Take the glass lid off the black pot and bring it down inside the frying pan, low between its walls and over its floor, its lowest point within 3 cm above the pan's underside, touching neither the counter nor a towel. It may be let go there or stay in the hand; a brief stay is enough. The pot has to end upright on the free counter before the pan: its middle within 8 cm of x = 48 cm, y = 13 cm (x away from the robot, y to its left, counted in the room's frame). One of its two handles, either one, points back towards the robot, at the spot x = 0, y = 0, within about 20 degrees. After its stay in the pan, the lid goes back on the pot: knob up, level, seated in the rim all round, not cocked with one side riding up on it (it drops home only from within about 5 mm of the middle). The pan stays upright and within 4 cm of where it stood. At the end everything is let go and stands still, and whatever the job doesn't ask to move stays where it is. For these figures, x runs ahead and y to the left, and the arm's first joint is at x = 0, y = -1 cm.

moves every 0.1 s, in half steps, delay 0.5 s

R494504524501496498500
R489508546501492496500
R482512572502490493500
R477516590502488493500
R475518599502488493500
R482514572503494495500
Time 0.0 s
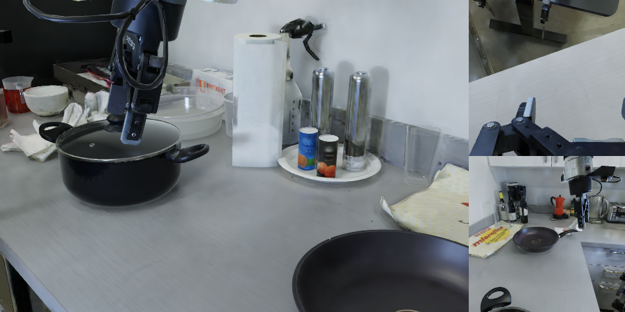C522 R468550392471596498462491592088e385442346

R484512572503494495500
R485512576505494495500
R482512589505492495500
R485510576503494497500
R484510580503492497500
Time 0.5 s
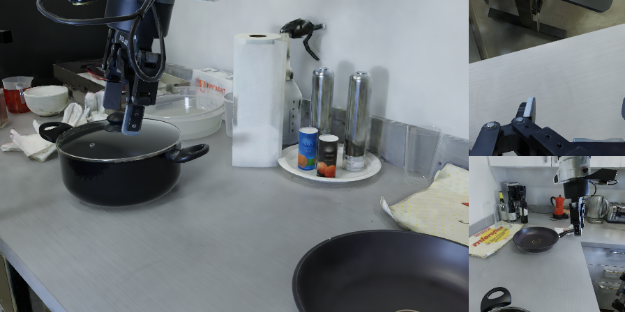C522 R464552405476597496454492588088e386442347

R488508587505492495500
R489510597505490495500
R490508579503494495500
R491508580503494495500
R494510584502492493500
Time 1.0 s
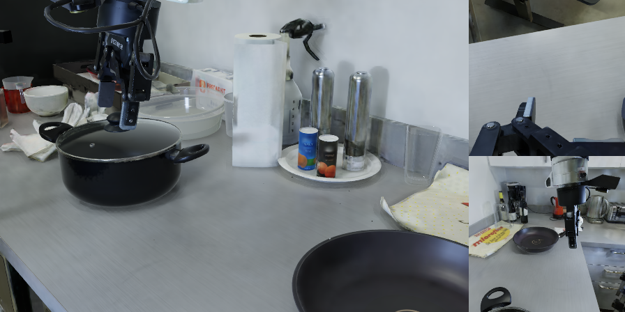C522 R459555419480598496447493584088e387443351

R492510593502490493500
R496508575501492494500
R494510578499490494500
R496512583500490492500
R494514594500488492500
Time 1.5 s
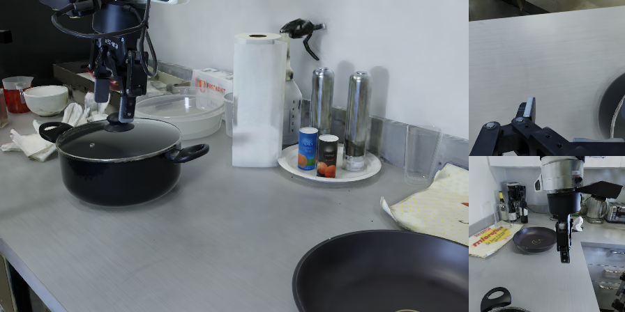C522 R456557432483599498442492581088e390444354

R496510577501492494500
R495512580501492494500
R496512585500490492500
R494512594502488491500
R495510580501492494500
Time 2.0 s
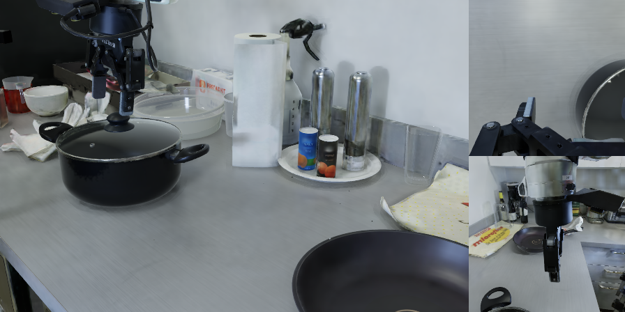C522 R452559448487599498435493575088e394446360

R495512581501492494500
R496512587500490492500
R493514598502490491500
R495512581502492493500
R495512580501492494500
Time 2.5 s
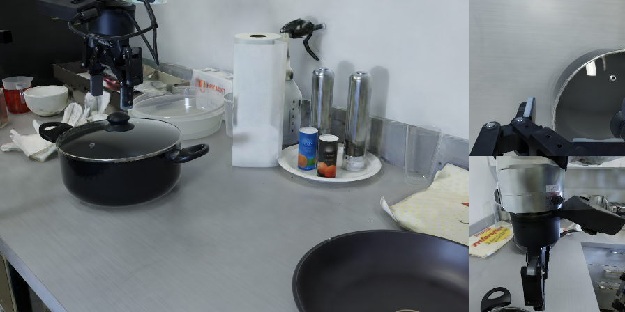C522 R448561461491600498429495570088e399449366

R499510572501494494500
R500508570501494494500
R499508564501494494500
R499506556501496494500
R502504543
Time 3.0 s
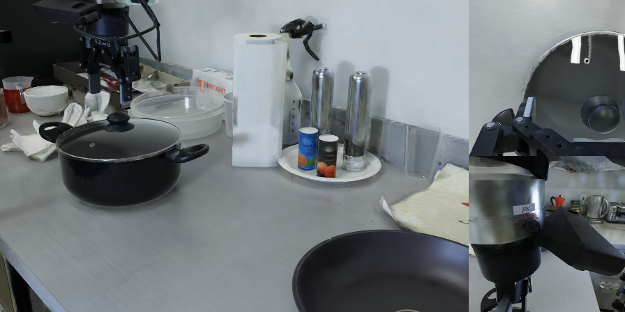C522 R445564474495600499424497565088e402454373

R505502536499498496500
R506502532
R505502530499498496500
R503502530
R501502529
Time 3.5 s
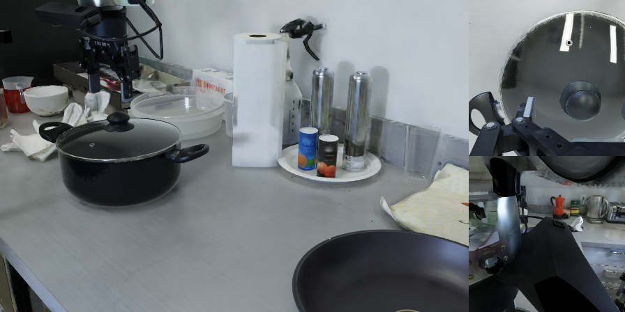C522 R443565483497600500421498562088e404457378

R501500529499498496500
R503500522
R506498515
R507498511
R508498508
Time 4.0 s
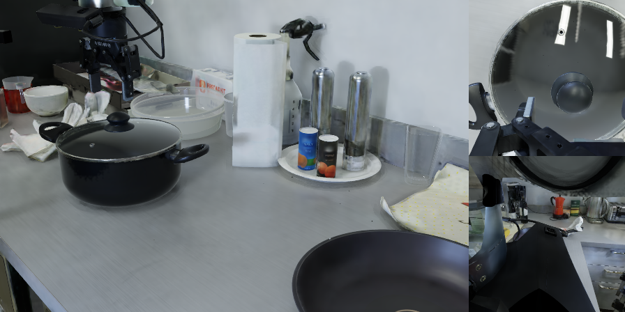C522 R443566487498600501420498560088e405459380

R506498509
R506498507
R504498507
R503500503
hold
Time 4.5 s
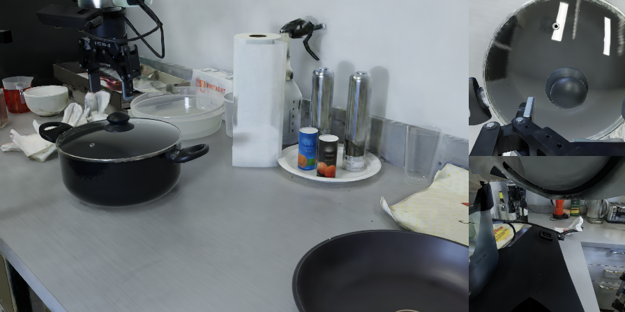C522 R443566489499600501419498559088e406460381

hold
hold
hold
hold
hold
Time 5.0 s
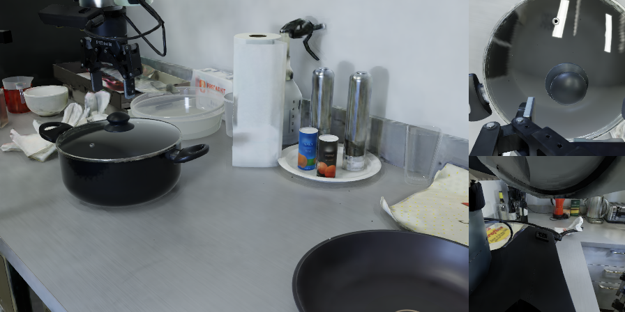C522 R443566490500600500420499560088e406460382

R504518499
R508536500
R508554500
R507564502
R506558507
R504548507
R501532506
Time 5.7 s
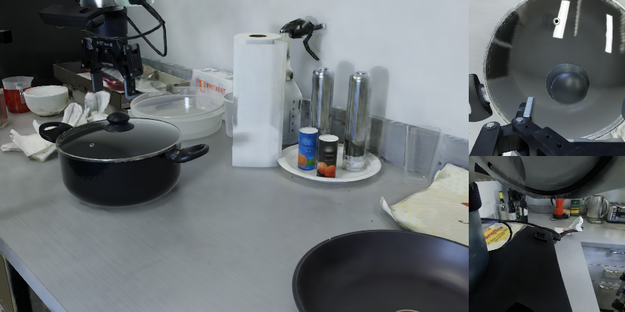C522 R444568489500600499420500560088e407462383

R501520506
R501510504
R501506504
R501504504
R501504504
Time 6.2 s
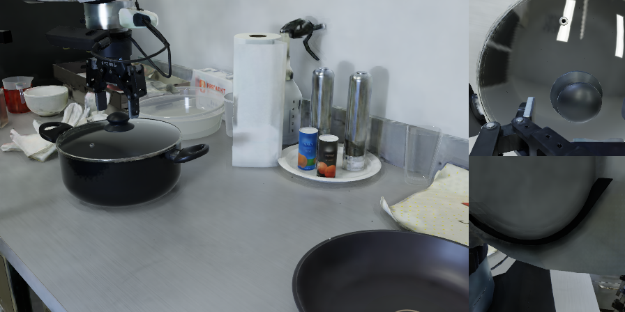C522 R445577489499600498420500560088e409464386

R501504504506500499460
R501504504506500499460
R500504500504500499460
R499504496502500500460
R497502497500500500460
R497498497500500500460
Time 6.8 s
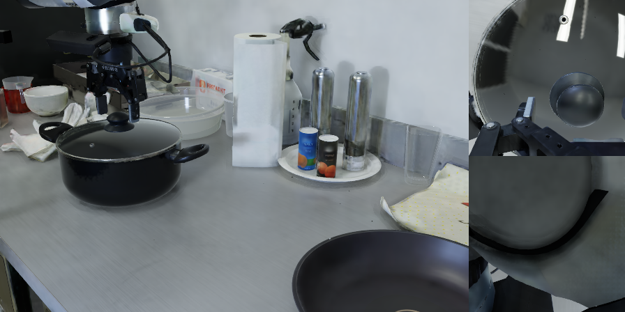C522 R445578490499600498420500560086e410465386

R499496496500500500460
R499496496500500500460
R499496496500500500460
R499496496
R499496496
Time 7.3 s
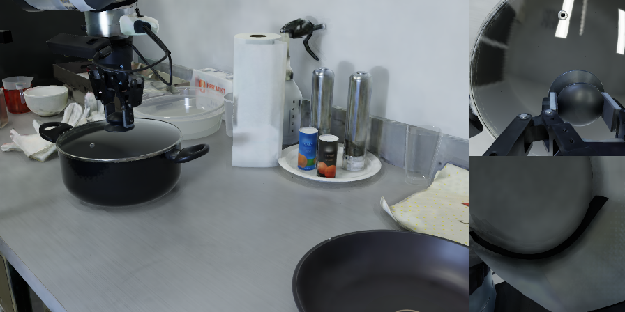C522 R445579490499600500420500560047e410465386

R499496496
R499496496
R499480496
R499462496
R506430492
R511402487
R531402468498502500490
R548416451
R544440452499502504490
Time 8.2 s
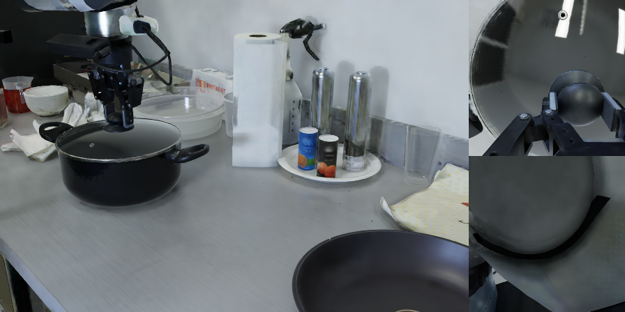C522 R445578490500600500420500560047e409464385

R550466445
R551480440
R556486435501500506490
R544484452
R546480454
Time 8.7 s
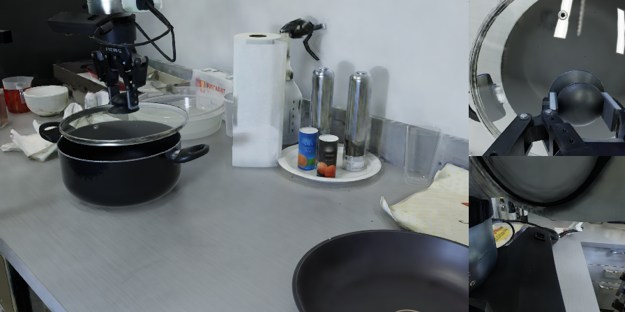C522 R452566484502600500421502562047e408460380

R549478455505500503490
R556478449
R544478462
R548480460505500503490
R552480459
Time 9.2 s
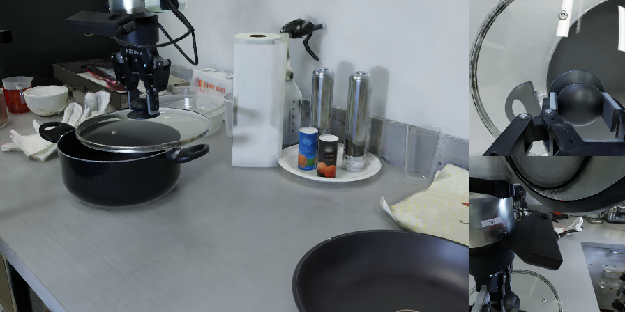C522 R462567473501600498423502563047e409458376

R559480453507500502490
R547480464507500502490
R550480461506500501490
R552480461
R559480455504500501490
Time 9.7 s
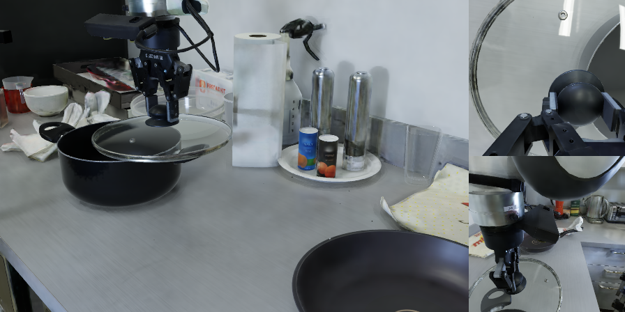C522 R472568462500600497424502565047e410456372

R547480466505500503490
R551480463507500502490
R555482462507498502490
R563482454507498502490
R552480467506498501490
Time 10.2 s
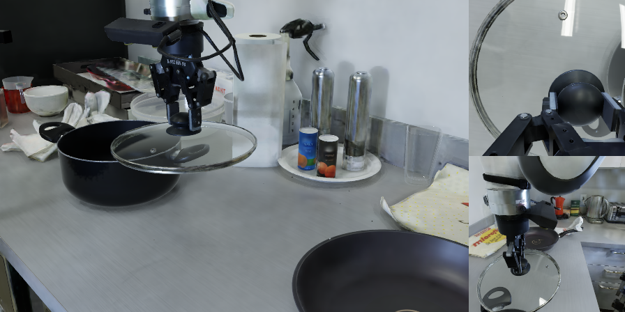C522 R483568452501600497425502567047e412456369

R554480466
R557482465506500501490
R564482460507500502490
R555482472507500502490
R563482470507498502490
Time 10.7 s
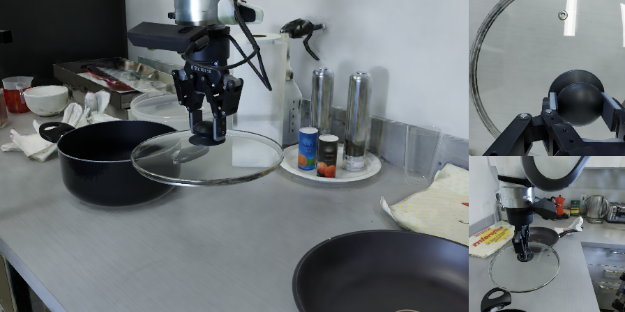C522 R494569441500600498427502568047e414456366

R567482471506498501490
R576484467506500501490
R567486480507500502490
R571490479507498502490
R574492476505498503490
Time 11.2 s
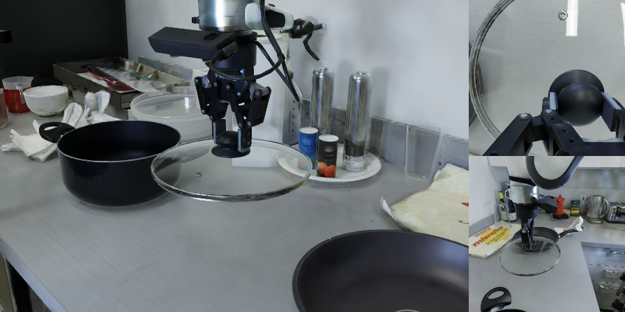C522 R503569429500600498428502570047e416456362

R583494468505498505490
R571494479505498505490
R572494474505500505490
R573494472505500505490
R580492466503500505490
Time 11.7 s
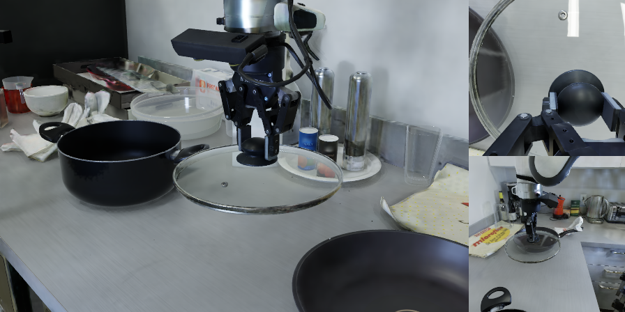C522 R513568419502600498430503571047e419457360

R568492475503498505490
R572492472505498505490
R575494470506498507490
R582494464506500507490
R572494474505498505490
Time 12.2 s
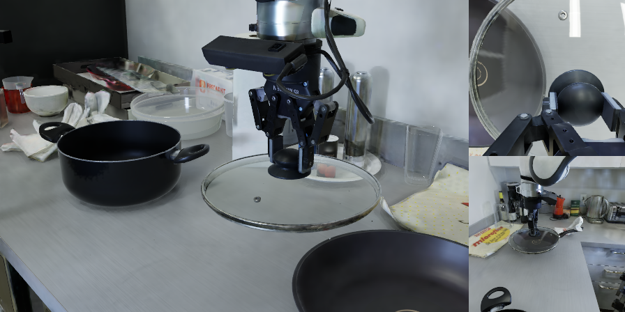C522 R523569410502600498431503573047e423459358

R575496471505498505490
R577498469505498505490
R584498463505500505490
R572498472505500505490
R573510472505500505490
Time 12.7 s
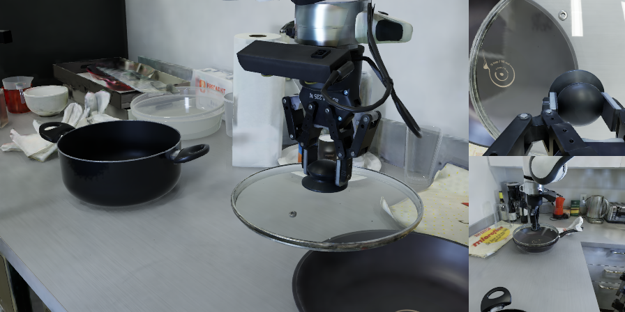C522 R534569399502600498433503574047e428463356

R573520470505498505490
R580528464505498505490
R568524475505498505490
R563540481507498504490
R558554486507498504490
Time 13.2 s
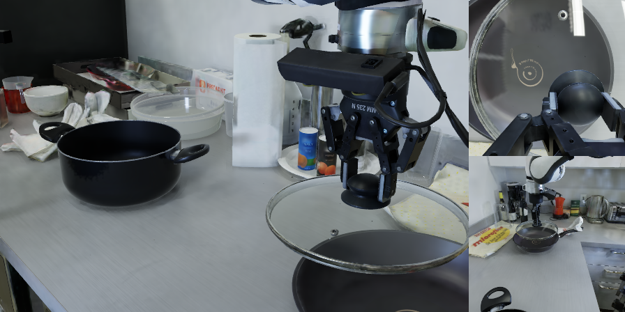C522 R545570389502600497434503575047e435469355

R556568484507498504490
R550554492507498502490
R543562498507496502490
R538562505506496501490
R535560510506496501490
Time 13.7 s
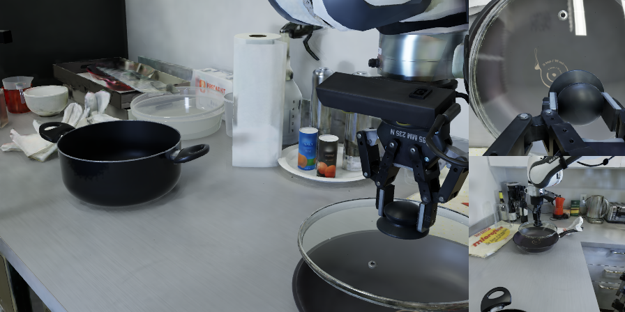C522 R553576382501600497435503576047e441476353

R533556510506496499490
R531540509508496498490
R531532509506498499490
R527524510506498499490
R527520510506498499490
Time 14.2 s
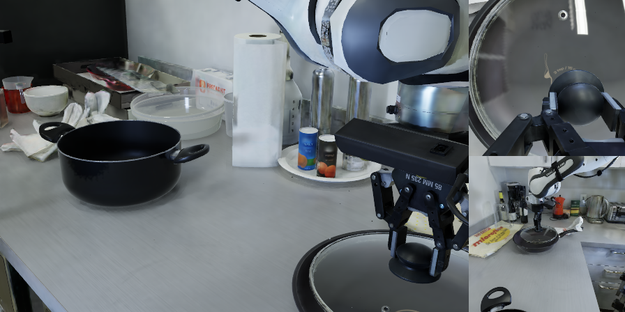C522 R556589379499600497435501576047e446484353

R525520510506498499490
R525520510506498499490
R525520510506498499490
R523522509506498499490
R521520509506498499490
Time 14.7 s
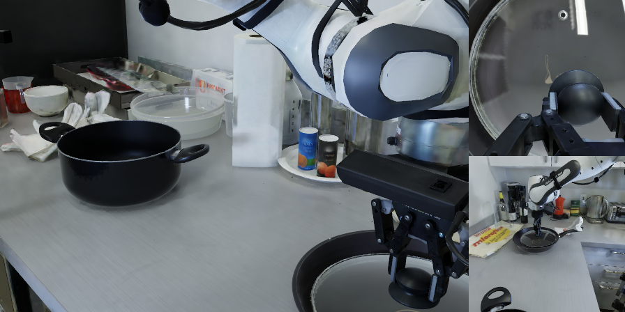C522 R557596378499600497435501576047e448489353

R518518508
R518516506
R516514506504498501530
R516514506504498501530
R516512506504498501530
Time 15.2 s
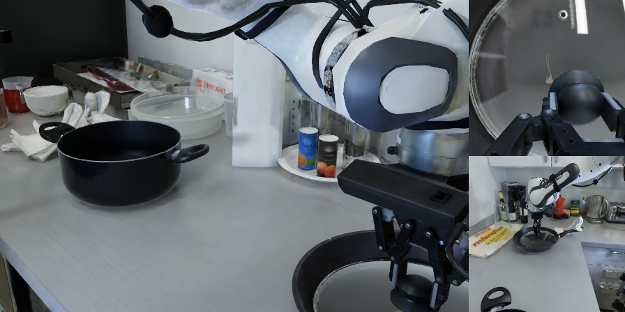C522 R558598379500600498435502576047e449490353

R516514506505498503523
R512516505505498503514
R509512504503498503505
R507506502
R503498503
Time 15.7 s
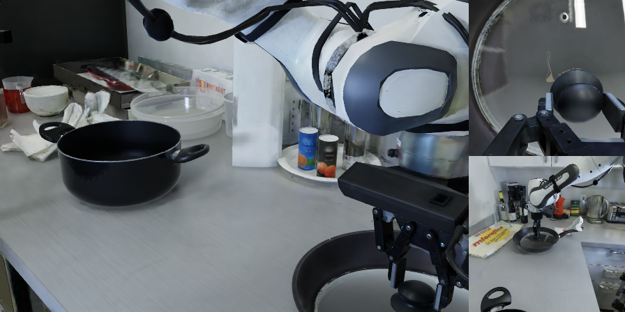C522 R558599379501600498435502576064e449491354

R501494504
R499494502
R497496503
R496498501
R496500501
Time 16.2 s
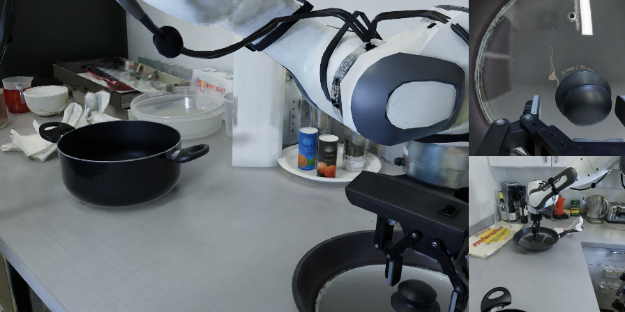C522 R560601379499600500434500575078e450494354

R496500499
R496500499
R496500499
R496500499
R496500499
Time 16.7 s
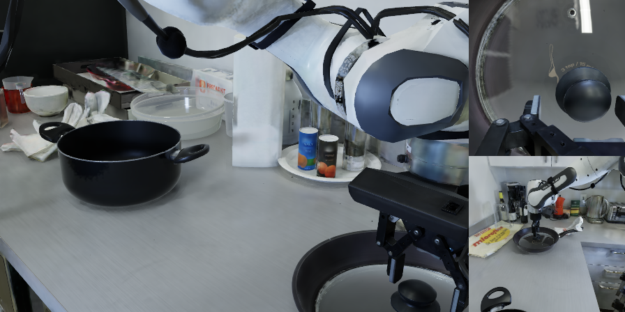C522 R561601380499600500434500575078e451495354

R496500499
R496500499
R496500499
hold
hold
hold
R500496498
R500496498
R500496498
R500496498
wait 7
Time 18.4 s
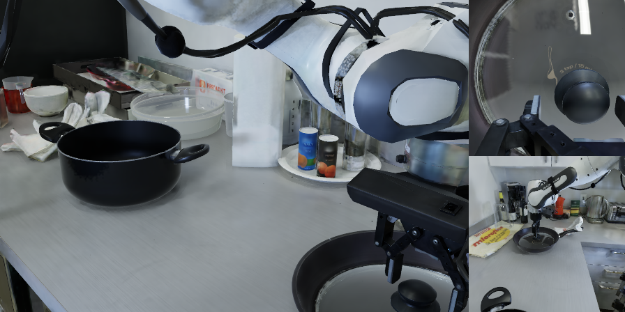C522 R560600380499600500434499575078e450494353

R502476501
R502452500
R493416506
R482390511
R453402528499502504500
R431422539499504504500
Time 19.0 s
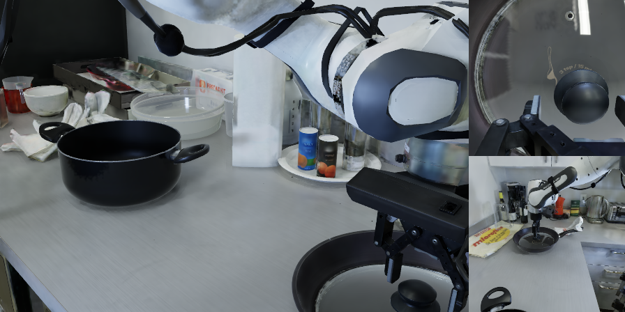C522 R560600380499600500434499575078e450492353

R424450543499506504500
R415472547497508505500
R414484552499508502500
R414488554499510502500
R433490539498508500500
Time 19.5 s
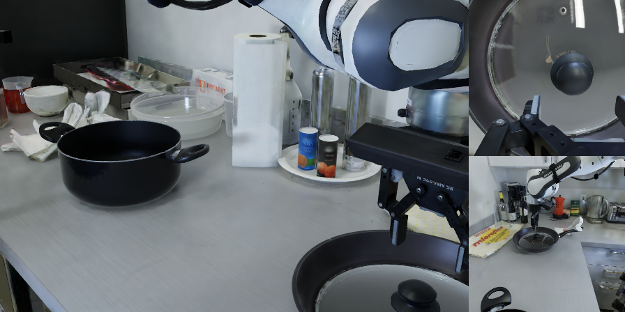C522 R559584383502600501434500575078e446485354

R435488538498508500500
R434486543500508498500
R428486550500508498500
R442486541500508500500
R438486542500508500500
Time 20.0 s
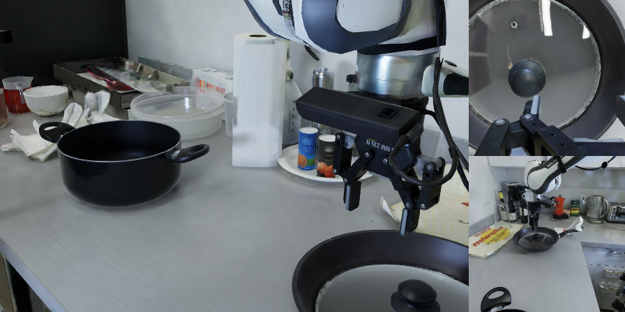C522 R543580394499600500437499578078e438473356

R437486544500508498500
R430486552500510498500
R444488542500508498500
R443488545500508498500
R441488545500508498500
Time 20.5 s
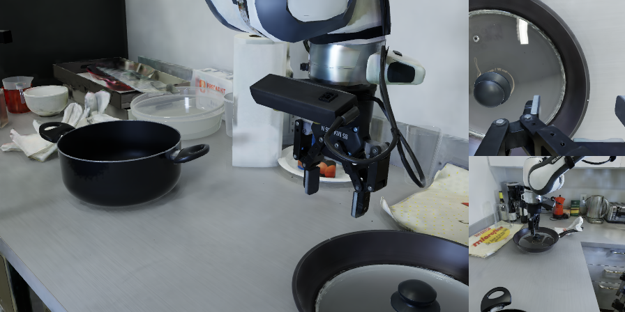C522 R532579403499600500440499580078e431466358

R435490553500508498500
R448490541500508498500
R447490544500508498474
R445490546500508498474
R437492554500508498477
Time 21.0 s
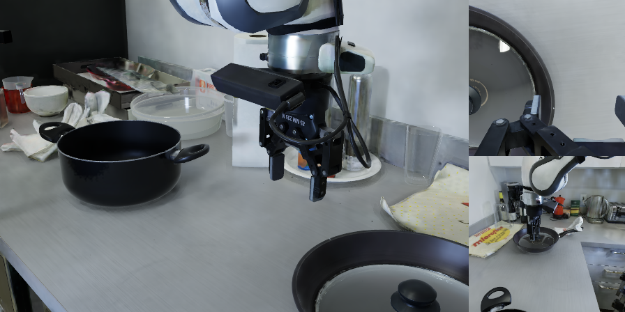C522 R519578412499600500443499582078e425461360

R451492545500508498487
R449492545500508498500
R448492548500508498500
R441494553500508498500
R453494544500506498500
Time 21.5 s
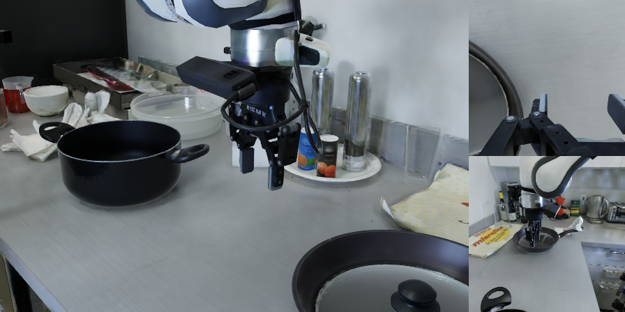C522 R507577421499600500446499584054e419458362

R452494547501508496500
R448494550501508496500
R441496555499508496500
R455494544500506498500
R454494546500508498500
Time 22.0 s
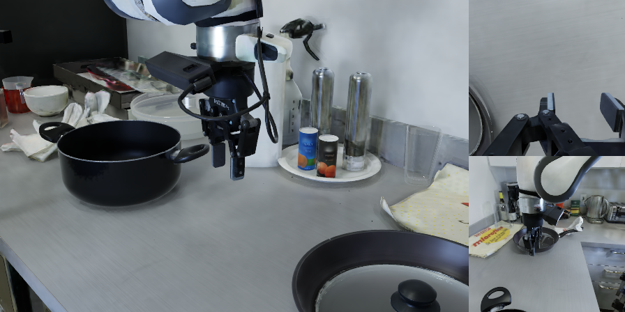C522 R496578429498600500448499586052e415456363

R452494549499508496500
R444494557499508496500
R456494548499506496500
R455494550499506496500
R453494551499508496500
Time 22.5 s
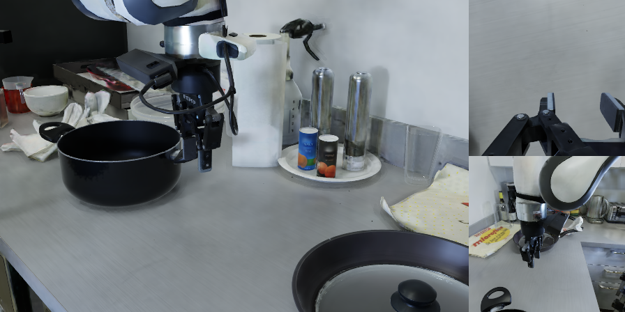C522 R485578438498600500451499587052e411454365

R446494556499508496500
R460494547499506496500
R462494546499506496500
R467494541499506496500
R469494541499506496500
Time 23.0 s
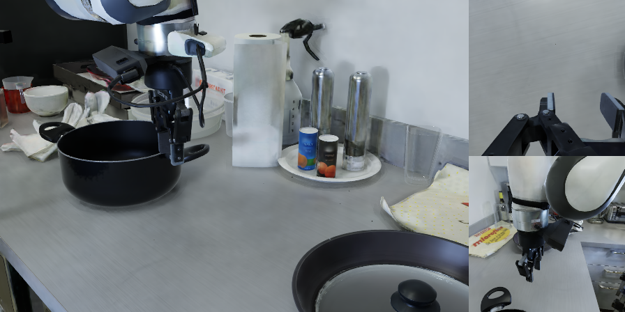C522 R473579447498600501455498589052e408454368

R473494540499506496500
R478494536499506496500
R490494527499504496500
R495494524
R497494521
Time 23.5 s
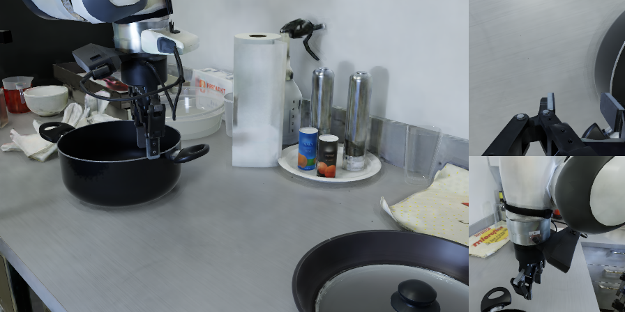C522 R463580454498600500458499591052e406454370

R497496521
R495496524
R495496524499504496500
R495496524
R499496521
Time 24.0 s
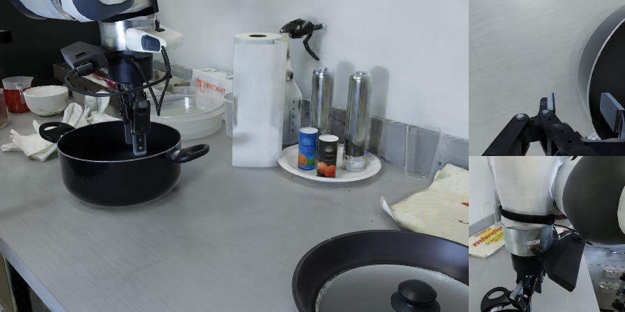C522 R458579458498600500459499591052e405453371

R504496517
R510496514
R512496514
R512496514
R510498514
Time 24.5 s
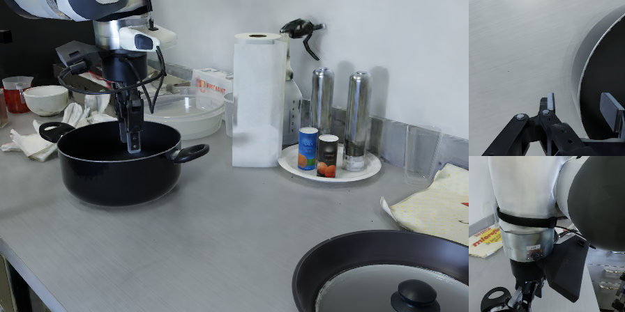C522 R455579460498600500460499592052e404453372

R509500510
R506502507
R505506503
R502506501
R500506500
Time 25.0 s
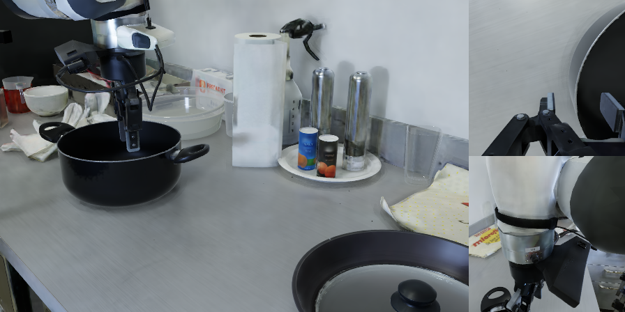C522 R456578461500600500461500592052e404454372

hold
hold
hold
R500496498
R500496498
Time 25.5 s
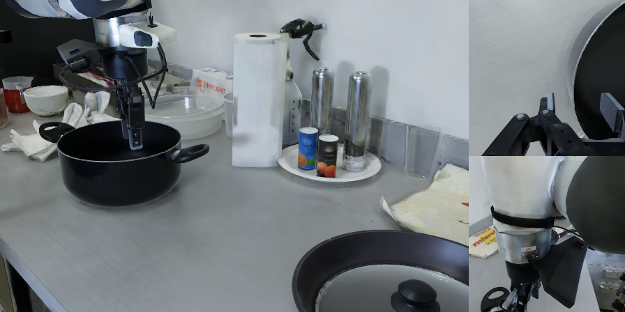C522 R457579462500600500461500592052e404454373

hold
hold
hold
hold
R499522496
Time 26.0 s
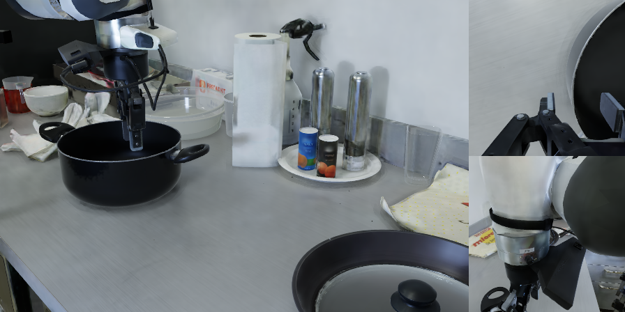C522 R457579462500600500461500592052e405454373

R497546495
R497570495
R497588497
R498578500
R499560502
R499534504506500499460
R501516504505502497460
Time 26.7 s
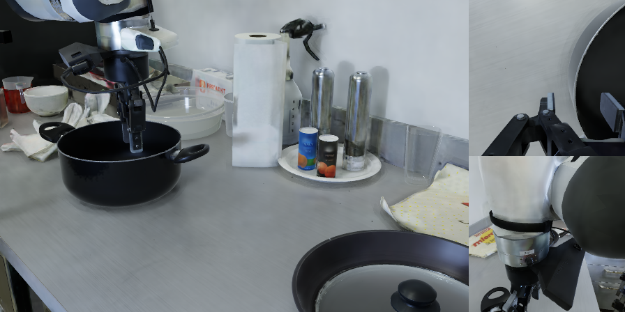C522 R456584461499600498460501592052e406456375

R501504504505502497460
R501502504505502497461
R501502504505500497470
R500502502503500497480
R498504499504500499489
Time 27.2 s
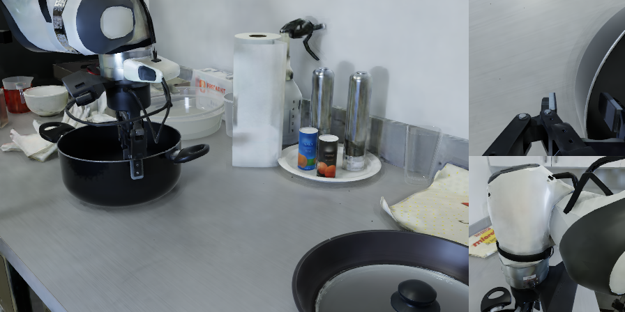C522 R456593461498600498460501592039e409459378

R497504497
R497504497
R497504497
R497504497
R497504497
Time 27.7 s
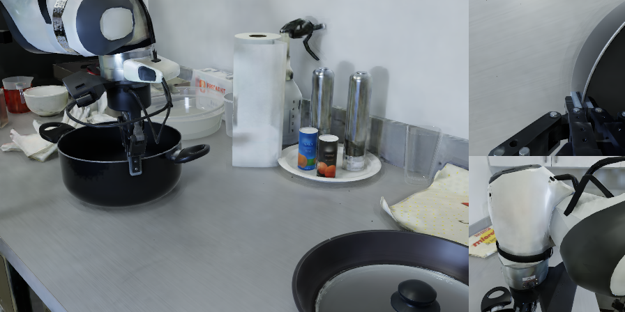C522 R457592462499600499460500592004e409459377

R497504497
R497504497
R497486497
R497468497
R500448492
R503428485
R519430467500492500496
R532436447500484502496
R549448432500476502496
R560456424502470501496
R564458423503468503496
R544460444505474503496
R543458448505474503496
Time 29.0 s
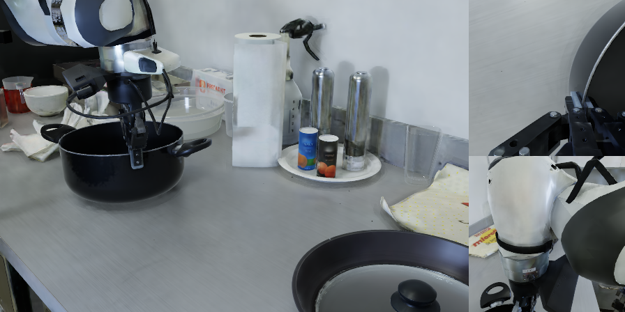C522 R460588458501600499457502590004e409457375

R544458450507470502496
R550458445507466502496
R540458453507474502496
R544460450507472502496
R545460450507470502496
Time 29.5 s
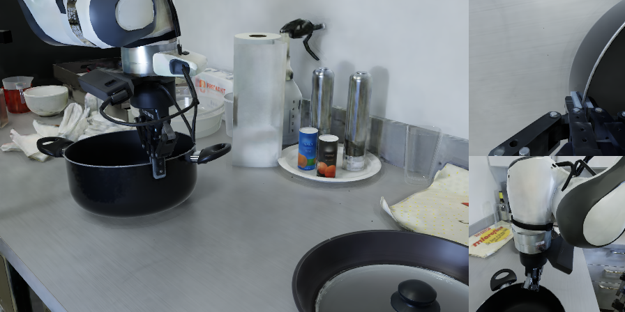C522 R472588445500600497442503582004e411456370

R552460444507466502496
R539460458507474502496
R543460455507472502496
R546460454507470502496
R554460450507466502496
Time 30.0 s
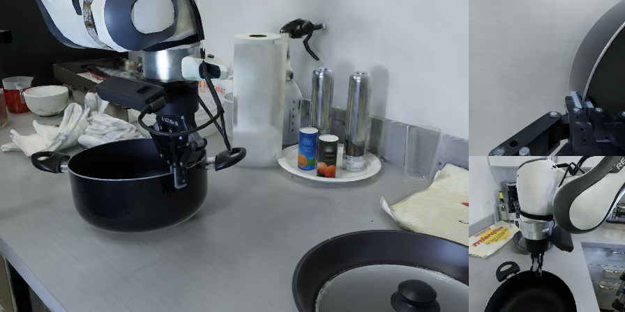C522 R481587435500600497430503571004e413455366

R561460444509462502496
R566460443509460502496
R563462448509462502496
R560464452507464502496
R558466457507464504496
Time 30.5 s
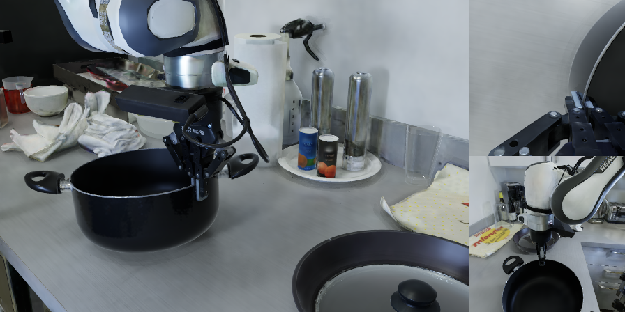C522 R492587422500600496416502555004e415455362

R551470457507474504496
R546474452507484504496
R544480442507492504496
R543482438507496504496
R539482441507496504496
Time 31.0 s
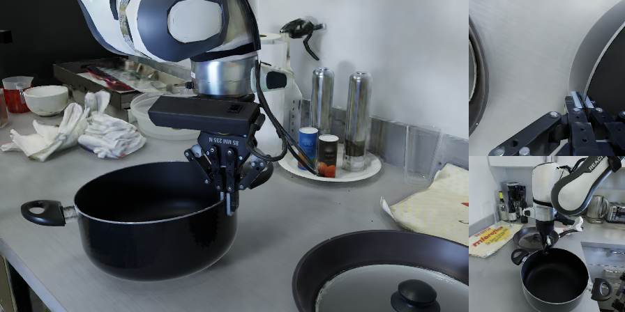C522 R503586409502600497406503535004e418456357

R531482466507498504496
R524494482507498504496
R519502495507498504496
R518508500507498502496
R519508502509498502496
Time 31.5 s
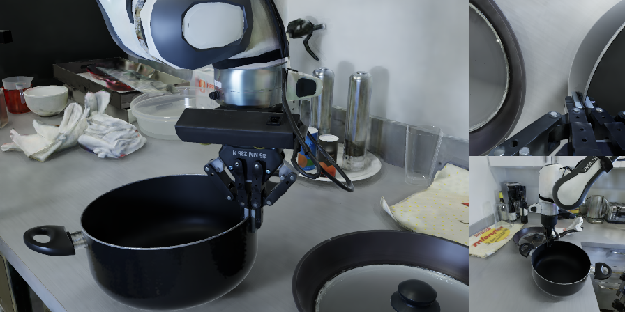C522 R509586396501600497405502531004e419456354

R520506505509498502496
R516504508509496502496
R516506508506496501496
R515504511506498501496
R513508509506498501496
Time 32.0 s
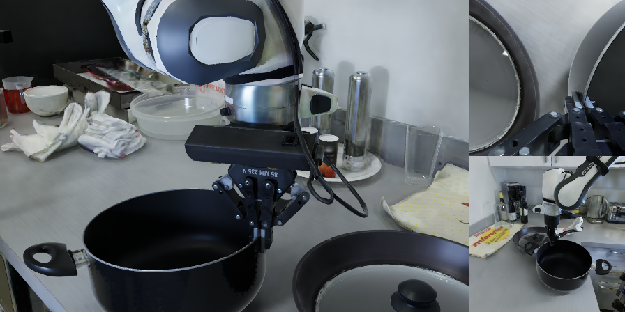C522 R511590391500600497405501531004e421457353

R513512509506498501496
R513516509506498501496
R511514512506498501540
R511512512506498501540
R509508512506498501540
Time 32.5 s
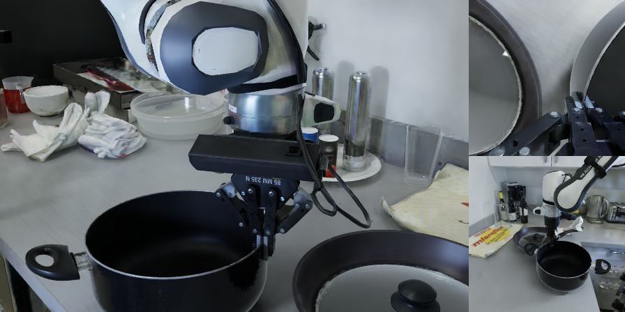C522 R511591391500600497405501531004e423458353

R509504512506498501533
R509502510506498501524
R509502510505498503515
R507502511505498503506
R506502509
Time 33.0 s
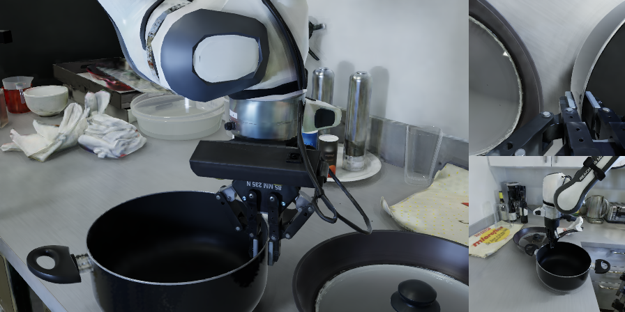C522 R512593391500600498405501531028e424459353

R503502505
hold
hold
R498498499
R495496497
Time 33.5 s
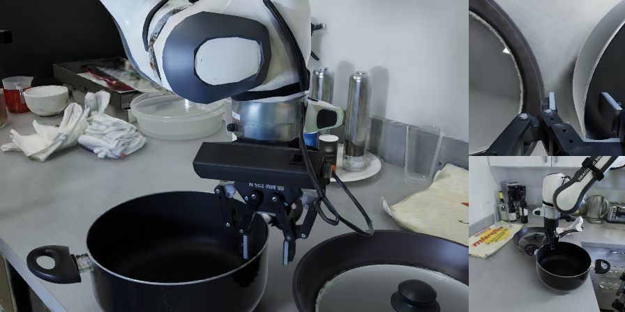C522 R513593392500600499405501530048e424459353

R495496497
R495498497
R498498499
R498498499
hold
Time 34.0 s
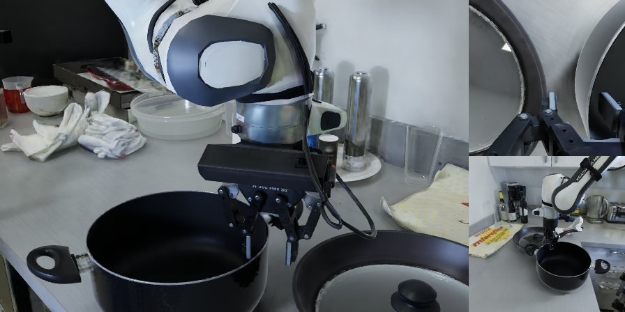C522 R513593392500600500405500530048e425460353

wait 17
R498476499
R498454499
R502420500
R506396501
R528404495502502500536
R549424488502506500536
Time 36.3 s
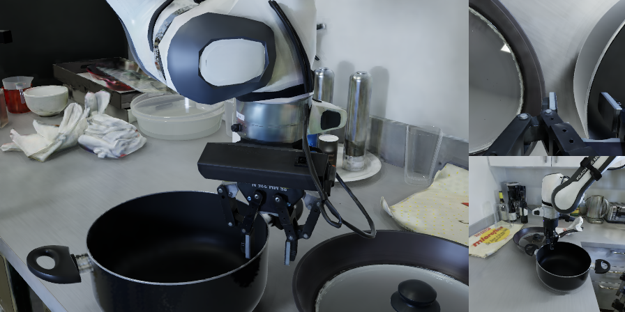C522 R513592392499600500405499530048e423458353

R572464483502512500533
R590498480502514500524
R600522480500518502515
R609536482500520502506
R616540484500522502500
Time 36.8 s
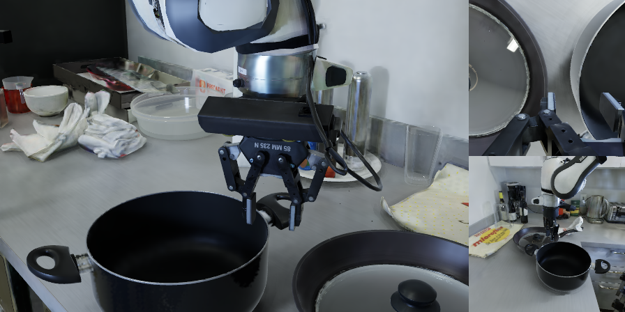C522 R515576391500600499405500531060e420456351

R620540485500522502500
R593534494500516502500
R593534494500518502500
R597536491500520502500
R608536486500522500500
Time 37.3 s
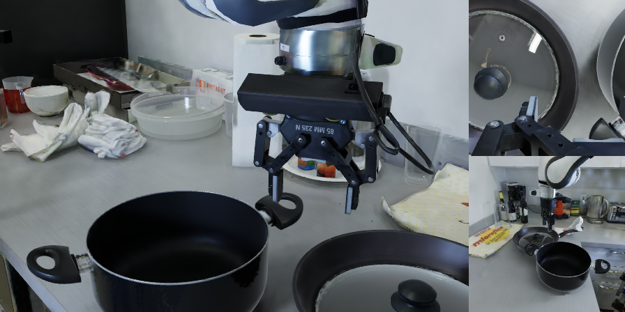C522 R529574386500600500408500539084e425459351

R590534490500518500500
R584554492500516500500
R583570492500514500500
R576574492500514500500
R564586493500510500500
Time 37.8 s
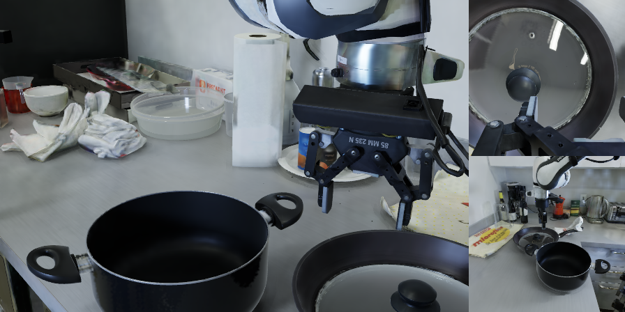C522 R543576383499600500412500548084e435469352

R549586496500508500500
R537582499500506500500
R533572500500506498500
R531562501500506498500
R529548501501506496500
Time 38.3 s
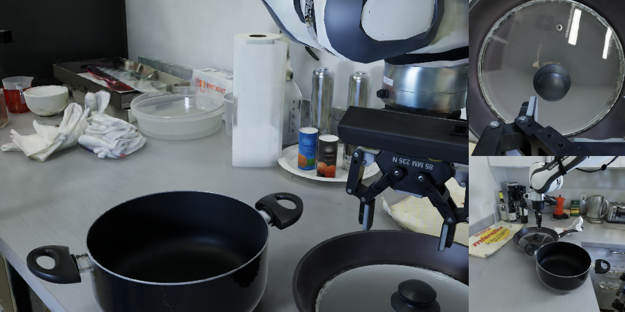C522 R554584381499600500415499553084e443479352

R529544499501506496500
R527542500501504494500
R525542500499504494500
R523544501499504494500
R522546499499504494500
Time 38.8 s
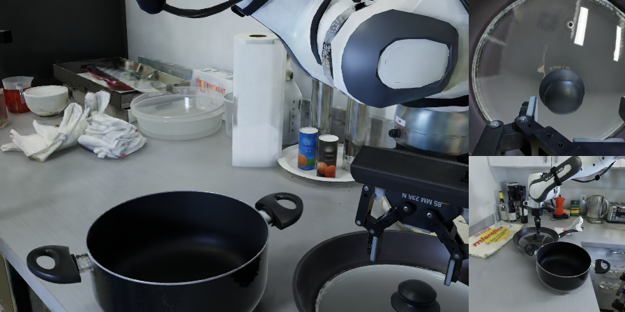C522 R555593381497600500416497554084e447487353

R524544498499504494500
R524538498499504494500
R524532498499504494500
R524528498499504494500
R522526499499504494500
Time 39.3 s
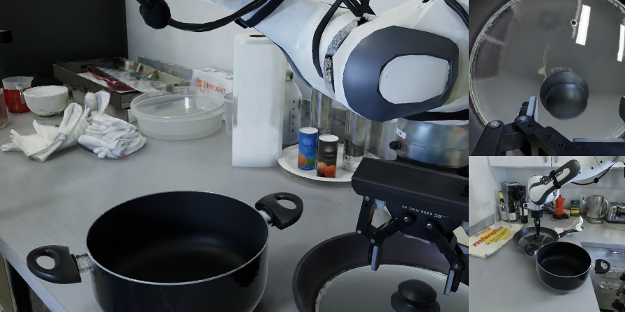C522 R556596381497600500416497554084e448489353

R518524500
R513518501
R509508502
R504500501
R500496500
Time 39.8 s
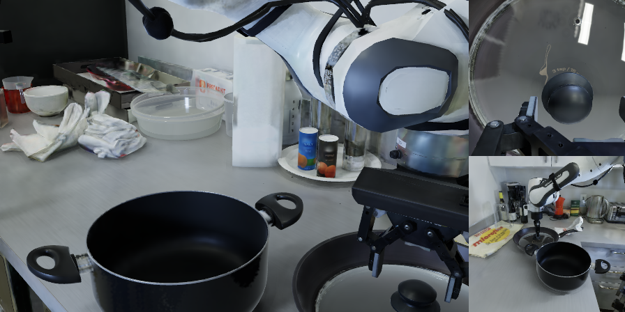C522 R557600380499600501417498555084e449491353

R498494499
R497496497
R495498495
R495498497
R495498497
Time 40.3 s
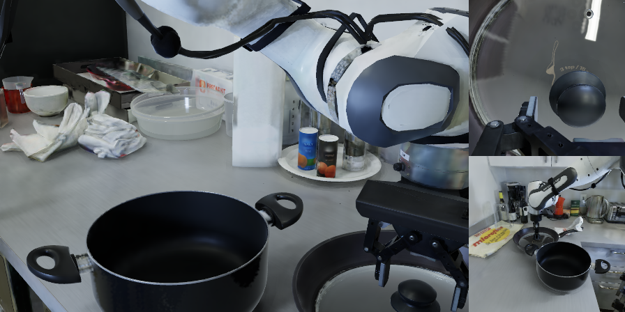C522 R559602381500600500417500556084e450493354

R495498497
R495498497
R495498497
R495498497
R495498497
R495498497
R495498497
R493498498
R494498499
R494498499
R494498499
R496498499
R496496499
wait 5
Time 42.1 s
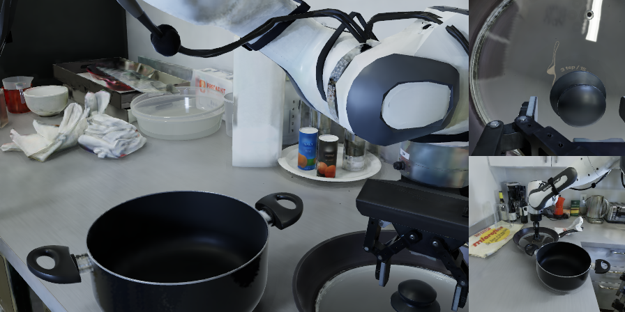C522 R559601381500600500417500556084e450493354

hold
R502502501500500500460
R502502501500500500460
R502502501500500500460
R502502501500500500460
R502502501502500500460
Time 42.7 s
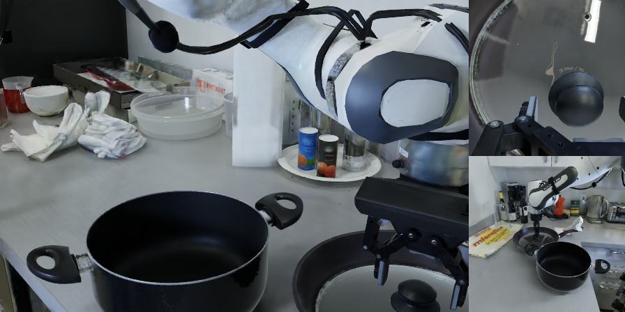C522 R558601380499600500417500556083e450492354

R502502501502500500460
R502502501502500500460
R502502501502500500460
R502502501502500500460
hold
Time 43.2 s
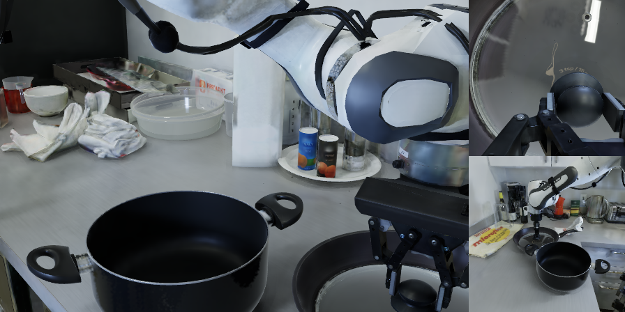C522 R558601380499600500417500556047e450492354

hold
hold
hold
R502486501
R502470501
R502430501
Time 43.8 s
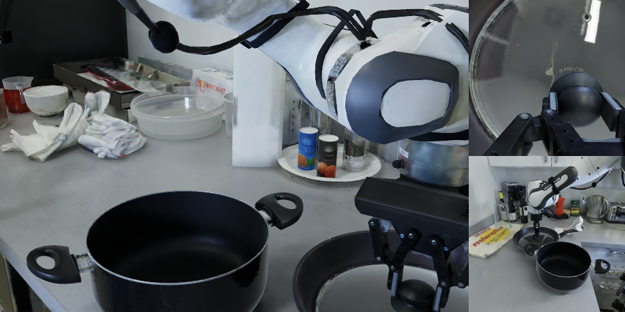C522 R558601380499600500417499556047e450492354

R502390501
R500348502
R497320503
R495354505
R474372510
R454388515
R427418520
R405436523
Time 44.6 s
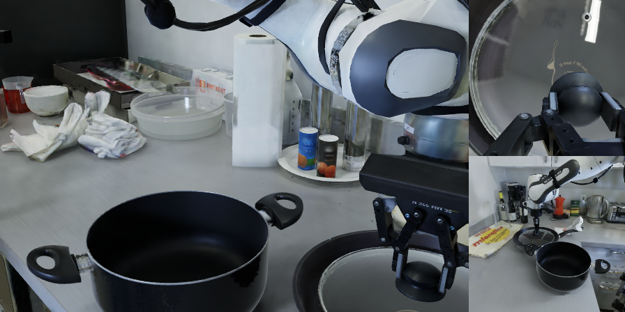C522 R559588380500600500417500556047e447487353

R393450524
R389462525
R386470523
R384474524
R411474515
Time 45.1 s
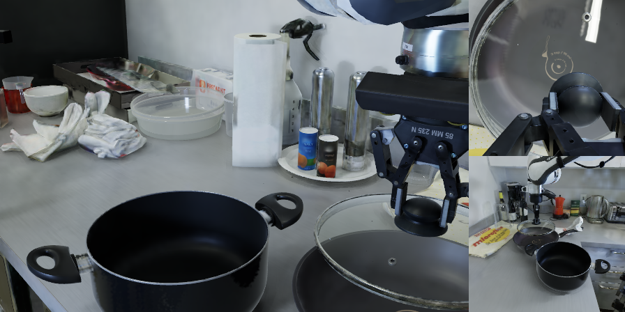C522 R552571383499600500416499555047e440475352

R412474517501504496490
R412474517503504495490
R402474522503504495490
R422472519503504495490
R420472519503504495490
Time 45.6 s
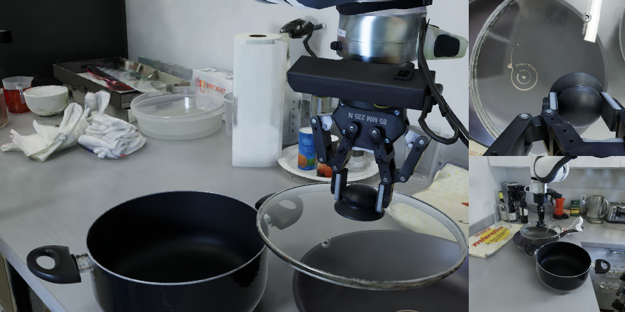C522 R534570387497600499416498554047e429463352

R417470522504506493490
R407472525504506493490
R427472520504504493490
R423470521505504495490
R419470522505504495490
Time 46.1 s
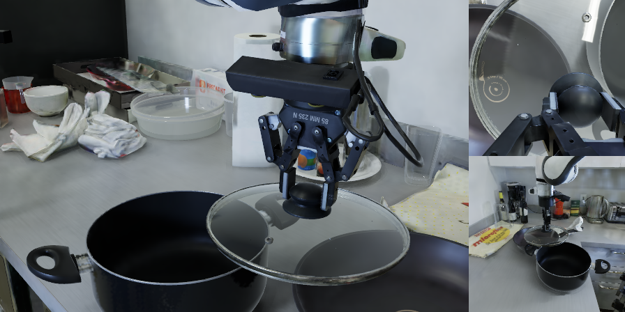C522 R521571390497600498416498554047e421456352

R409472524505506495490
R429470521504504493490
R431470521504504493490
R439470519504504493490
R443470518504506493490
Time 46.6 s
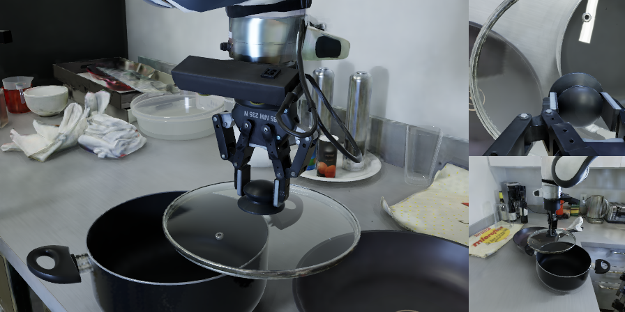C522 R506572393497600498416498554047e411451351

R449470519505506495490
R457470517505506495490
R471470515507504494490
R479470513506504492490
R483470514506504492490
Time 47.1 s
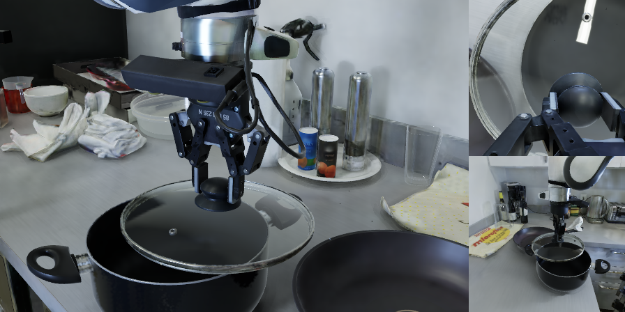C522 R493572396497600497416499554047e403447351

R483470514507504494490
R481470517507504494490
R481470517505504495490
R483470516505504495490
R489470515505504495490
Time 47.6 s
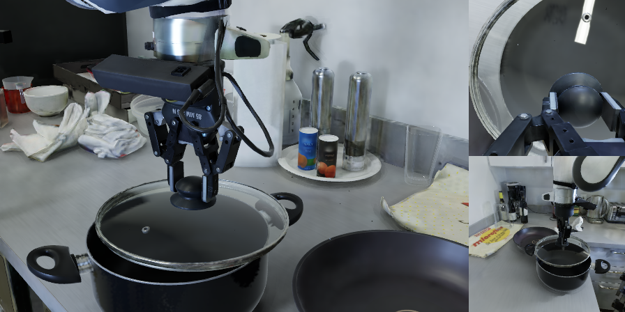C522 R488572397497600498416499554047e399446350

R495470514506504492490
R501470512506504492490
R501470514507506494490
R501470514505506495490
R503470514505504495490
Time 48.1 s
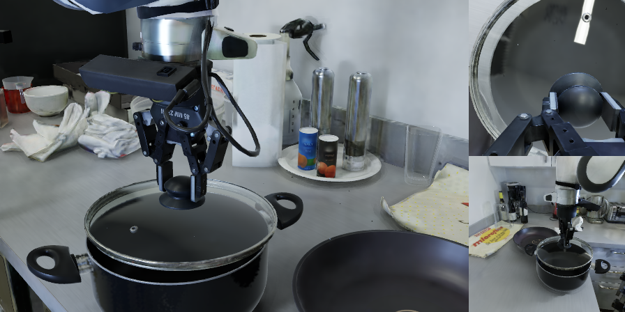C522 R484572398497600497416499554047e397445350

R503472512505504495490
R501480506
R500490500
hold
R501506496
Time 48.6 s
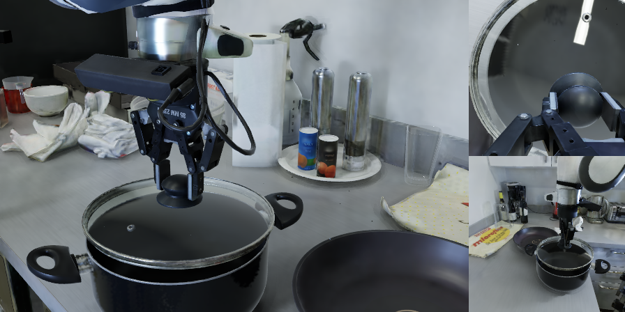C522 R484570399498600499417499555047e395444350

R502506500
R502504501
R503504503
R503502503
R503502503
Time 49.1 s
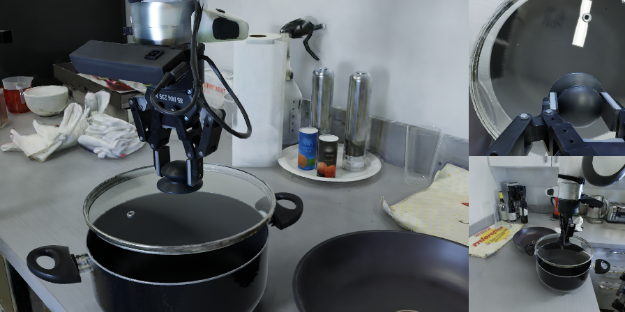C522 R484568399500600500417500556047e393444349

R504502501
R504502501
R499520502
R495532503
R492540502502498501490
R492540500
R496536499
R498528499
R500520500
R500518498
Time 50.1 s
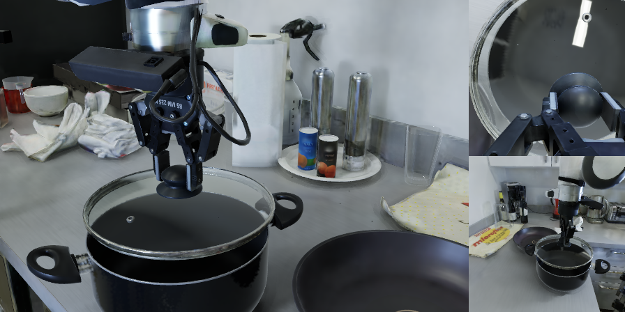C522 R483571399500600501417499556047e394444349

R500518498
R500520498
R500520498
R500516498
R499510496
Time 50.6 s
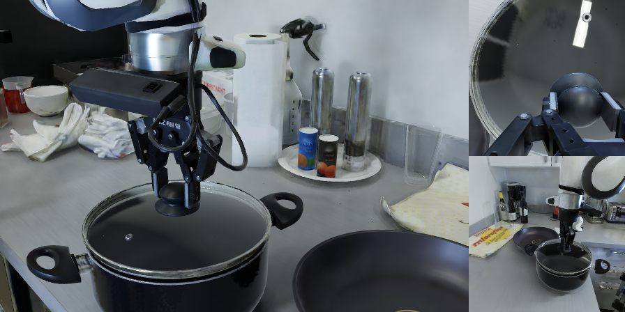C522 R483576399499600501417499556047e397445350

R499506496
R499504496
R499504496
R499504496
R499504496
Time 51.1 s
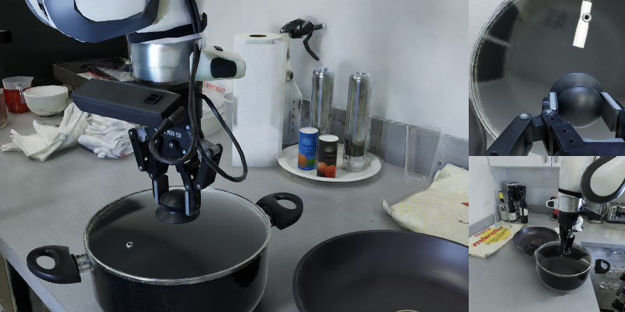C522 R483578400499600502417498556047e398445351

R499504496
R499504496
R499504496
R497504497
R497504497
R497504497
R497504497
R498502499500500500519
R498502499500500500519
R498502499500502500519
R500502498500502500512
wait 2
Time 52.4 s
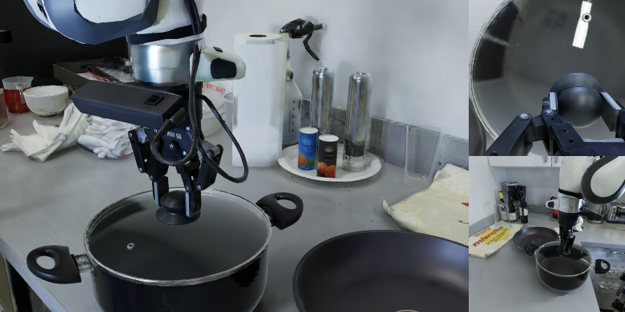C522 R483578399500600502417499555047e398446351

hold
hold
hold
hold
hold
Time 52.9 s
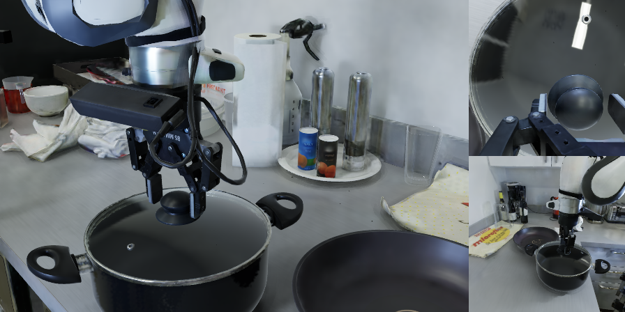C522 R482579399500600501417499556066e398445351

hold
R500474500500500500522
R500450502500500500522
R500408502500500500519
R496374501499500502510
R494374499
R490390502
R486430503
R484464504501500506500
R487486505501498506500
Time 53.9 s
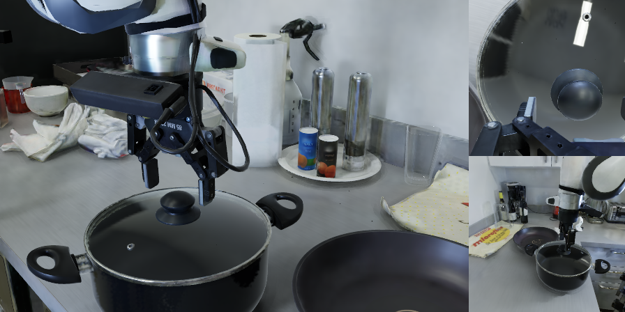C522 R484569399501600501417501556088e393444349

R487496507502498508500
R487496507502498508500
R487496507502498508500
R492494508503498505500
R496494509
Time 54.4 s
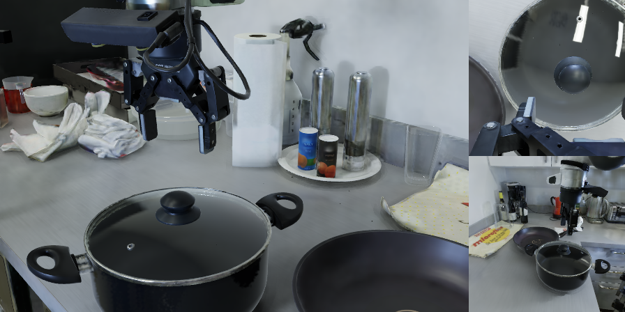C522 R484558398503600500417502556088e386443347

R499494506
R501496504
hold
hold
hold
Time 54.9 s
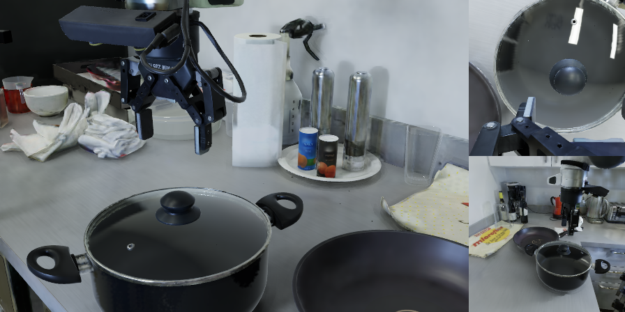C522 R483558399500600501417499556088e386443347

hold
hold
hold
hold
hold
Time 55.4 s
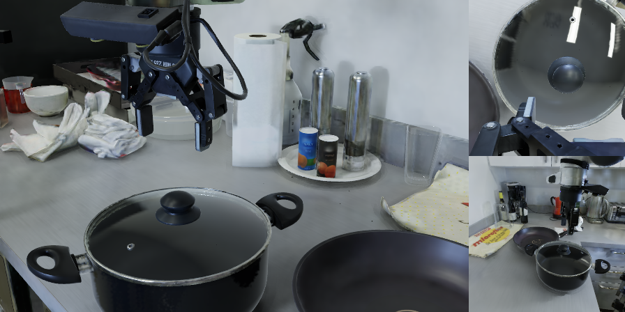C522 R483557399499600502417499556088e386443347

hold
hold
hold
hold
hold
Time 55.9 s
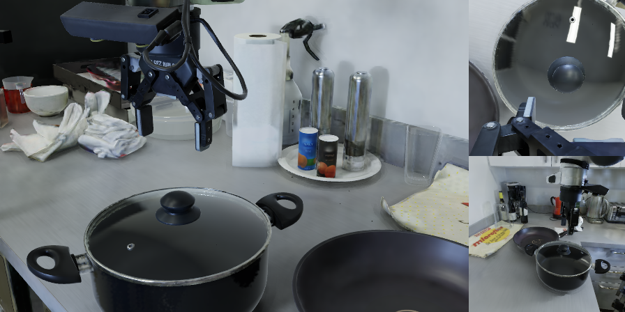C522 R483557399499600502417499556088e386443347

hold
hold
hold
hold
hold
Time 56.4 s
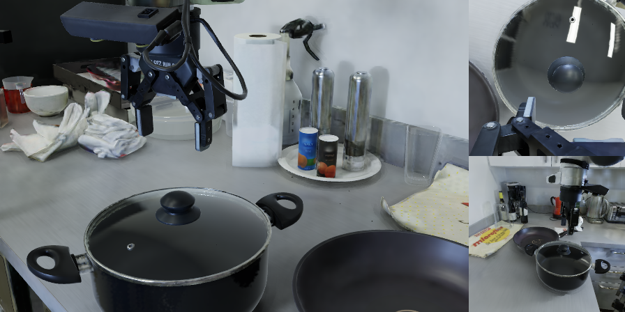C522 R483557399499600502417499556088e386443347

done
